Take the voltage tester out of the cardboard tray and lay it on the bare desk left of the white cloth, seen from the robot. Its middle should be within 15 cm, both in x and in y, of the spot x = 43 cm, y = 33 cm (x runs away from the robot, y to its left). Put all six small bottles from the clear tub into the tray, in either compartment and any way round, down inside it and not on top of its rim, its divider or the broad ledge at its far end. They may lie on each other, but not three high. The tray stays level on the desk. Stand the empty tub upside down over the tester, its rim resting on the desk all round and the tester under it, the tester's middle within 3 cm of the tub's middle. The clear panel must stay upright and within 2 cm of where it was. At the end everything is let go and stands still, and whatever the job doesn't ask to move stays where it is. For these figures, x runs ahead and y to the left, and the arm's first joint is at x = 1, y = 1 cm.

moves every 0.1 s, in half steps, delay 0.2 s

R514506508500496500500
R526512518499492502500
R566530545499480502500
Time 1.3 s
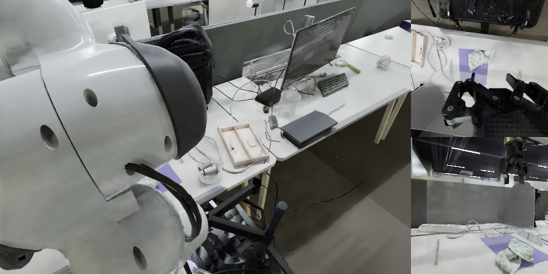C545 R418629375509600498421506439088e477532279

R603544570501470504500
R636560594501460504500
R654570603501454504500
R659574608499450504500
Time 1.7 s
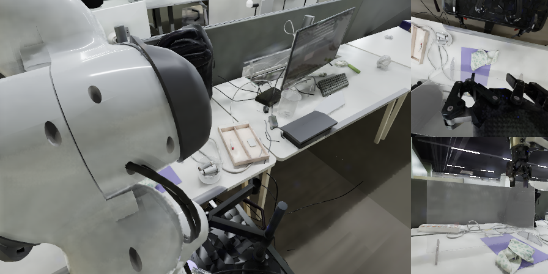C545 R427633380507600498427504432088e478532281

R659576608499448504500
R658576612499448502500
R657576614499448502500
R656574620499448502500
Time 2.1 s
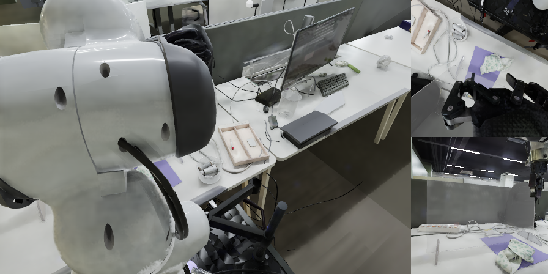C545 R451644395503600499445501417088e478531289

R653574623499448504500
R650578627499450504500
R649582629499450502500
R647586628500452500500
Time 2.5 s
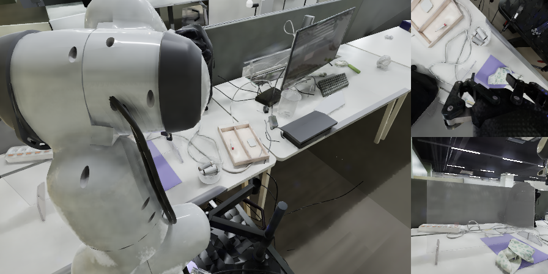C545 R475654408501600500468500405088e476533303

R645590628500454500500
R643592627500456500500
R643594627500458500500
R641596628500458500500
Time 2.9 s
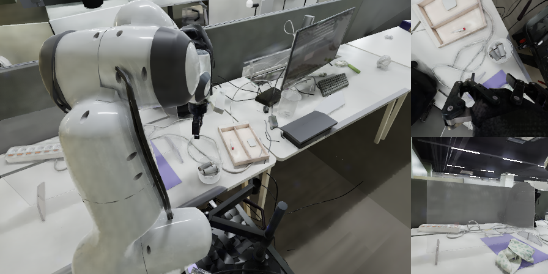C545 R497666423500600500490500400088e473540323

R639598628500458500500
R630596621499460502500
R622592615499462504500
R592572596499470504500
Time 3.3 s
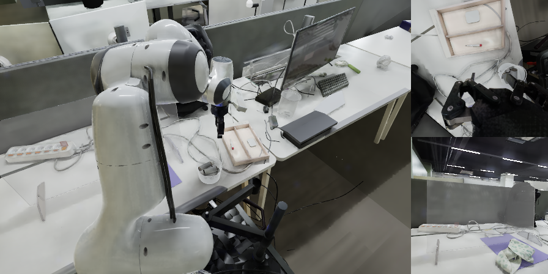C545 R519679437502600500510500401088e478553342

R567552579501478504500
R533528559501486504500
R509510542500490506500
R498498531500494506500
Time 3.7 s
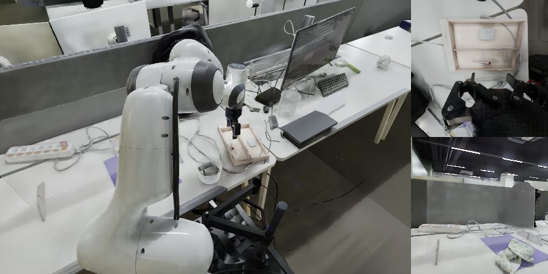C545 R534690447503600499524498403088e485567353

R496494524502496507500
R497494518502498507500
R498496514502498507500
R501500511
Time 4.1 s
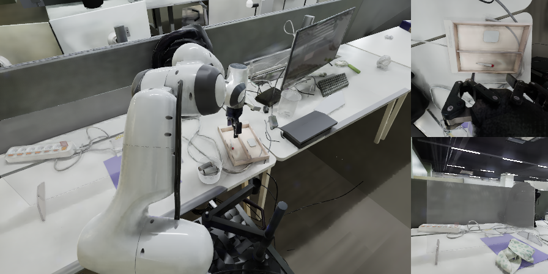C545 R535691450502600499527499404088e487570355

R502502509
R501502504
hold
hold
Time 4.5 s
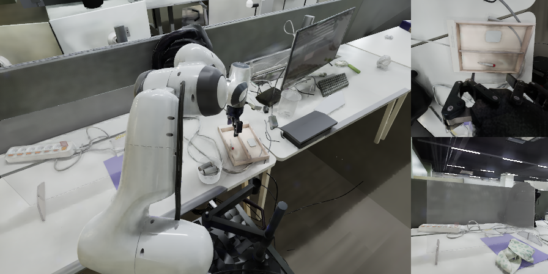C545 R535690451500600500527500404088e488571356

hold
hold
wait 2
R499500498499510498489
R501504498499520498489
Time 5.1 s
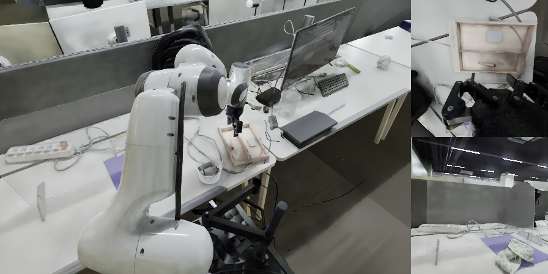C545 R535691452499600500527500404088e488571356

R501510498499550498478
R501518498499576498488
R502524499499600498477
R504528501497616497486
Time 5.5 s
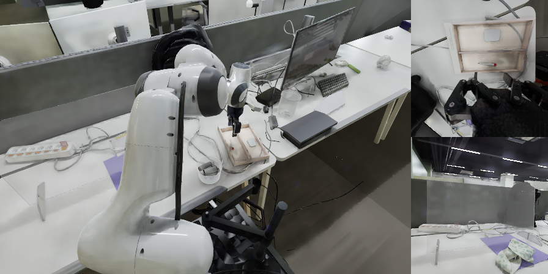C545 R534691452498600500515500401070e488572356

R505530504497624495475
R509532505497628495485
R509532505498628493475
R511532505498630493482
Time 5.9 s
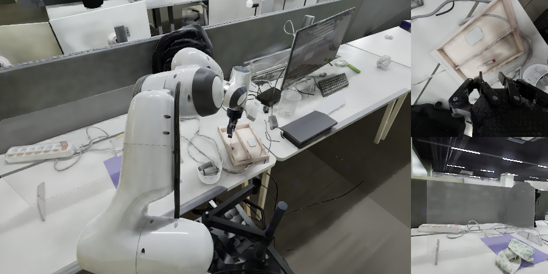C545 R534695451497600500460499409048e485574358

R513532506498624493484
R512532508498620493495
R515536506498596493495
R515540506498574491500
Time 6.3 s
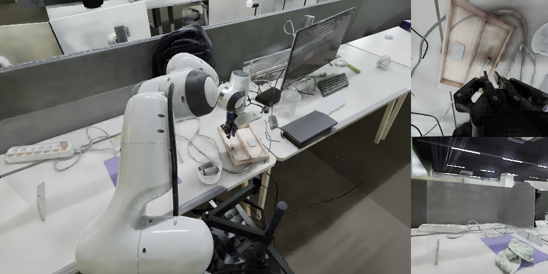C545 R533699452497600500413497450023e482578360

R515546504498546491500
R517548505500526492500
R519548507500514492500
R519546507502510492500
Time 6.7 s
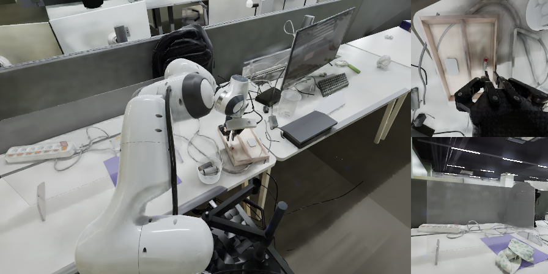C545 R533705451496600499402496482021e481582362

R518536509502508492500
R516528509502508492500
R514516508502506494500
R513512506502506494500
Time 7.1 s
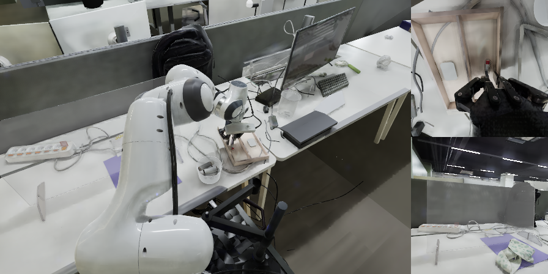C545 R534711451498600499401497485021e481586364

R511510505502506494500
R512510503502506494500
R512510503502506494479
R511508505504506495479
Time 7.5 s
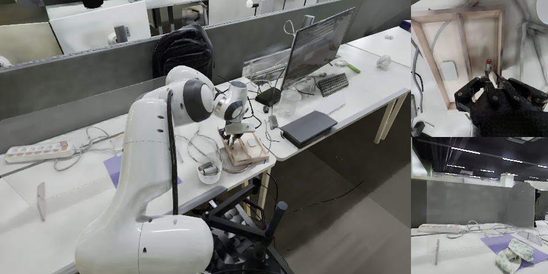C545 R534712452498600499401498485021e481587364

R509504505503504497481
R505500504501504496491
R504502501501502498491
R504502499501500498491
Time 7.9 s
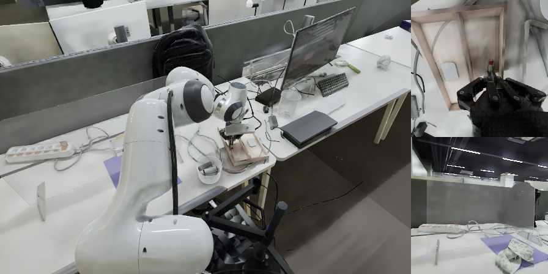C545 R535713452499600500401499487008e481588365

hold
hold
hold
hold
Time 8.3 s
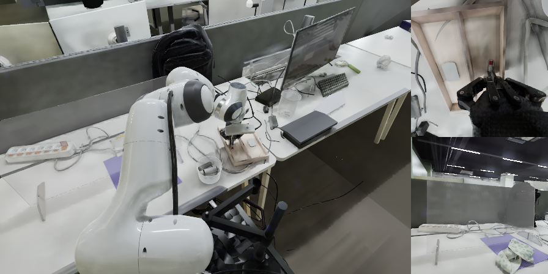C545 R535713453500600500401500488008e481588365

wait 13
R501490496
R501482496
R496452493
R490424491
R467392476
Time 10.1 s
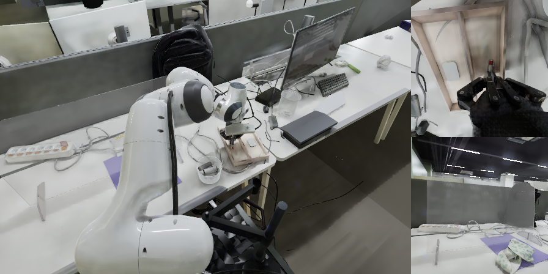C545 R536713453501600500401501487008e481587364

R443366459
R401368431
R370380406496500505491
R344412380496498505491
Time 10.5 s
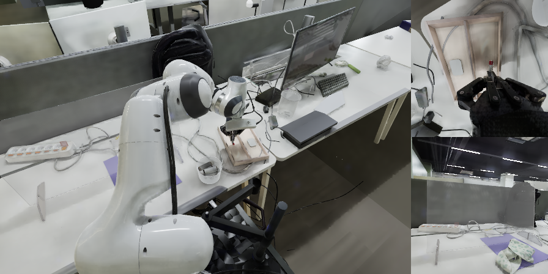C545 R535703452502600501401503485008e478580361

R334440367499498504491
R327460354499496504491
R326470348499496504491
R327472346501496504491
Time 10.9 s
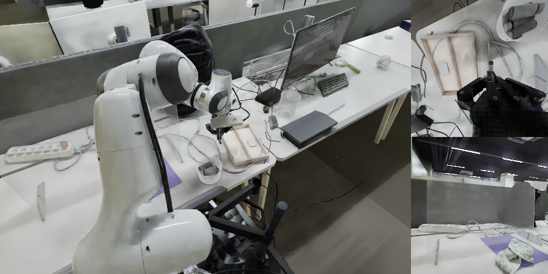C545 R515693440502600500402502482008e468563351

R329472347501496504491
R331470347503496505491
R332470350502496507491
R334470352502496507491
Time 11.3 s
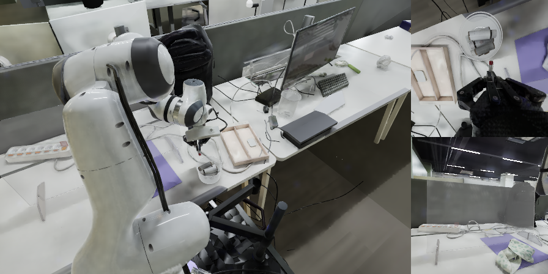C545 R490693421503600499403503476008e460551338

R337472355500498506491
R338474358500498506491
R338476359500498506491
R340478360502498507491
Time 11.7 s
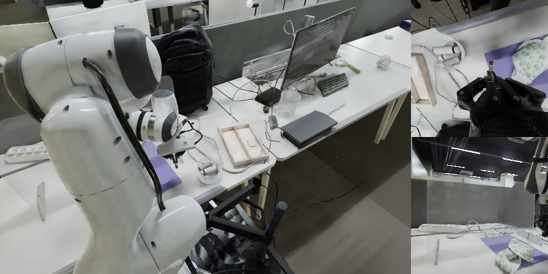C545 R465692402503600499405503470008e458542323

R339480362502498507491
R339480362500498508491
R341482362498498508491
R344484367498498506491
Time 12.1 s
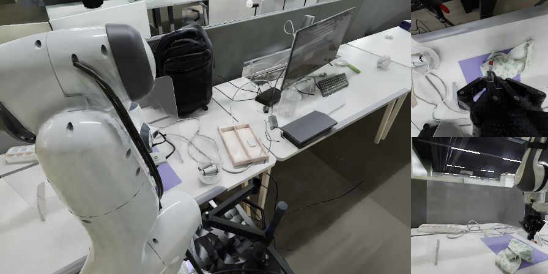C545 R441691383503600500406503465008e458537312

R347484370499498504491
R349486371499498504491
R349488373499498502491
R350490375499496502491
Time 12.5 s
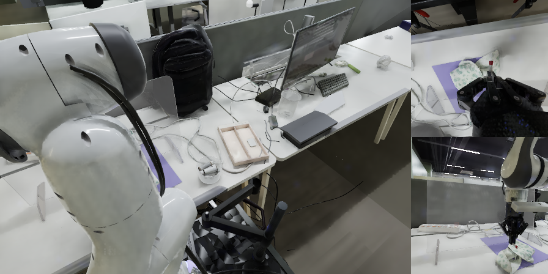C545 R416690363501600500408501460008e457535305

R349492379499496502491
R351498388500498500491
R353508395499498498491
R364534406
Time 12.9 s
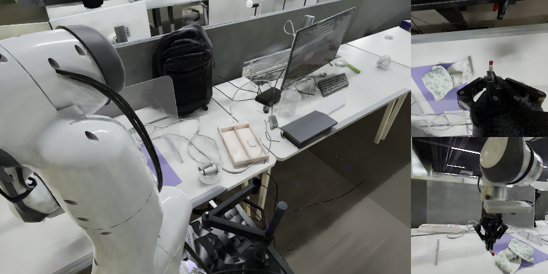C545 R393689344499600501411499455008e452536300

R374556415498502493491
R395582431498504493491
R407600445498506493491
R431604466497508495491
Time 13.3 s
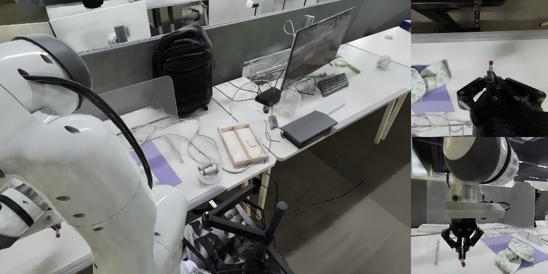C545 R373692328498600501413499451008e442539298

R448602479499508496491
R465586492499510498491
R474570497499510498491
R479548500498510499491
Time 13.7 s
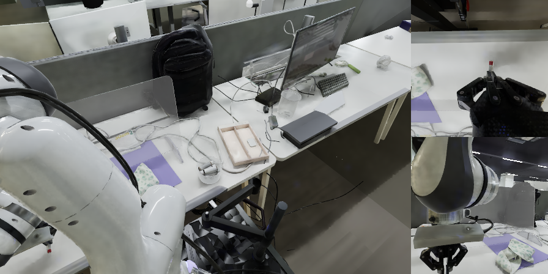C545 R365705321500600501413500450008e428547299

R483530501498510499491
R485514502498510499491
R487506501498510499491
R489500501498510499491
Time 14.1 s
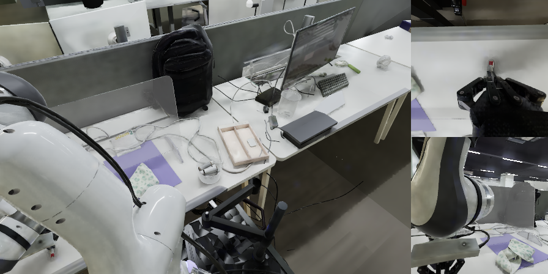C545 R363713321500600501413501450008e421553301

R489500501498510499491
R492500500498510499525
R492500500498510499525
R494500500498508499525
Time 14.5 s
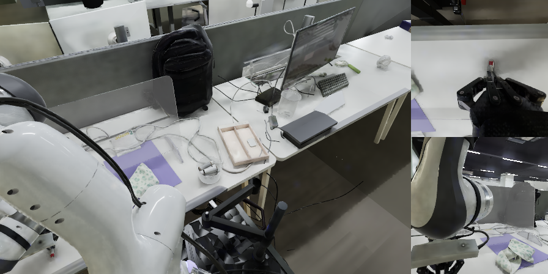C545 R363714321500600501413500451008e420553301

R496502499499504498515
R499502498499502498506
R501502496
hold
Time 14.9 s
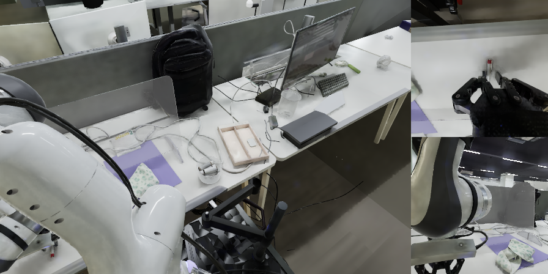C545 R362714321499600500411500454034e420554301

hold
hold
hold
hold
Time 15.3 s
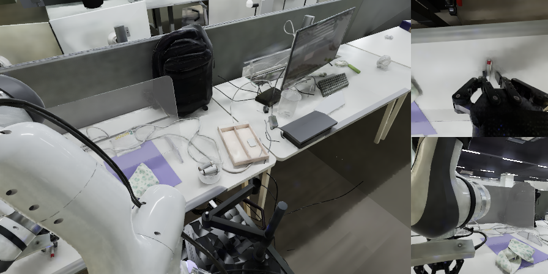C545 R362714321500600500411500454033e420554300

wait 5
R501488502
R501478502
R510450507
R520422510
R551396525
R585378536
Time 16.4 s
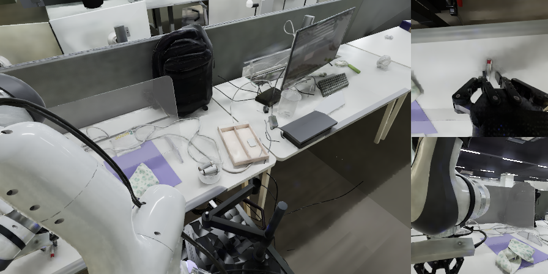C545 R362712322501600500411501455033e422552300

R624380553500492500500
R652386565499486502500
R674408575501472502500
R688428579501460502500
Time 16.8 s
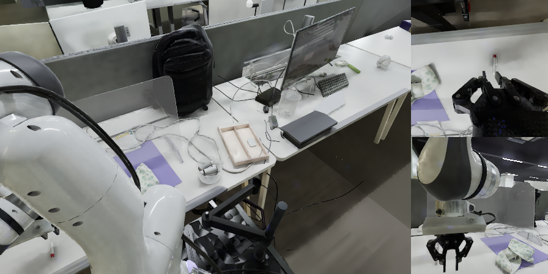C545 R369698328501600499410501456033e434543299

R694450579502448501500
R694466579502440501500
R692476578501434502500
R688480579501432502500
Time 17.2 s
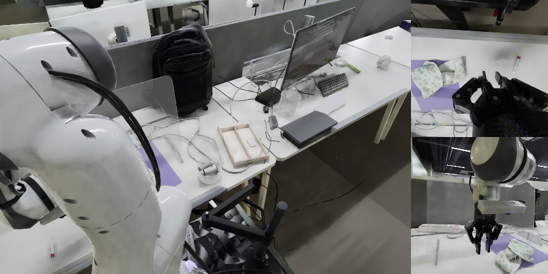C545 R394689342501600499419500442033e453535300

R683482580503432503500
R681484581503432505500
R677484580503432505500
R675486580503430505500
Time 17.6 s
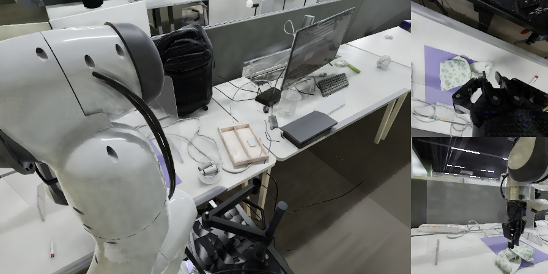C545 R422688356502600499440500420033e466533301

R673488579503430503500
R671488581501430502500
R669488586502430501500
R669488593502430501500
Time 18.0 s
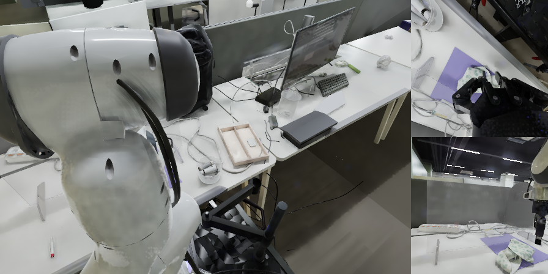C545 R449687370500600499468499405033e474533302

R670494597502432499500
R675498601501432496500
R672504598502434494500
R669506595500436492500
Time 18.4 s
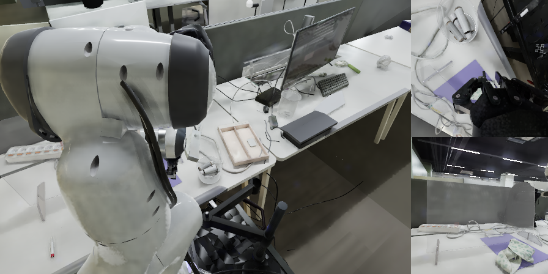C545 R474684382497600500499500400033e477533305

R637510575498448491500
R603512556498460491500
R557514533498474493500
R528514518497484495500
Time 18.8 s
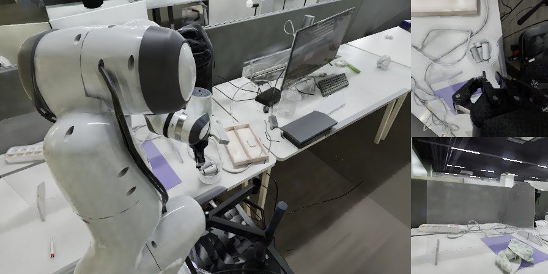C545 R496683395497600501525502403033e472536314

R512512508497490497500
R509508505499494498500
R510506503
R510506503
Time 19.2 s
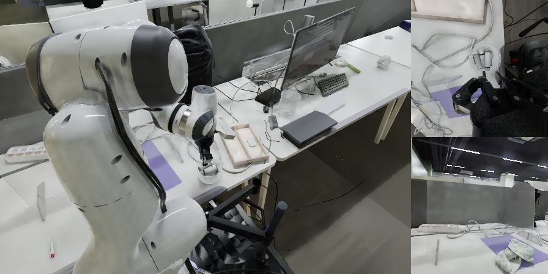C545 R500684398500600500532500405033e469538319

R508506502
R506504502
R504502501
hold
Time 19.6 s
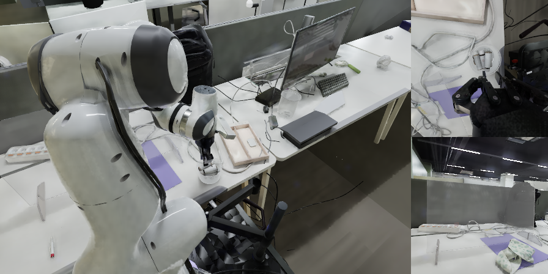C545 R501684398500600500534500406033e469538320

hold
hold
R503506503
R505512504
R513530506500498500500
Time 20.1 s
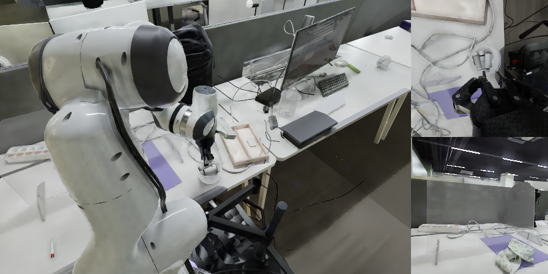C545 R501684398500600499534499406033e469539320

R521544506
R527558507
R529566508499496496500
R523564508
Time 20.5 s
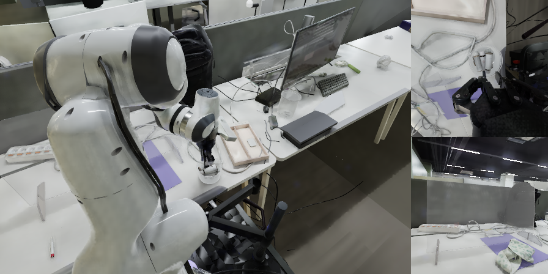C545 R502688398498600500534500406033e468540324

R517558507
R512550508
R508542508e516522533
R508528508e521514522
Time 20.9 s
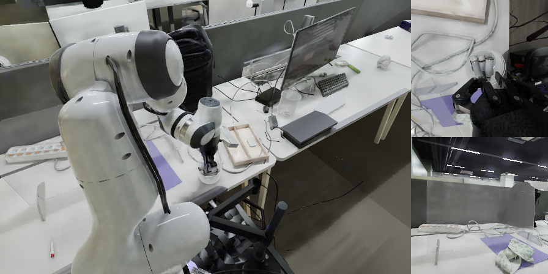C545 R504697398499600499535499406033e466545332

R508518508
R509506507
R507498506
R505496505
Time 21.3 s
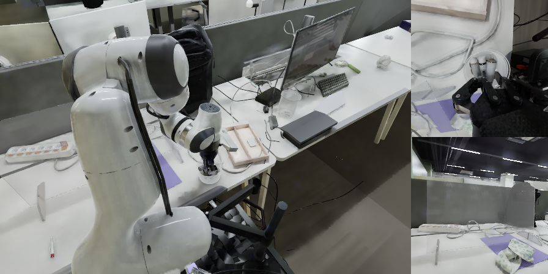C545 R504703398499600499535499406033e468548336

R505496504
R505496504
R507496504
R506496502501498498466
R504498499501498498466
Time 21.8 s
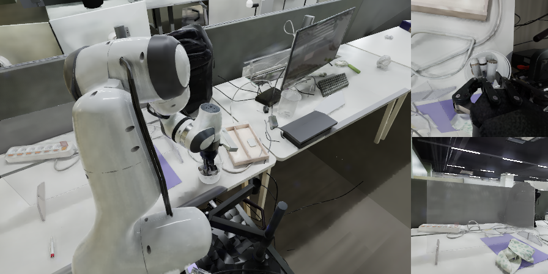C545 R505703399499600499535500406033e468548337

R502498499501500498469
R501498498500500500477
R499498498500502500477
R499498498500502500477
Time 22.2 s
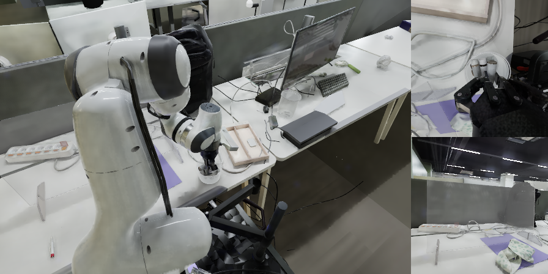C545 R505702399500600500536500407023e468548337

hold
hold
hold
hold
hold
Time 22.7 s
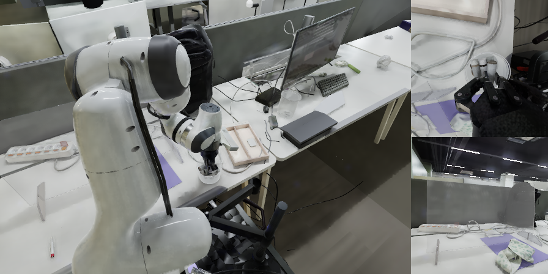C545 R505702399500600500536500407023e469548337

hold
hold
hold
hold
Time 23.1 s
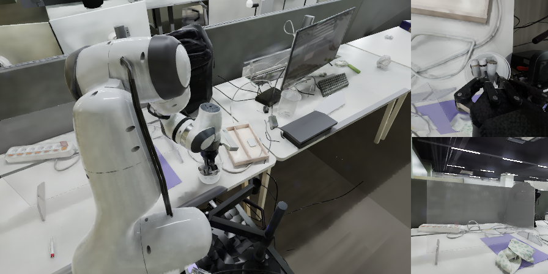C545 R505702399500600500535499407023e469548337

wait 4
R498488499
R498478499
R498450499
R500426500
R501406504
R502398509e527450418
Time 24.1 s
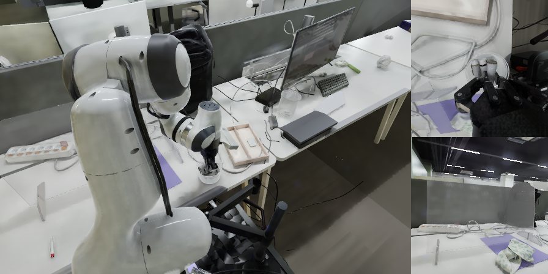C545 R506699400502600500536499407023e469546334

R517414530
R534432549498502506490
R559462581499516504490
R580488607498530499490
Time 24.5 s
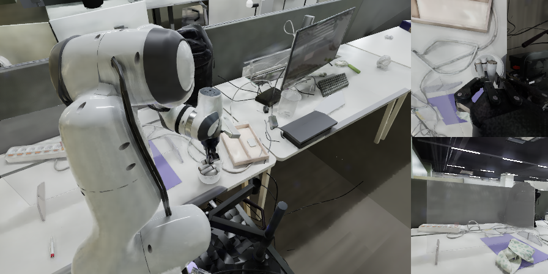C545 R507686403501600501536501407023e471541326

R593512630501560498490
R597534645501584498490
R600550656503602497490
R600558663503612497490
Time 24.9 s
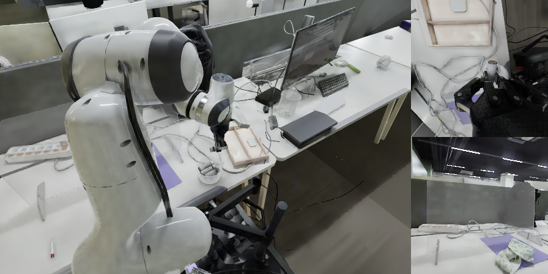C545 R517680415501600505517504402023e473544330

R603560668505618495490
R602558670505622495490
R602558670507622496490
R600558671507622496490e534686615
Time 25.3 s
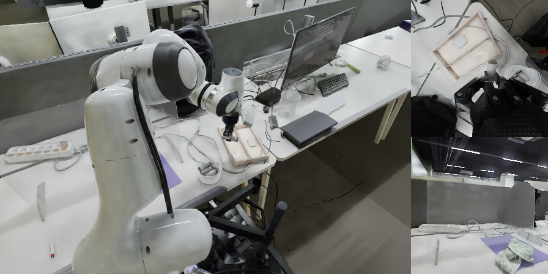C545 R531684435506600507460509409023e472557346

R592566661507610496490e553694602
R582574652505598495490
R567590626503570497490
R549602609502544499490
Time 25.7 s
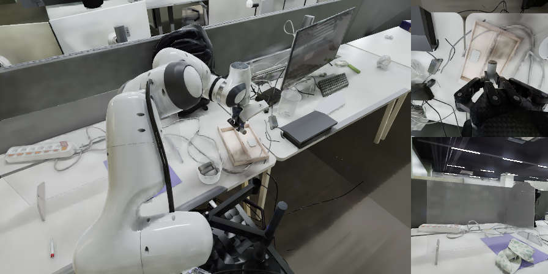C545 R546688455513599506414514450023e475576360

R526610584500522500490
R511610565499508502490
R497600549
R488586536498496506490
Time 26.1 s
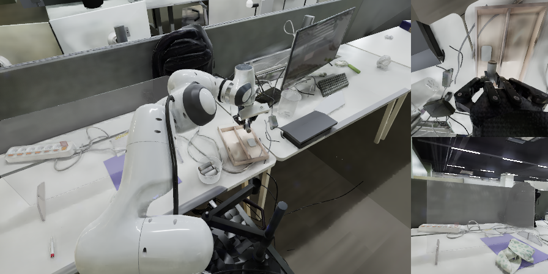C545 R556697466517598504405518475023e484596366

R482566528500496506490
R479550523500496506490
R478536519500496506490
R479530517500496508490
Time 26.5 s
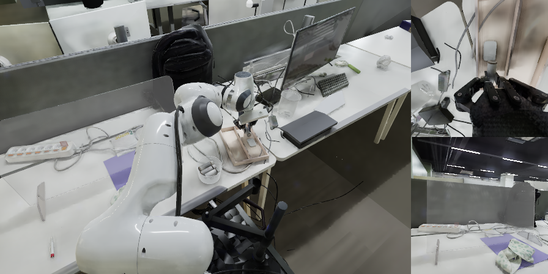C545 R558707469518598503405519476023e489607367

R479526515500496508514
R480526513500496508509
R480528513500496508509
R478530511500496508500
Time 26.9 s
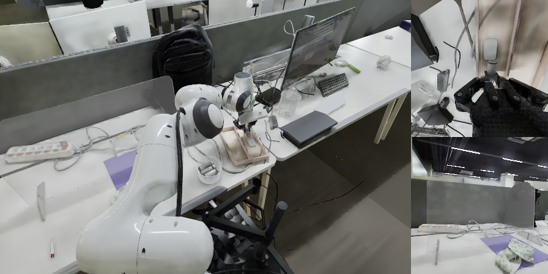C545 R558707470518598504405519476025e489609367

R482524514500496506500
R485514517501494502500
R489498518502494501500
R494488515
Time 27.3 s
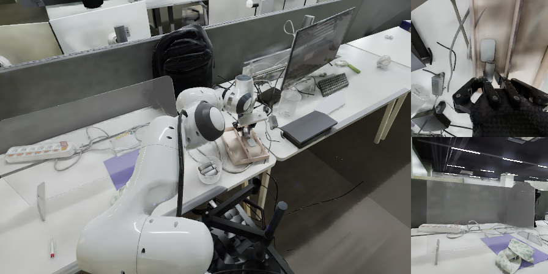C545 R556712470515599502404515477031e490611367

R497486510
R501488502
R505494497
R504498495
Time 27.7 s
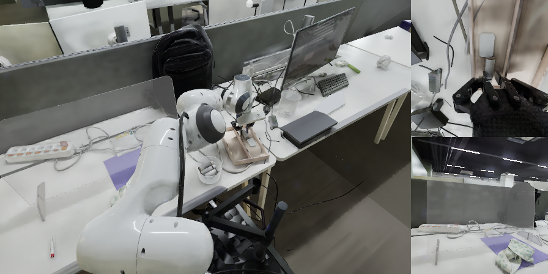C545 R554711472515599504404515475031e491613367

R502498494
R499498496
R499500496
R499500496
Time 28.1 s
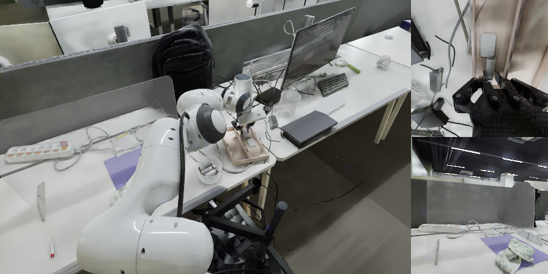C545 R555711472515599504405515474031e491613367

R499500496
R499500496
R499500496
R497500497
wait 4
R500488500
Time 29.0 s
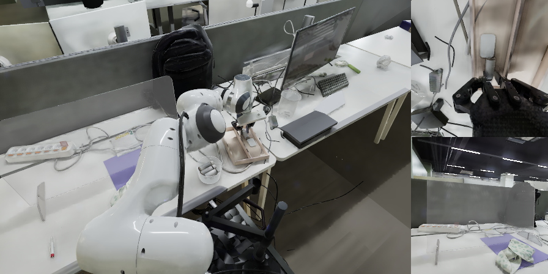C545 R555711472515599503405515474031e491613367

R502478501
R495456495
R489438487
R466420464
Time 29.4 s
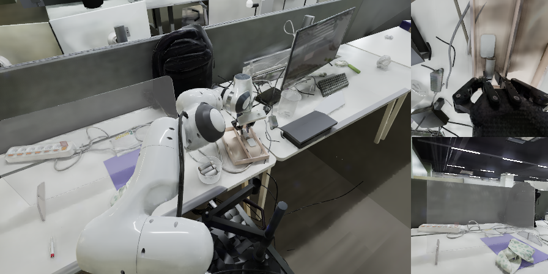C545 R555710472515599504405516474031e490611367

R448410442
R419412411499506502500
R399420385499512502500
R381438361501534504500
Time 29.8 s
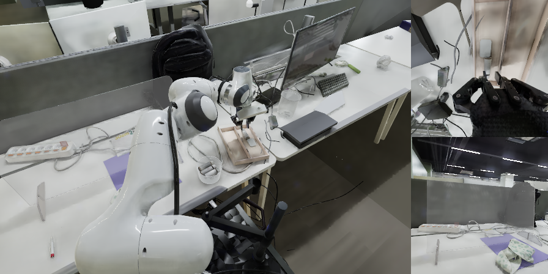C545 R552699469516599504405517475031e483600367

R372452346501556504500e378342425
R371468337501584504500e384364416
R371478337501602502500
R374482340502612501500
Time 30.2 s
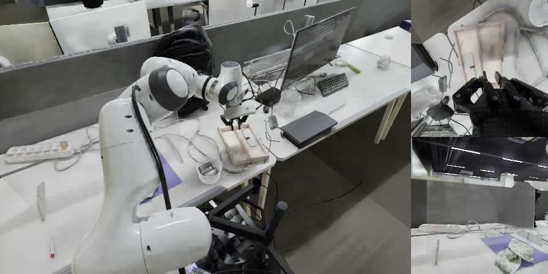C545 R537689453515599500401515492031e465579360

R374484347502618499500
R383486362505612497500
R392486374504606499500
R420486407504582499500e466444428
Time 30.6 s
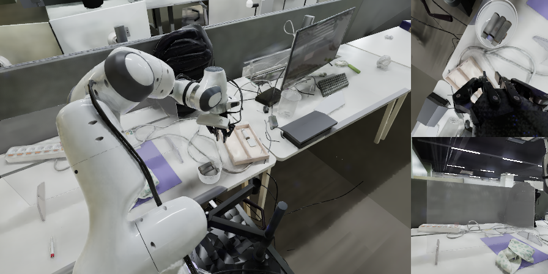C545 R518686429512599491412515545031e449566349

R443488436504560499500e486454446
R471488471504536499500
R491488495504520499500
R502488509505510497500
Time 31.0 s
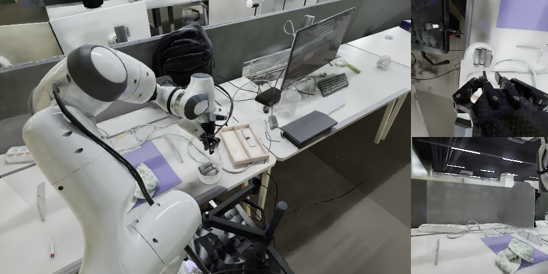C545 R505686413508599487437515576031e440560339

R506488516503504497500
R505488520504502495500
R505490520504502495500
R503490518
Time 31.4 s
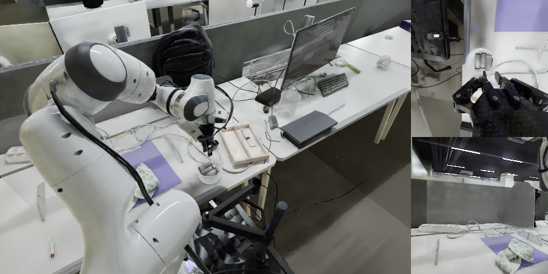C545 R504686411506599487441514580031e441558337

R503492513
R499496510
R500498508
R499502504
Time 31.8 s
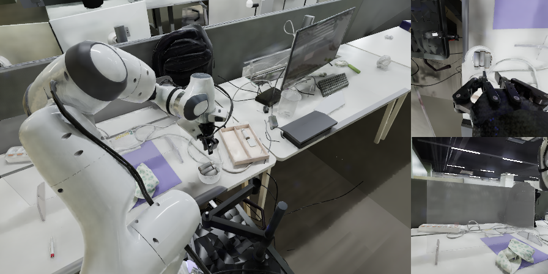C545 R505684413508599489443514581031e441557337

hold
hold
R504502499
R504502499
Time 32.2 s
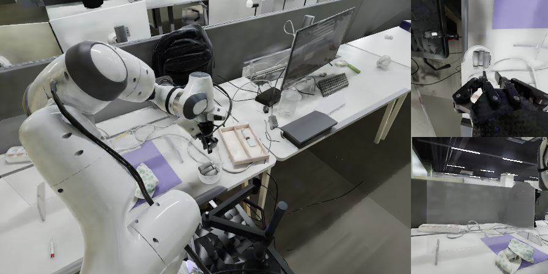C545 R504684414508599489442514580031e441557337

R504502501
hold
hold
hold
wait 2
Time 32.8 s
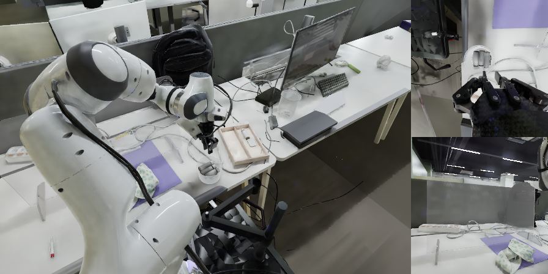C545 R504684414508599489442514581031e442557337

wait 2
R501506496
R500512494
R495528488
R493542481500502500500
R490556476
R491564473
R494564476
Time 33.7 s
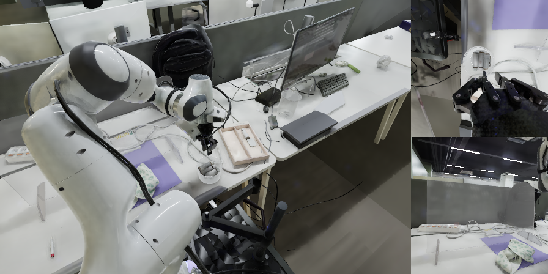C545 R503687413508599488442515580031e442558338

R499560481
R504556485
R507552490
R509546490
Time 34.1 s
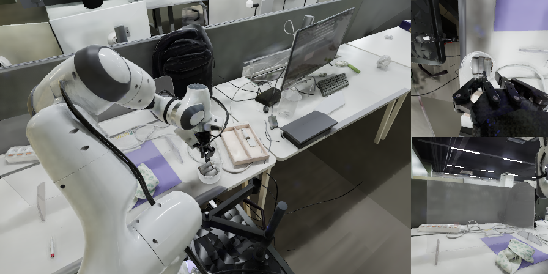C545 R502696410508599487443515581031e441560340

R507544491
R505536495
R505528497
R504518499
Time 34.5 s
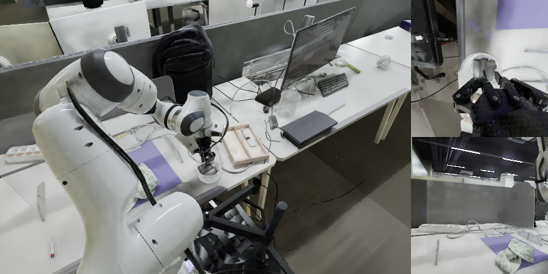C545 R502702409508599487444515581031e441563343

R506510502
R504508501
R504508501
R504508501
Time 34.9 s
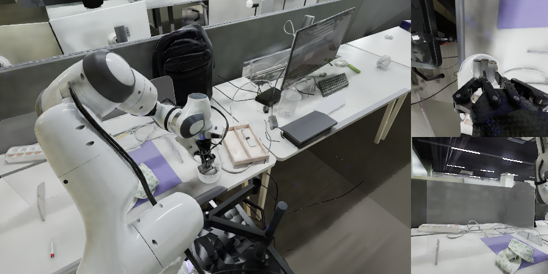C545 R502703408508599487443516581031e441564344

R504508499
R504506499501502498468
R505506497501502498468
R503506497501502498471e499504502
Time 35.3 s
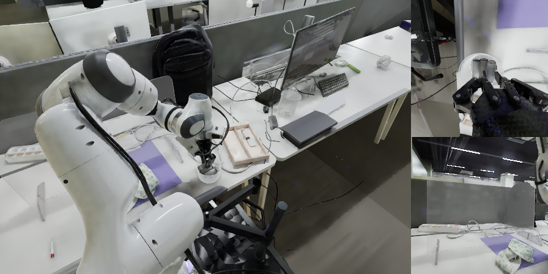C545 R502703409507599488443514581030e441565344

R504506495499500498478
R504506495499500498479
R503506497499500498479
R503504497
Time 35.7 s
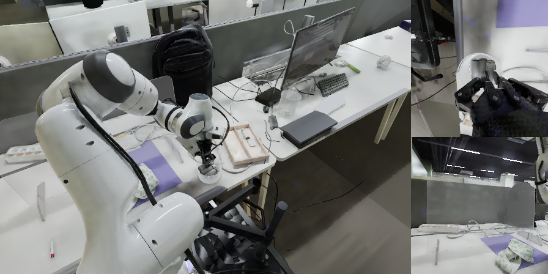C545 R503704409507599489444513581021e441565344

R503504497
R503504497
R503504497
R503504497
R503504497
R503504497
R503504497
R503504497
R503504497
R503504497
R503504497
R503504497
R503504497
R503504497
R503504497
R503504497
R503494497
R503484497
R503456497
R503428497
R502398499
R496380499
R500388515498504506490
R508402529498504508490
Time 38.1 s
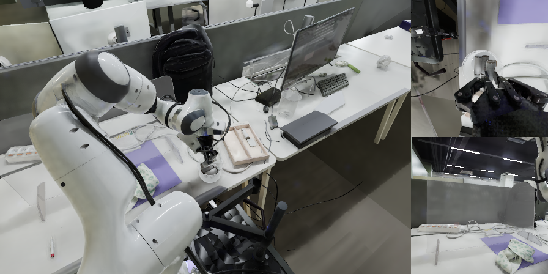C545 R505697411511599489443515581021e439563342

R528432557497496510490
R546456581495488509490
R561478600497460512490
R575494612497434512490e597530570
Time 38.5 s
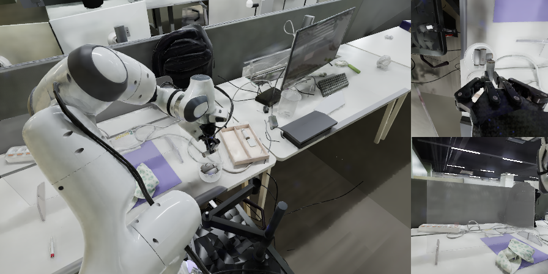C545 R508686417510599491441513580021e442560340

R582506616497410512490e606538573
R583510621497394512490
R581510626499384510490
R579508628501378511490
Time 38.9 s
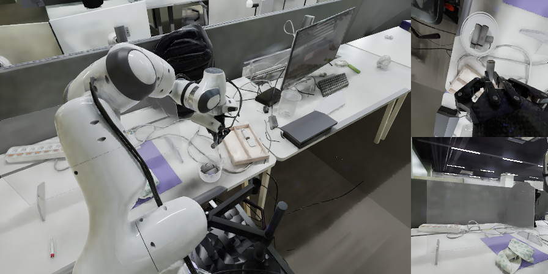C545 R517688432507600495418509556021e453565349

R572514622501388511490
R570518615502400509490
R562528598501428504490
R555538586499450502490
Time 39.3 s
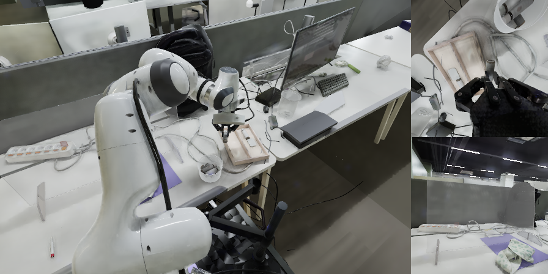C545 R527694448502600500400502502021e468574358

R541540568499472498490
R531540554497484497490
R522528541497490495490
R518514534499494496490
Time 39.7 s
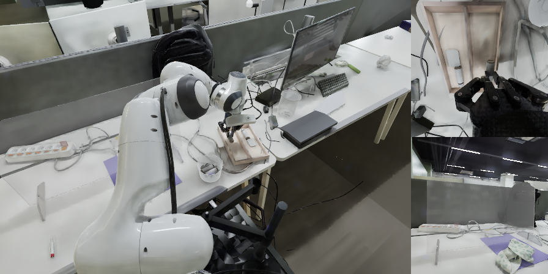C545 R533704458498600500403498477021e479586364

R515494529e526520503
R500500500500500500490
hold
R501490498
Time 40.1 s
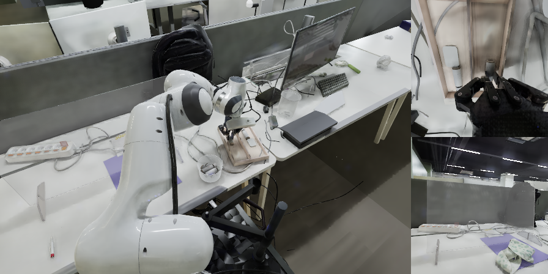C545 R534710459498600499403498475021e480593366

R501490498
R501490498
R501490498e490494499
R501490498499500498514
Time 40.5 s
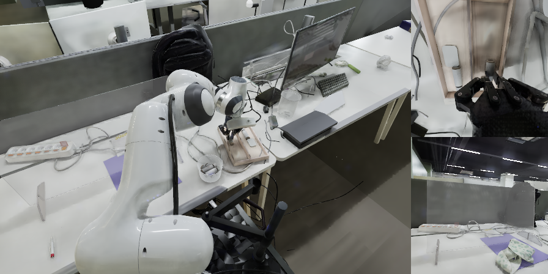C545 R534710459497600500403497475021e482592366

R501490498499500498508e503488497
R501490498499500498508e503488497
R502486501
R509474505
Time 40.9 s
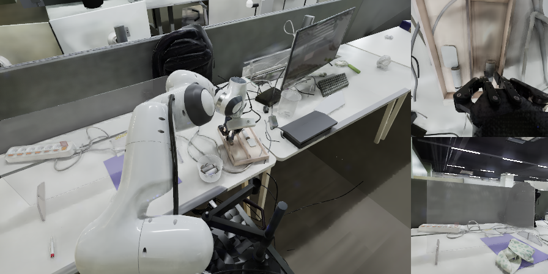C545 R533711459497600499403497475029e481593366

R510468507
R507470504
R503476503
R500484500
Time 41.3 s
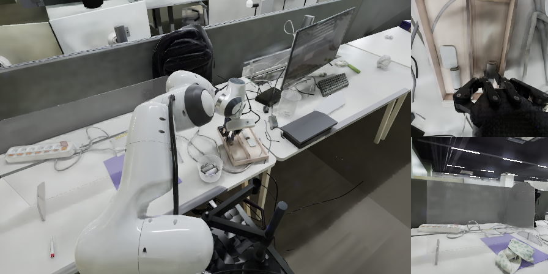C545 R534711459499600499403498474029e481593366

R497496497
R495502495
R494506492
R496504493
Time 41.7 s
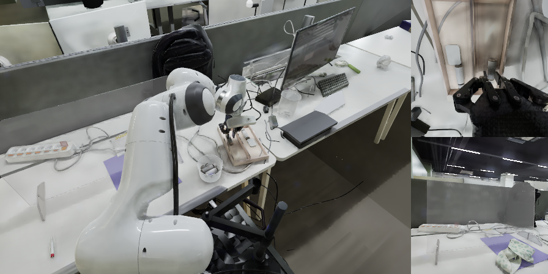C545 R534708460499600500403499475029e482591365

R497502495
hold
hold
R498488499
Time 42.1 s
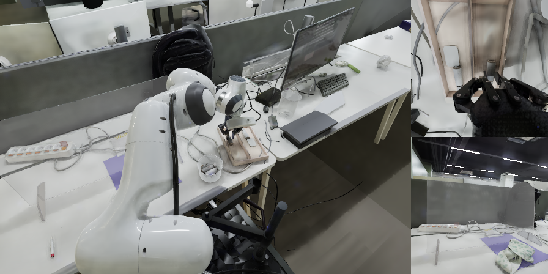C545 R534709459498600499403498475029e482591365

R498480499
R496458491
R492438483
R480420453
R466408426
R449412390499506498505
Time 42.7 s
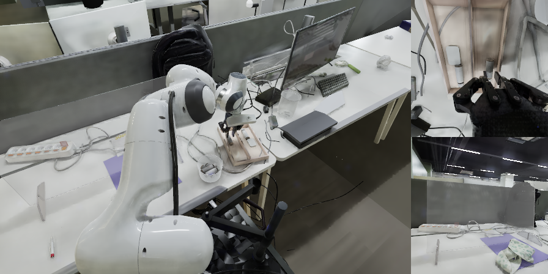C545 R533704459498600500403498475029e481586364

R439418367499512498505
R436436356500538494510
R439448354501560490506
R443462362499586487511
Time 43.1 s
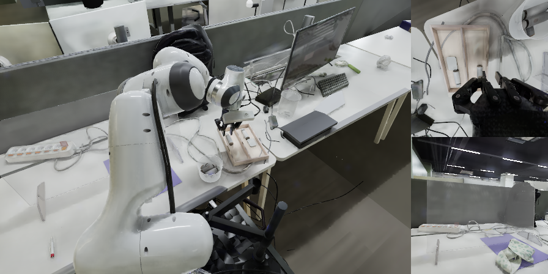C545 R527692447498600498402498480034e474571357

R447472369499604483506
R453478377499614483511
R458480382499620481506e442442424
R463480394499614481506e453450429
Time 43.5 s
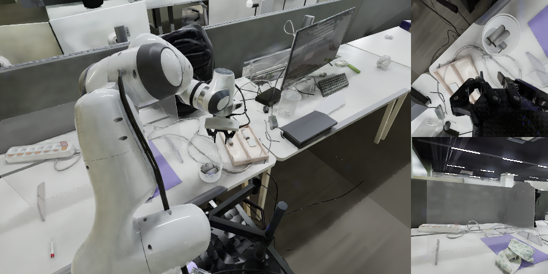C545 R518687427502600494403503522047e463557345

R468480406501606482500
R479480432504582485500
R490480456506560487500
R501482482507536491500
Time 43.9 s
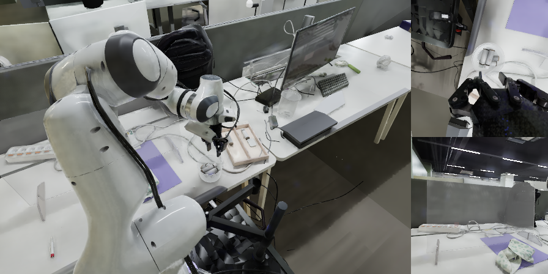C545 R510686410505599488430512571053e455551337

R509484498506520493500
R514484510507510496500
R517484515507506496500
R516484517507504496500
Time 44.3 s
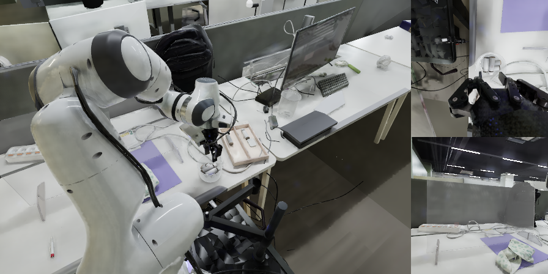C545 R508685404506599486445515582053e453549333

R514484516507502496500
R510488515505502495500
R506492510
R502496507
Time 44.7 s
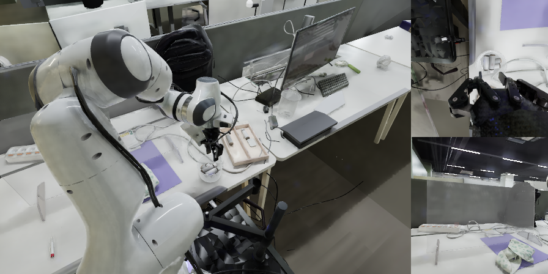C545 R509684405507599488447514584053e453548332

hold
hold
hold
hold
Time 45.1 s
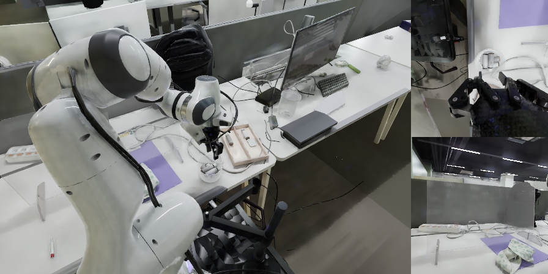C545 R509683406507599489448513584053e453548332

R501510498
R499516498
R493538496
R487560494
R487576494500502500500
R491586495
R499582496
R507576498
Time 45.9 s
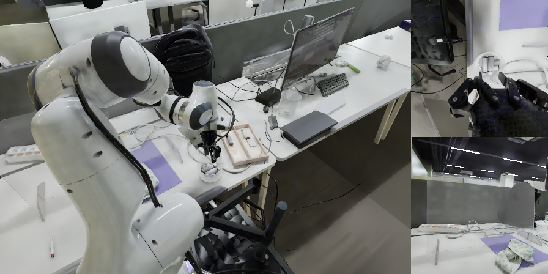C545 R507689405508599489448513584053e452550334

R511570499
R510566501
R510562503
R509560505
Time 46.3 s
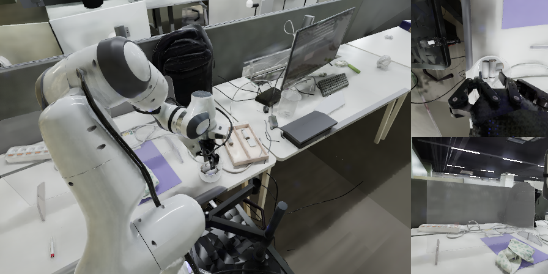C545 R506698403509599489449514585053e451554339

R508552508
R507544510
R505532512
R505524512
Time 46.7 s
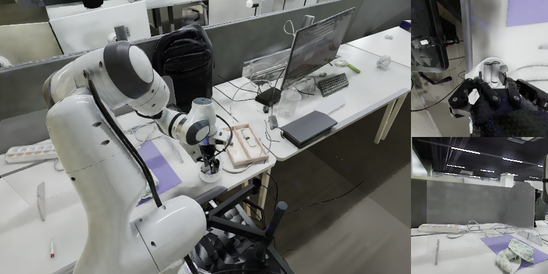C545 R507704402509599489449514585053e451557342

R503520511
R503520511
R503520511
R506518510
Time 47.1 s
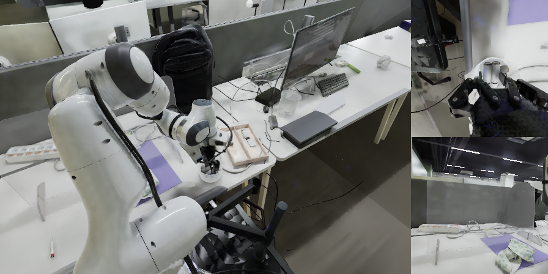C545 R507705402509599489449514585053e451559343

R504512507499500502460
R503506505500500500460
R497502503500500500460
R496500499500500500460
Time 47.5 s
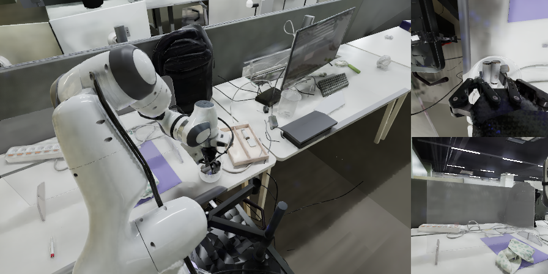C545 R508707403508599489448513585048e451560345

R496500499499500502460
R496500499499500502460
R496500499
R497500497
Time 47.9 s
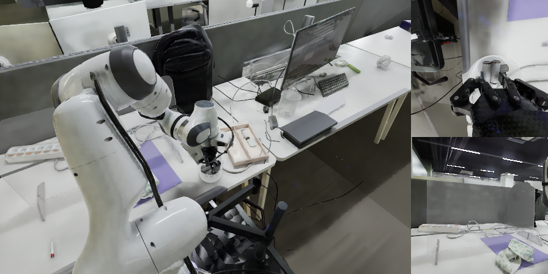C545 R508707403508599489448513585045e451561345

R497500497
R497500497
R497500497
R497500497
R497500497
R497500497
R497500497
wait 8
R498490499
R498478499
R498446499
R500414500
R505382504
R505362504
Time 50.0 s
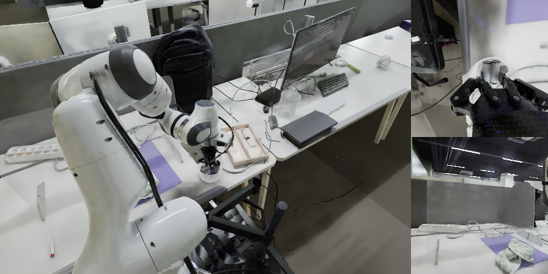C545 R507706403506599488448513584045e451559344

R519374514
R533392522
R561430542501498498490
R586456563501490496490
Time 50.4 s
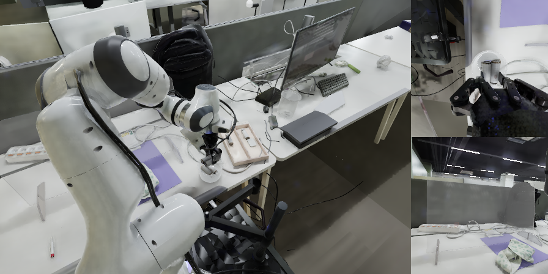C545 R508690406506599489447512584045e451553338

R599480575501460496490
R607498579501434498490
R603514576501408498490
R599520575500392500490
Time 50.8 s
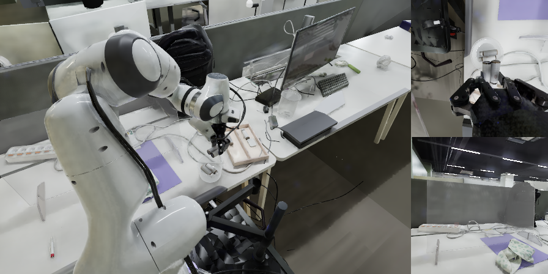C545 R516684414503600492438508578045e458552339

R596522574502382501490e582538548
R593522576504376501490e588538543
R590526573506382500490
R586528572507390498490
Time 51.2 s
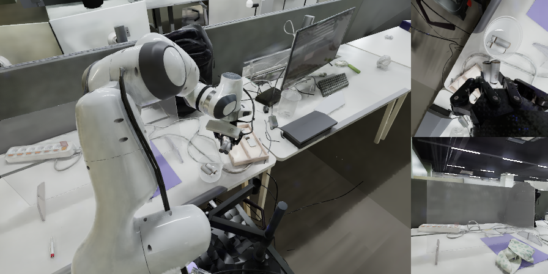C545 R527688423501600495407502536045e468557346

R575540560505418495490
R564550553504440493490
R551560541503464490490
R542566535501480488490
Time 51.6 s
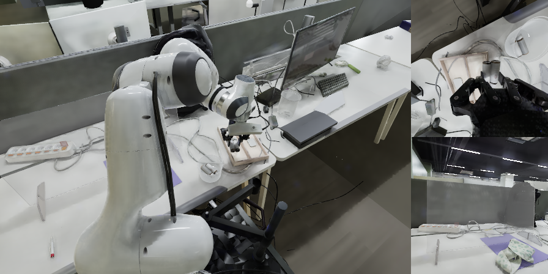C545 R535694430496600499401496486045e479562351

R537562531501490488490
R534554528503494488490
R532542528505496489490
R530534525505498489490
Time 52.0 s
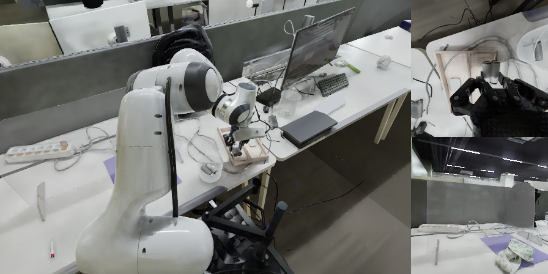C545 R538704432497600497403496475045e483569356

R528520525507500491490
R527512524507500491490
R527510522505500491490
R526510520505500491490
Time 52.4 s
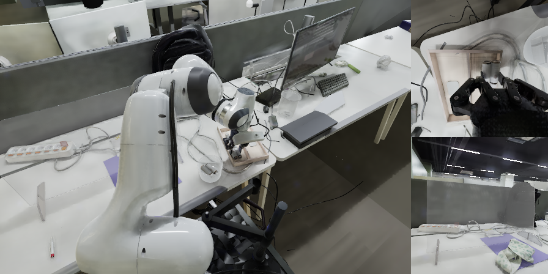C545 R538709433497600497403496475045e484573358

R526510520505500491514
R526510520505500491506
R526510520505500491506
R524510517505498491500
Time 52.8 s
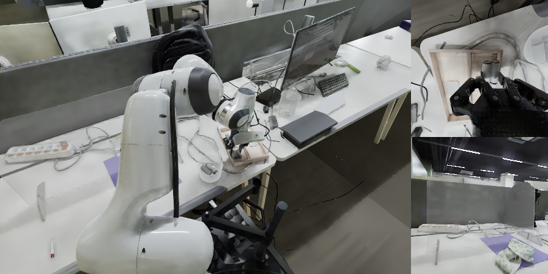C545 R539709433497600497403496475047e484573358

R523508515505500491500
R518508509502500492500
R513506506
R512508503
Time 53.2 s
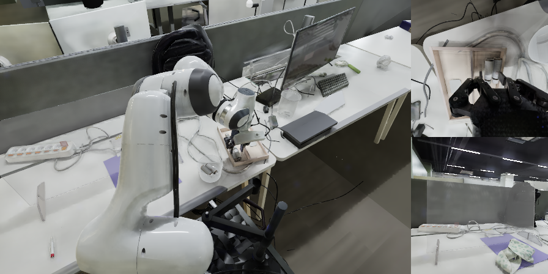C545 R540709435499600499403499474050e484574358

R510508501
R510508501
R510506501
R510506501
R510506501
R510506501
R510506501
R510506501
R510506501
R510506501
R510506501
R510506501
R510506501
R510506501
R510506501
R510498501
R510488501
R501464496
R493440490
R460414472
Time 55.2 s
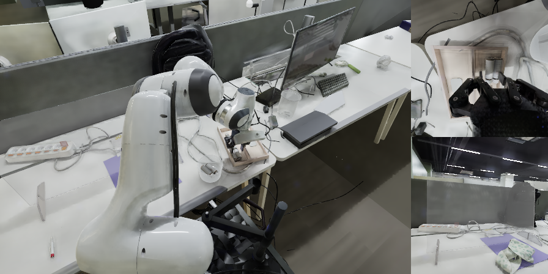C545 R541709436500600500403499474050e484574358

R427390455
R389386428495494496500
R367390405493488494500
R369410397488466484500
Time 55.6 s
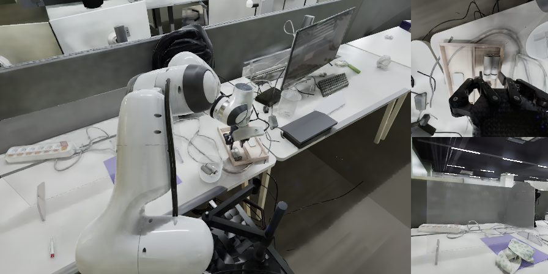C545 R538702437502600501404502473050e480570356

R381428396485446473500
R401448402479424463494
R415462410477410456494
R425472417476402452493
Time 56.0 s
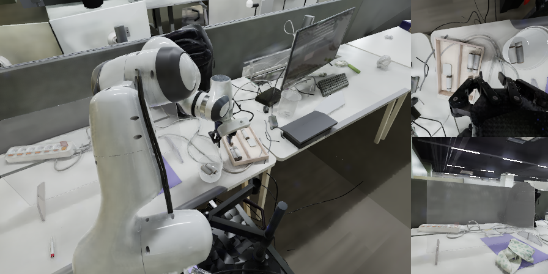C545 R522692430513599498412510453050e469558347

R431478421476398452500
R432482423476396452500e427460426
R432484423476394452500e425468425
R432486423475396454500
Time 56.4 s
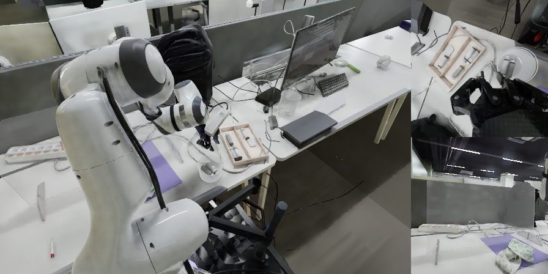C545 R512690424541591500452522415042e455554340

R433490421474398453500
R434494424474398451494
R437500428475398449494
R446504433478404450495
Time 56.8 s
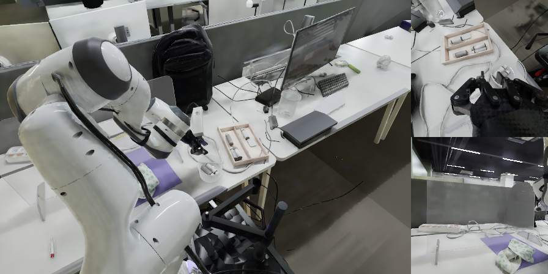C545 R501687419559579519512515402041e440554331

R457504438480412451500
R479500449487434459500
R499494460493454467500
R514492471498476477500
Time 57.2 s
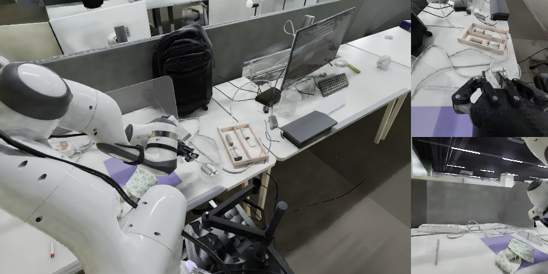C545 R489688412558570542561496421036e417566320

R524490473500490485500
R526490474502500494500
R522490473
R516490471501508502500
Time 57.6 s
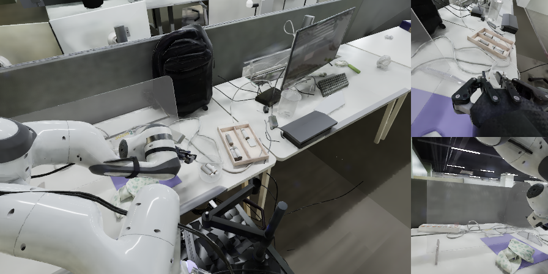C545 R488689411558563551574486434036e401588312

R512492472501508504500e505478491
R508494471501508504500
R503496474499506504500
R497500481
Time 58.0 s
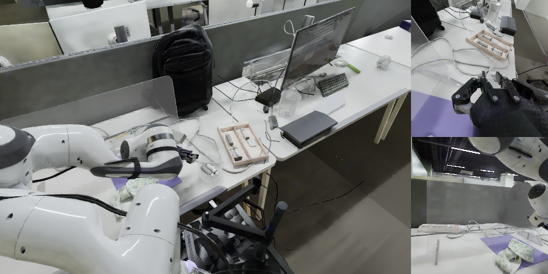C545 R490688411559562551573486433036e400591311

R495500488
R497500495
hold
hold
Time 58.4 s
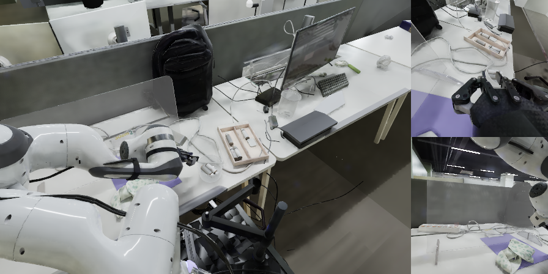C545 R490688408559563550572487432036e400589310

R503500503
R503500503
R503502503
R503502503
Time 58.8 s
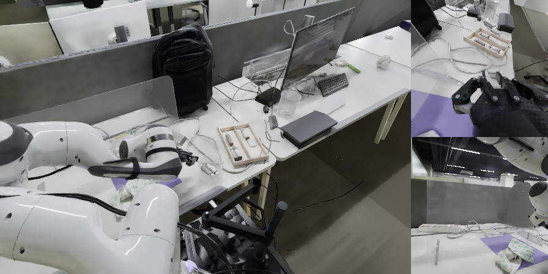C545 R490687408559563550571487431036e401587310

R501502502
R501502502
R501502502
R505506505500502500500
R506508508500504500500
R513518514500512500500
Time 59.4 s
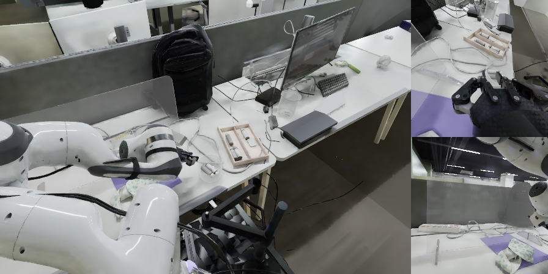C545 R490687408560563550571487431036e401586310

R514528523499520502500
R517536530501526504500
R515538535502530509500
R515536535501526511500
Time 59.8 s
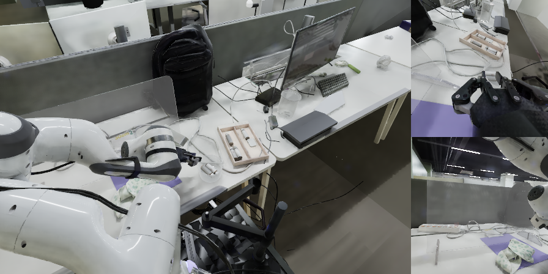C545 R494689408565560546567484427036e404583314

R516536531501522511500
R518536526500516508500
R519538522500510506500
R518538517499506504500
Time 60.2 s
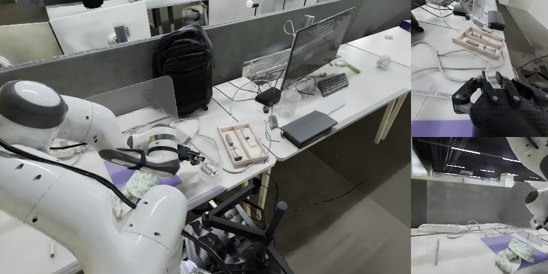C545 R498694413569562539558486420036e413574325

R516536517
R513534514
R511532513e483550518
R506528510
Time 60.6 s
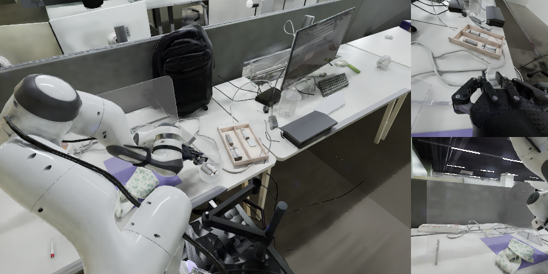C545 R501697415569563536556486418036e417574330

R502524509
R500522506
R498520506
R496520505502498501464
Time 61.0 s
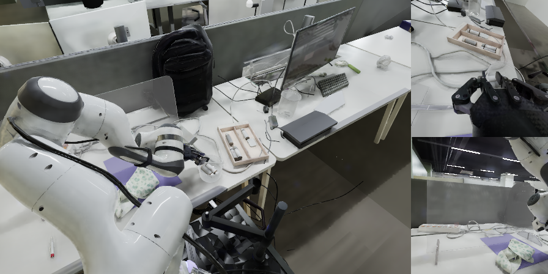C545 R502698416569563535555486418036e417577332

R496518505502498501464
R498516506502498501466e488524505
R499510504501498498476e493516502
R498504501502500499486
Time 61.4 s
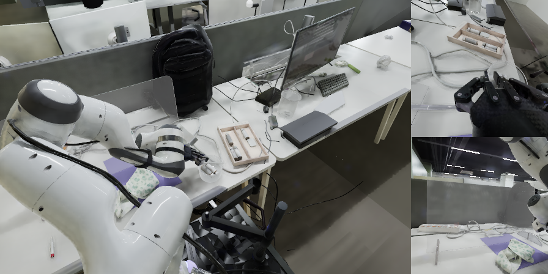C545 R502700416568564536556486418018e416578332

R498502499502502501493
R499502498502502501494
R499502498502502501494
hold
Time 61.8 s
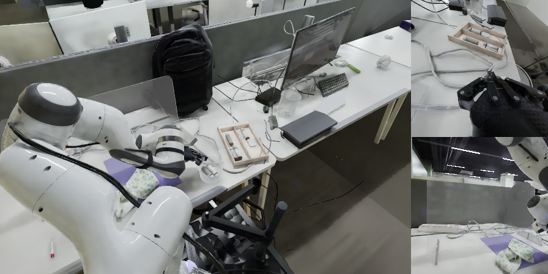C545 R502700417569563536556486419006e415580333

hold
hold
hold
hold
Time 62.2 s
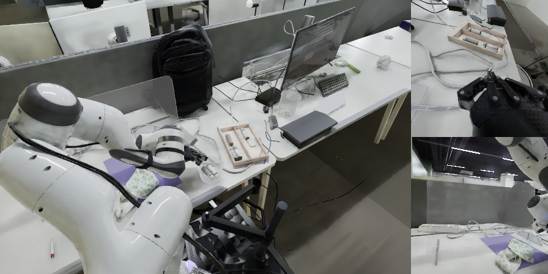C545 R502700417569563536556486418006e415580333

hold
hold
hold
hold
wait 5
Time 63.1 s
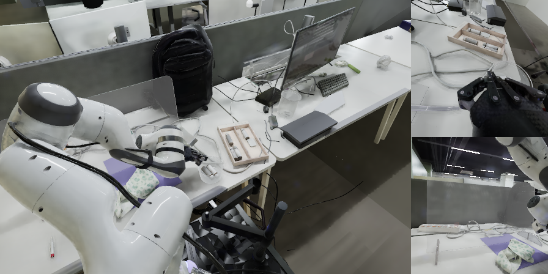C545 R502700417569563536556487418006e415580333

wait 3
R496492499499500502494
R496484499496500505494
R502460501492502512494
R505436504488506520494
R532414513482522536494
R554398521479538552494
R579398530477554566494
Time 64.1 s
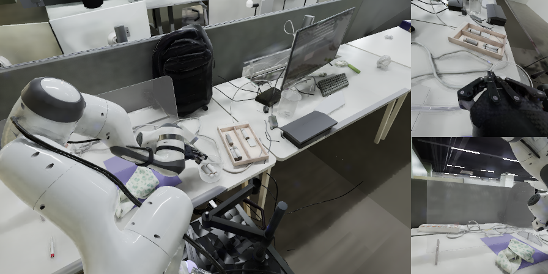C545 R503698417568565534555487417006e421575334

R568400531485546562494
R580398535487552563494
R551426516487536546494
R553450513489550547494
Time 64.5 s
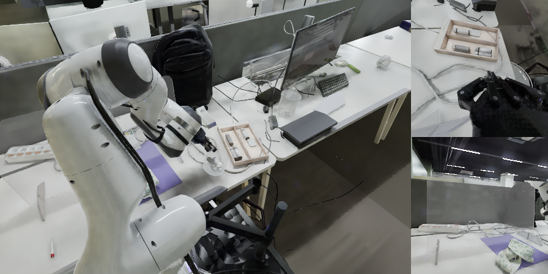C545 R515689422555582512534491406006e453554339

R563462513491564547494
R571472513499584541494
R578474518505594533494
R577484515511602522494
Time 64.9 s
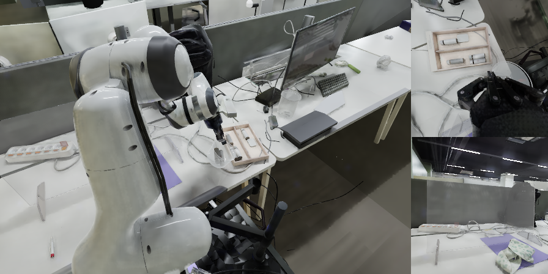C545 R525681424536593495504493400006e470550338

R567492514512608516494
R565496512513610514494
R570494511515612513494e541534532
R576490509515614513494e544532527
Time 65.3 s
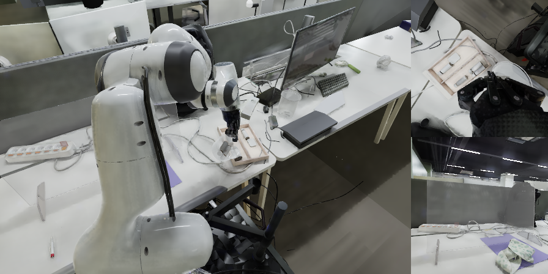C545 R537679425520597486452497412006e477554343

R579488507515616513494
R575486508517616515494
R572486510517614513494
R567488512517614513494
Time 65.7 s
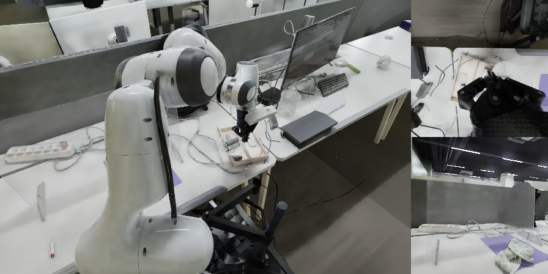C545 R548680425507599486411500455006e483558347

R565490514518614511494
R566492516517614505494
R570492517518612501494
R572494524519612493494
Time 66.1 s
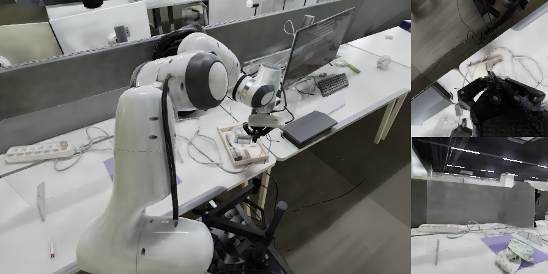C545 R558681425497600494401498514006e488561349

R574498527520612487494
R567502529519614483494
R560504529519614478494
R549510526518606474494e456534531
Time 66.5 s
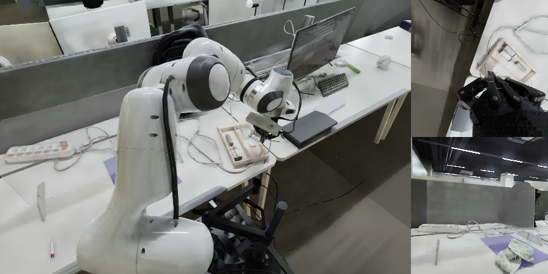C545 R568682427499600503426497568006e488565351

R544514522517598469494e447540533
R531528515517572461494
R525536507514550450494
R513538499510528443494
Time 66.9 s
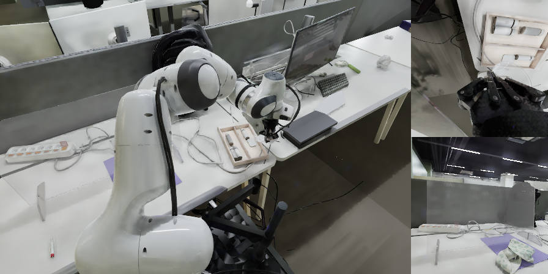C545 R574686431516599507472498596006e483571356

R504536495507514438494
R500520492504504439494
R503502490502500440494
R502494484500500446494
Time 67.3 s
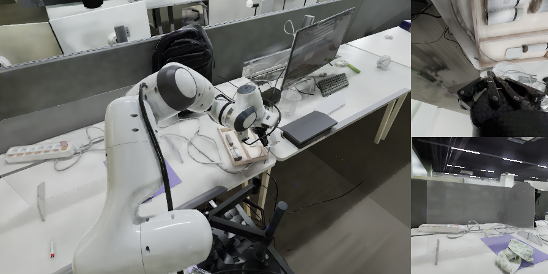C545 R573695433542591507487498599006e470581362

R502492484499500450494
R505490483499500452494
R505488483498500454494
R505488483498500456494
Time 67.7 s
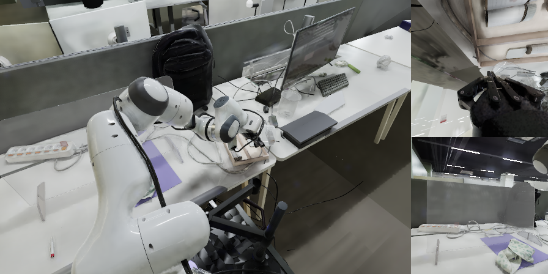C545 R571696434563577509488499599006e453594363

R507486483495500457494
R507484483495500457494
R507482483495500457494
R507480483497500460494e444608462
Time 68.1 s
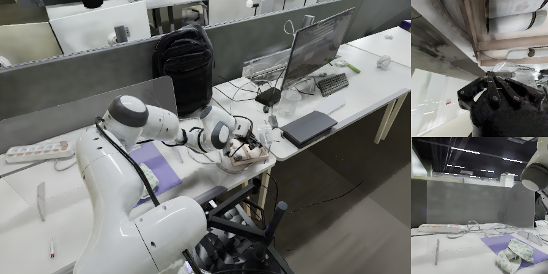C545 R568697434577563509488501599006e441609361

R506478485496502462494e454596462
R508476486496502470494
R510472486496504476494
R514470487494504484494
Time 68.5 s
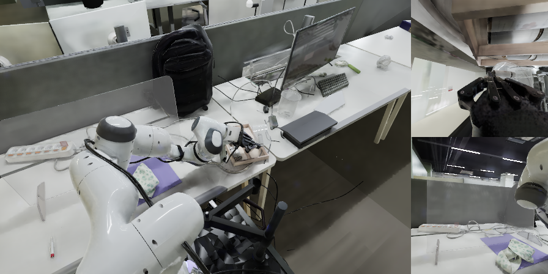C545 R567698433587549510487503599006e433624356

R516470488494504490494e495502496
R515468490495504495494e499490502
R515468490495504496494
R515468490497504497494
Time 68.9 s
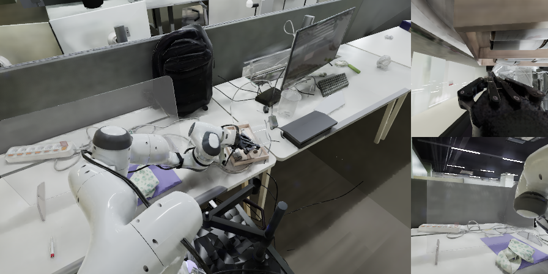C545 R566699433590543510487504599006e431631354

R512472493
R507480498
R501488498
R498496499
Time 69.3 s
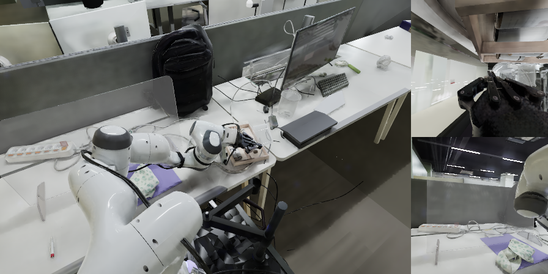C545 R568695432591541508489505599006e431630354

R496500501
R494502500
R494502500
R494502500
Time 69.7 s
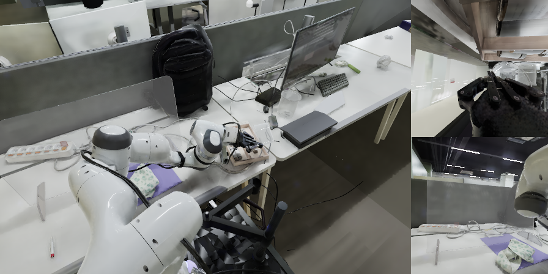C545 R569694432591540508489506599006e431630354

R496502501
R496502499
R497502497
R499504498
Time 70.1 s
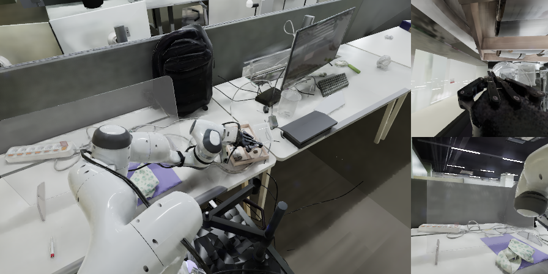C545 R569694432591541508488506599006e431630354

R499504498
R499504498
hold
hold
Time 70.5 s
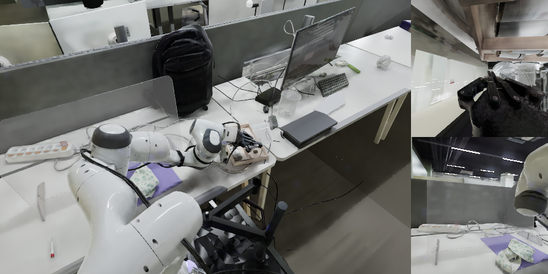C545 R568694432591541508488506599006e431629354

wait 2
R504496501
R510494501499500504494
R522484502500500508494e524448525
R534476503500500515494
R534462503502500532494
R531454502502500546494
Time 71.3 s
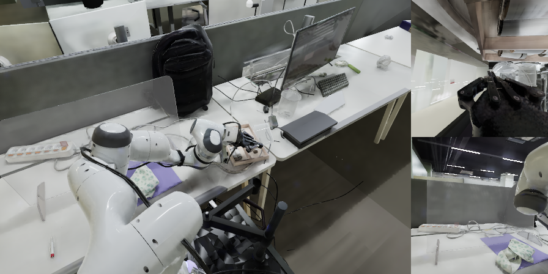C545 R569694431590542507489507599006e432626355

R504442501502500569494
R491452504504500561494
R467440507506498576494
R433436502506496583494
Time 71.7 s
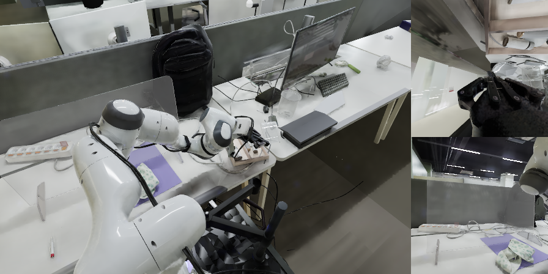C545 R575688429582557505489507599006e441606360

R407438491501492592494
R367444478500484583494
R337452465497478570494
R306472450495472557494
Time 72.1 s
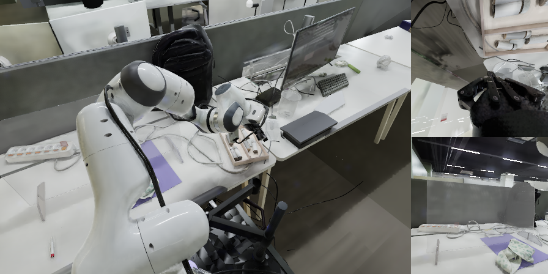C545 R569680429556583506487502599006e456575356

R287494437491468547494e517378378
R282506427491468541494
R285508422489468539494
R294506418490468537494
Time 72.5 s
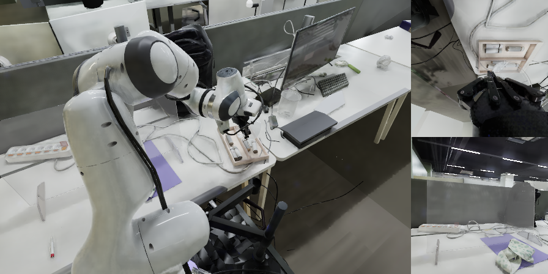C545 R543674425529595510472498596006e464552340

R301502416490468537494
R307498409489460532494
R311498404490450530494
R312498392488430522494
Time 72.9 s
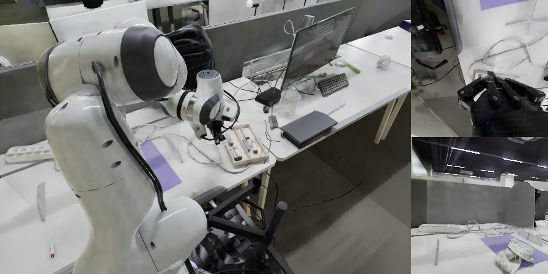C545 R511676416510599509455497589006e466541325

R312498384487412517494
R313498375489398511494
R316500372489392509494
R319500369490388507494
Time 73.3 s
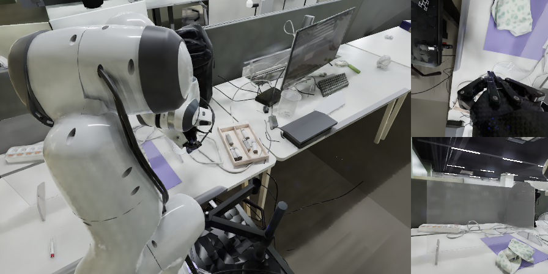C545 R481675402497600503424496565006e472535311

R323502368488386505494
R326506373490384506494
R328508380491384504494
R328514388496386505494
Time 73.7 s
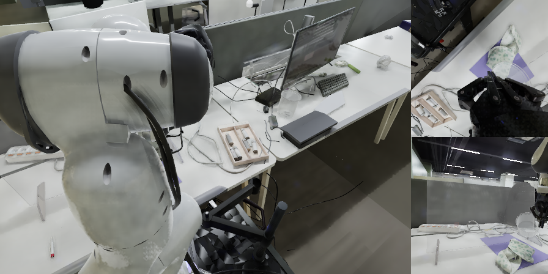C545 R450675383493600496401494510006e477532301

R326518394498386508494
R320522400501388511494
R316526407504388514494
R313530417506388514494
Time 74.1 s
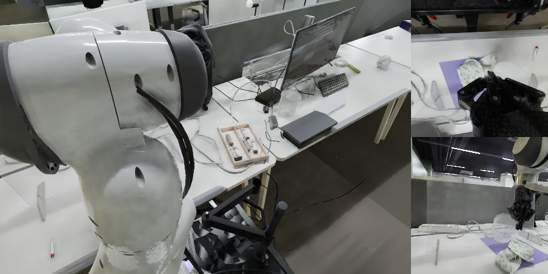C545 R421675365494599491415490448006e476532298

R313536427509388513494
R308542436511388513494
R305548442511388511494
R308560445511394513494
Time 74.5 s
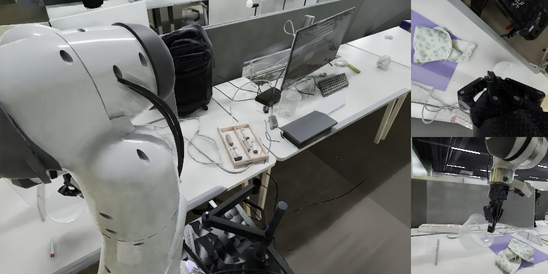C545 R392674348488599489464486408006e467532298

R311570448510398517494
R329588450505416528494
R344604455498432537494e349572541
R375618465491454541494e365576560
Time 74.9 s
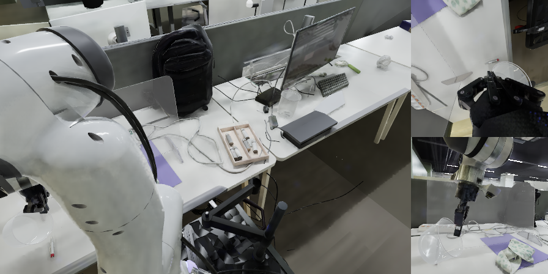C545 R365676334483598486523490403006e450536297

R416604487490474530494
R429606493485484533494
R446586500487492523494
R449588496487496523494
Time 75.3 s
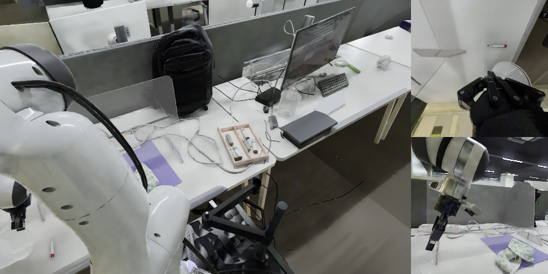C545 R348686325469592477551496414006e436542301

R452594493488496522494
R462592496489500516494
R473590501490504507494
R481578507491506502494
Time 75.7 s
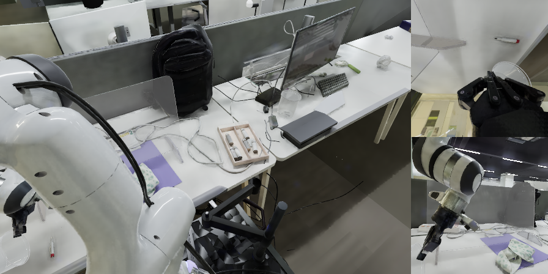C545 R342694323459586470558499419006e429548307

R485566508494508500494
R488552507494510498494
R492542506494510498494
R494538507495510496494
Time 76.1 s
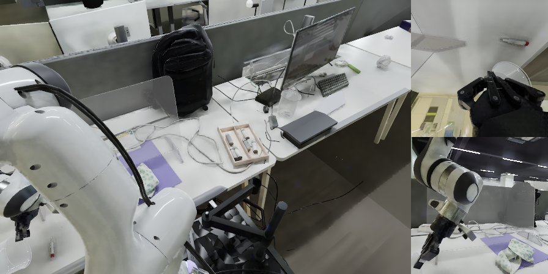C545 R340700322457585468560500420006e425552311

R495538509495510496494
R497538510495510496494
R498538508495510496494
R500538508495510496494
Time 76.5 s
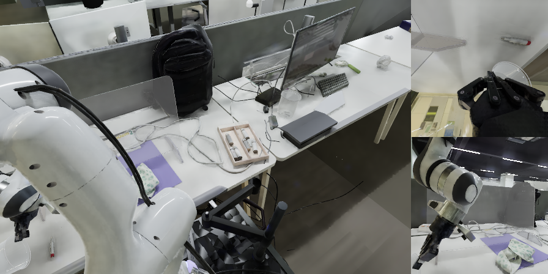C545 R339700322457584468560500420006e424553311

R500530506497508497494
R499520504
R499508504
R502506501
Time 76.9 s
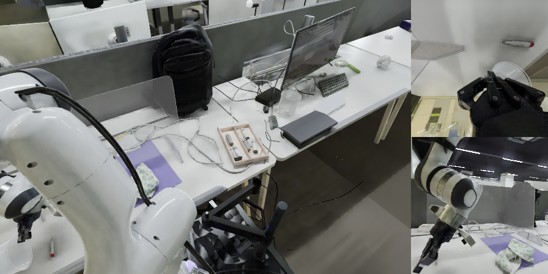C545 R339704323457584467556497417006e423555313

R504506499
R504506499
R504506499
R504506499
R504506499
R504506499
R504506499
R504506499
R504506499502498499527
R504506499502498499527
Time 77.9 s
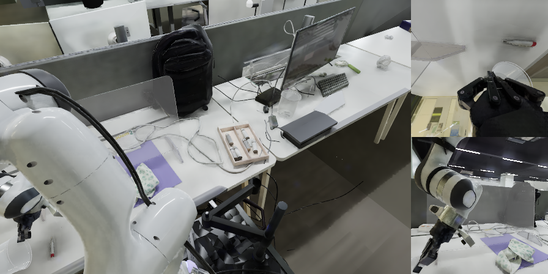C545 R339704323456584468556497417006e422556313

R504504499501498498526
R499496496500498500517
R492486498499500502507
R492482500
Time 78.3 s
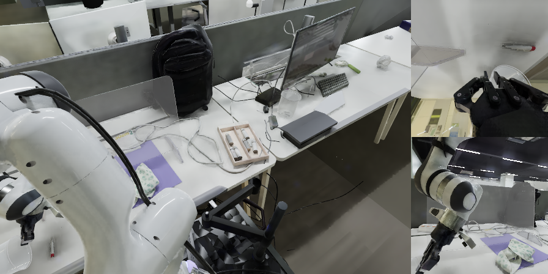C545 R340707323458585468556497417029e421557314

R496484499
R501486498
R502488499
R505490497
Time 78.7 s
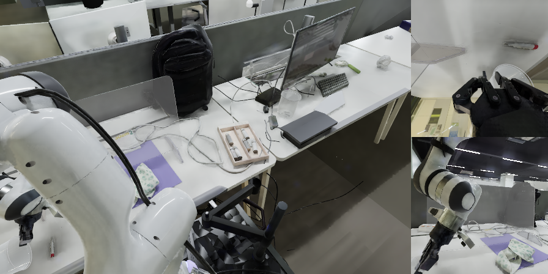C545 R339706323457585468556498417032e421557314

R505492497
R507494496
R511492497
R515488498
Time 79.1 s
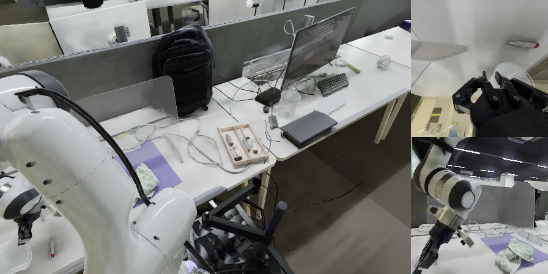C545 R338705324456584469556498417032e422556313

R519474505
R523460513
R532444519
R538432521
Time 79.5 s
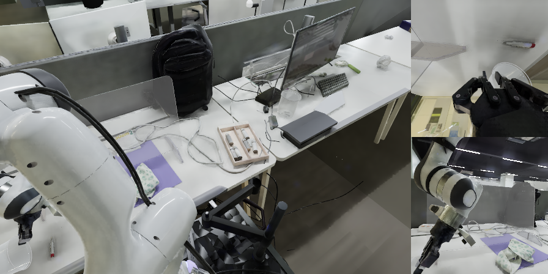C545 R339703324456585469556498417032e423555313

R542418520
R543410518
R537408510497506495508
R531410500496514493508
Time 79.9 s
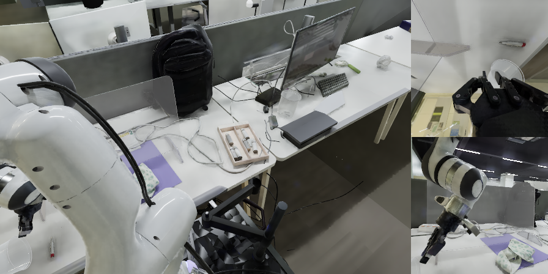C545 R343694327456584469556499417032e429549310

R520430487497536482515
R513450475497556474509
R504476470501568467516
R500490471502558471509
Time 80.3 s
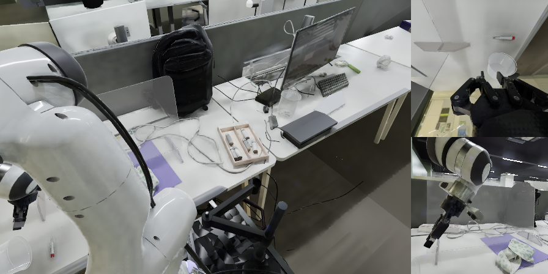C545 R345682328456585473545495411046e438542304

R498500477503556474507
R499504489502552478500
R497506495502552478509
R493506494504552478509
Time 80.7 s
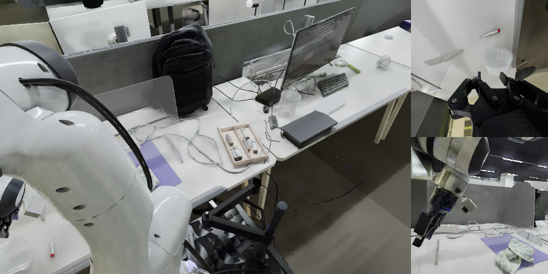C545 R344679322462591485516490402058e440540298

R491506489504554478507
R489506487503554480500
R487508480502558478509
R488510484503552480509
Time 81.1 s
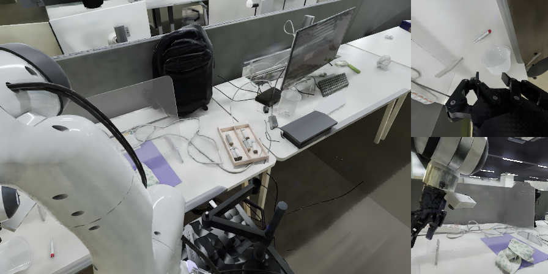C545 R344679320471595494488490401067e439540294

R485512479501560473507
R482512489502552478500
R473512484504566472509
R466518480504580464509
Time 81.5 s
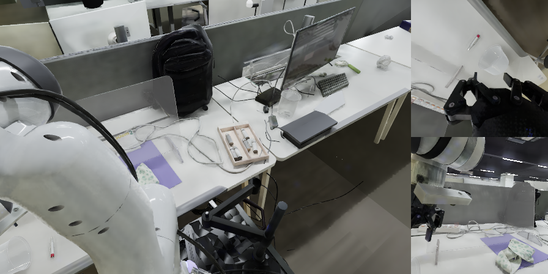C545 R343679315480598501460492409076e439540290

R463520477505588460510
R456522478507588458500
R459524491510568465500
R464524502512550472500
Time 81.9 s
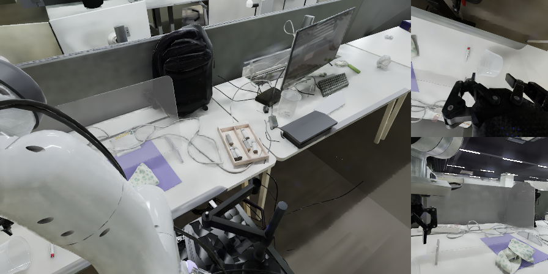C545 R342678309497600502427499432087e435541285

R472524513509530482500e443540488
R479520517508516488500e457530496
R484518519507508491500
R487514517506504493500
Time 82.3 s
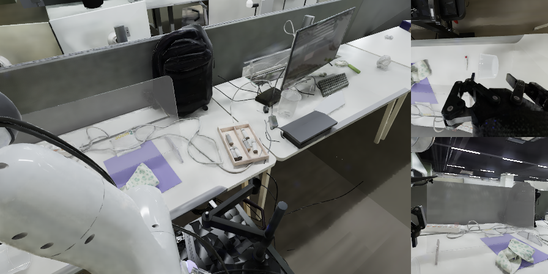C545 R339679306509600503413509452088e429546282

R489514516505502495500
R490512514505500495500
R490512512504500495500
R493510509
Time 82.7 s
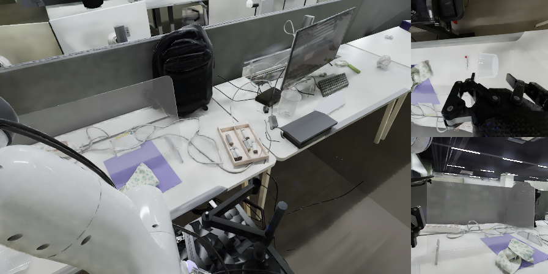C545 R338680307510599504412511455088e427547282

R495506505
R497502503
hold
R502496499
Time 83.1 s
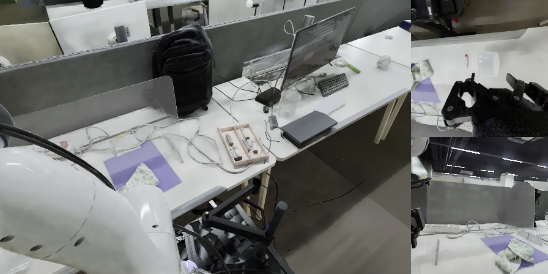C545 R337682308513599505412513455088e425548282

R502496499
R502496499
R502496499
R502496499
R502496499
R502496499
R502496499
R503504497
R504510495
R505528491
R506546487
R507562490
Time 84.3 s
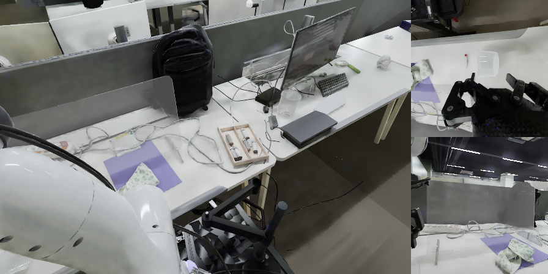C545 R337682308513599505412514455088e424549282

R504572493
R501574498
R500570500
R498556499
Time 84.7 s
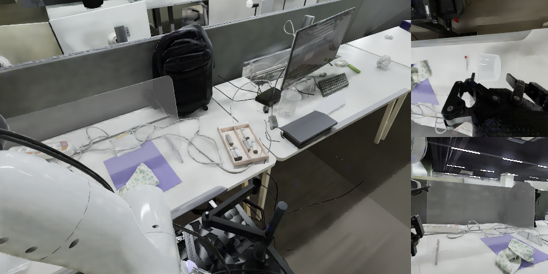C545 R339687307514599506413515454088e422550281

R496544499498502506500
R494530498498502506500
R494522498496500505500
R495518496496502505500
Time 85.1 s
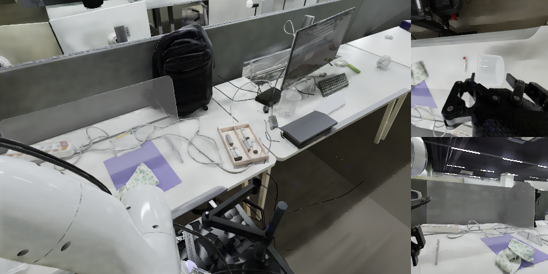C545 R339694307515599507413516454088e419553280

R495516496496502505500
R495516496496502505500
R495516496496500505500
R498514499497500503460
R500512500499498502460
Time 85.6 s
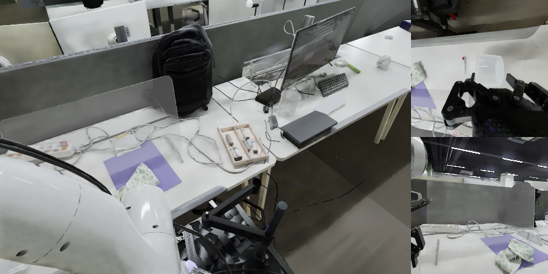C545 R339694307514599506412515455088e419554280

R500506500499498502460
R500502500499498502460
R502502501500498500460
R502502501500500500460
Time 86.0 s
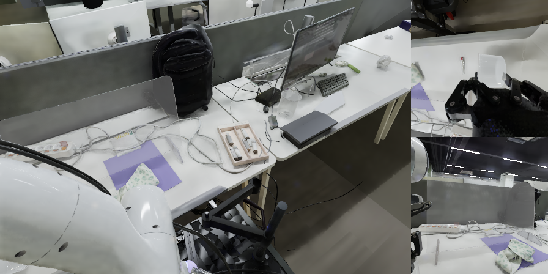C545 R338696307512599505412513455072e418554280

R502500499500500500460
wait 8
R504498501499500502490
R506494502496500505490
R513486506492500514490
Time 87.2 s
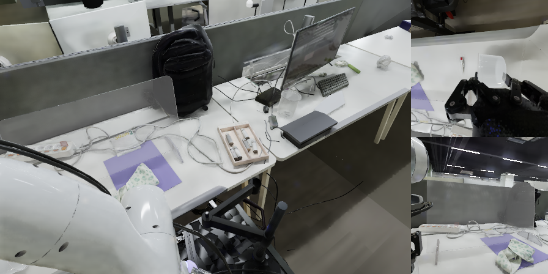C545 R338696307512599505412513454072e418554280

R520478510487500523490
R531470517480500536490
R540466521475500545490
R547468525474500549490
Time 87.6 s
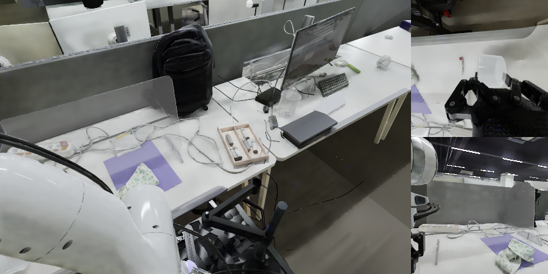C545 R339695307504600502411504454072e421552282

R542472522482500536490
R540476519485498533490
R528476512486498527490
R522478512485496531490
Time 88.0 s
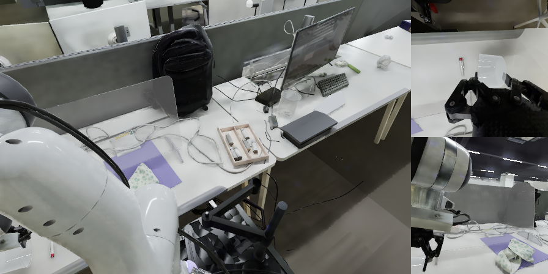C545 R345694311482598489412479457072e428546291

R519480514486496529490
R520482518485496533490
R514482516487496532490
R517484519481496540490
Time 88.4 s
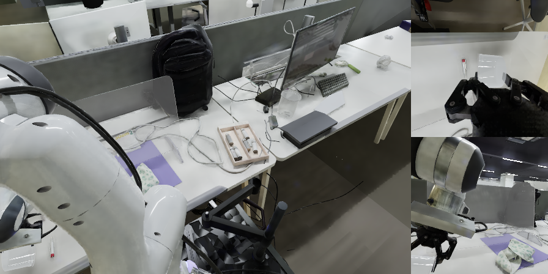C545 R350693313468593482416463459072e432544297

R521486520476496549490
R525492523472496557490
R525496528471498560490
R523500529473498559490
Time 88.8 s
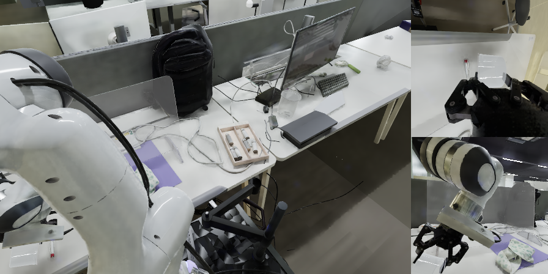C545 R355693315451583474425445464072e435543303

R517504528474498557490
R508506523477500554490
R500510521478500548490
R495512519482500541490
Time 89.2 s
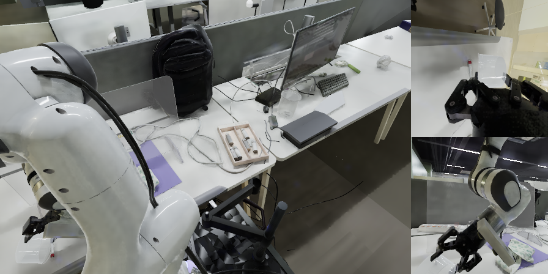C545 R362695318432563463443422473072e437545313

R493512517484500535490
R487506515488498528490e490548568
R484502514492496523490e493540554
R482500514494496515490
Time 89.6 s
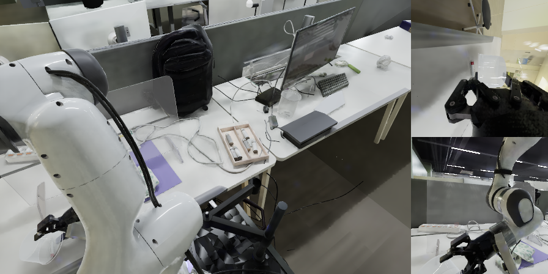C545 R365698320421546460458411481072e435551323

R480496511495494511490
R479496509498494508490
R481494507498492508490
R481494507498494506490
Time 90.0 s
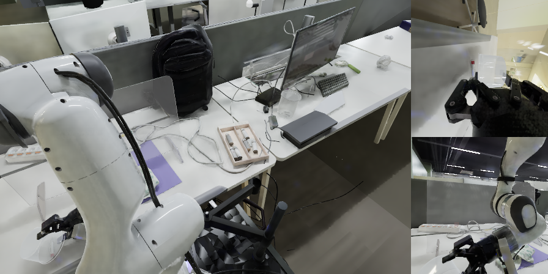C545 R366698321418541460463409484072e434555328

R484494506496494505490
R488494505496498505490
R495494503
R498496499
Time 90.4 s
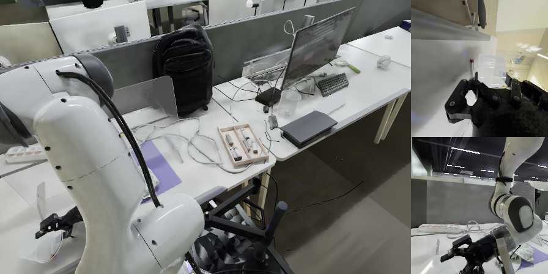C545 R364698321418539458465408482072e434556329

R501496498
R501496498
R501496498
hold
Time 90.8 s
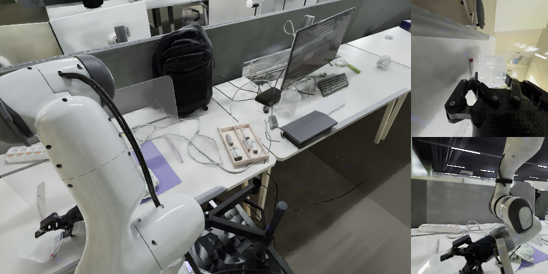C545 R363698322418538457466407483072e434557330

hold
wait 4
R500496500501500498516
R500496500501500498516
R500496500501500498516
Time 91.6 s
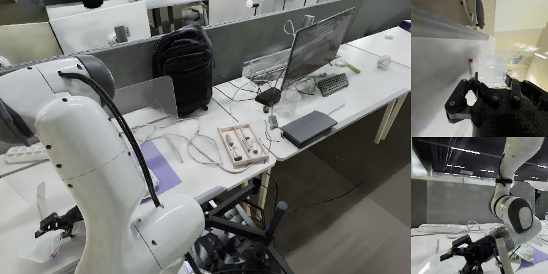C545 R363698322418538457466407484072e434556330

R502498499502498499511
R502498499
hold
R503502497
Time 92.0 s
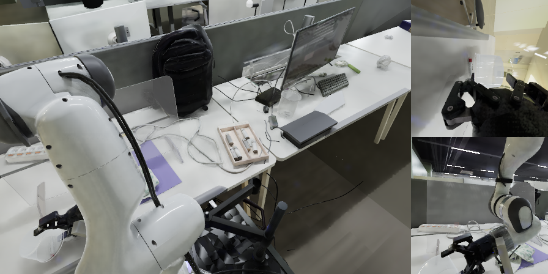C545 R363698322418537457466407484088e434556330

R505504497
R503504497
hold
hold
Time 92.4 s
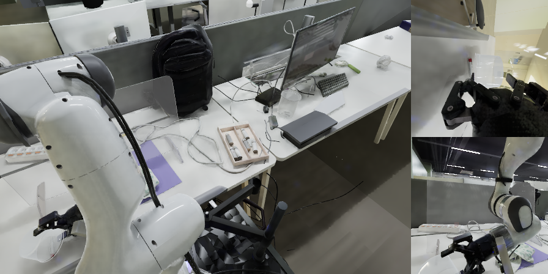C545 R363697322418538457466407483088e434556330

hold
R510496507
R522490512
R548476530
R571460545
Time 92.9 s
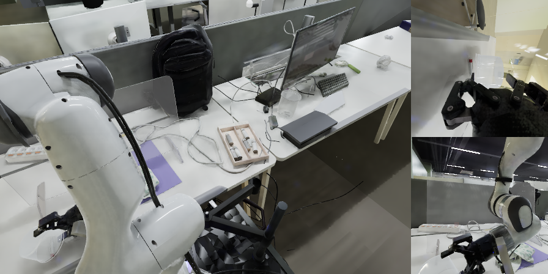C545 R364698321419539457465408482088e435555329

R581442558502504494500
R582426564505506489500
R559420556514504473500
R539420548524502457500
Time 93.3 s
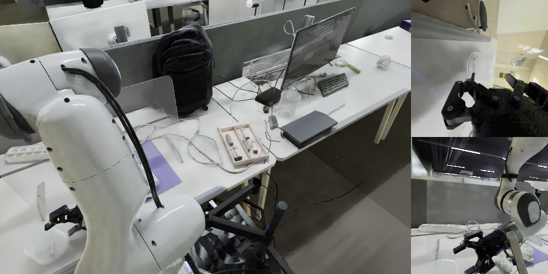C545 R373695327420542456462409481088e440551327

R513418537530500444500
R495416526536500437500
R486422519536500439500
R486432515533500443500
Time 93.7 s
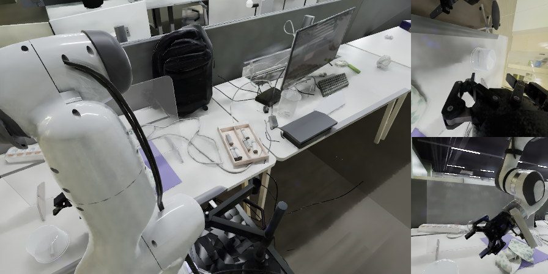C545 R380686337433564463443423472088e450540313

R492454512524502457500
R501474511515504469500
R509496507507504481500
R512510503501502488500
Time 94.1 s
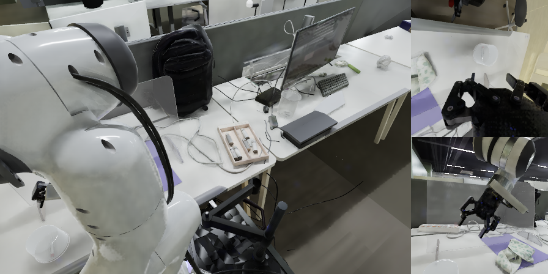C545 R376674340454585476425448460088e459534298

R510516501500500494500
R507516498
R507514498
R505514495
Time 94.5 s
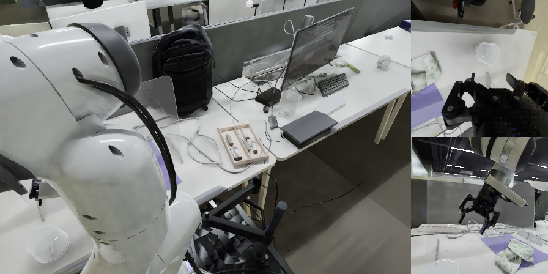C545 R377673341458588479422453459088e460533296

R503512497
R501510498
R500508500
R499506502
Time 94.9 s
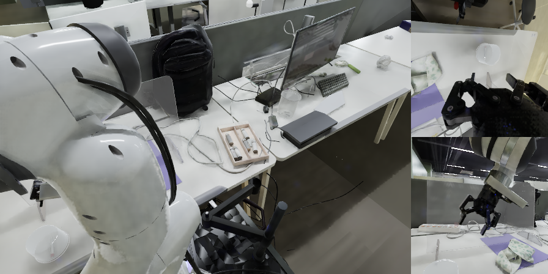C545 R377674340459589479421454459088e460533296

R499504504
R496502505
R496500505
R495498505
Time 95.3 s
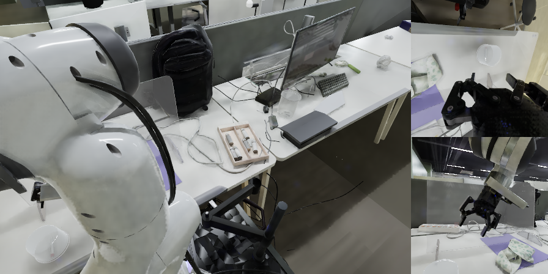C545 R378675340460589478421454459088e460533296

R495498503
R495498503
hold
hold
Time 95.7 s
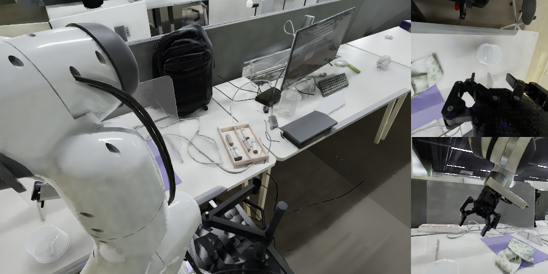C545 R378675340459589478421454459088e459533296

hold
hold
hold
hold
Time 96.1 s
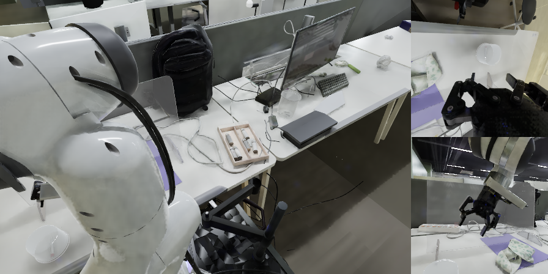C545 R377675341459589479421454459088e459533296

hold
hold
hold
hold
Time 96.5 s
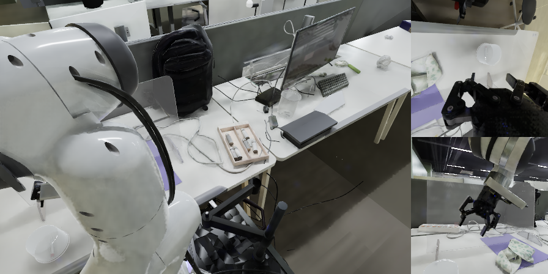C545 R377675341459589478421454459088e459533296

hold
hold
hold
hold
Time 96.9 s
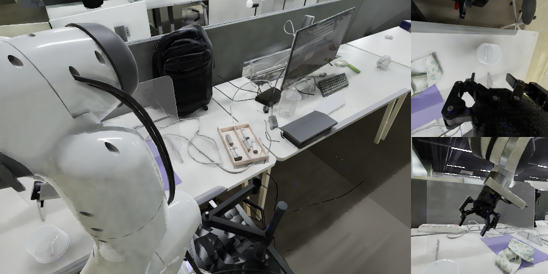C545 R377675341459589478421454459088e459533296

hold
hold
hold
hold
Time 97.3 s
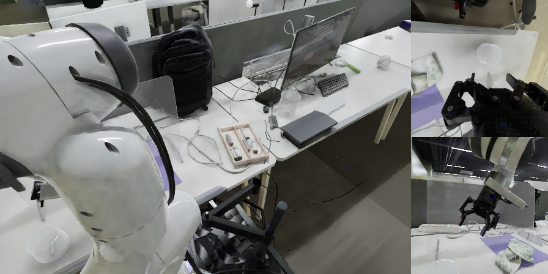C545 R377675341459589478421454459088e459533296

done
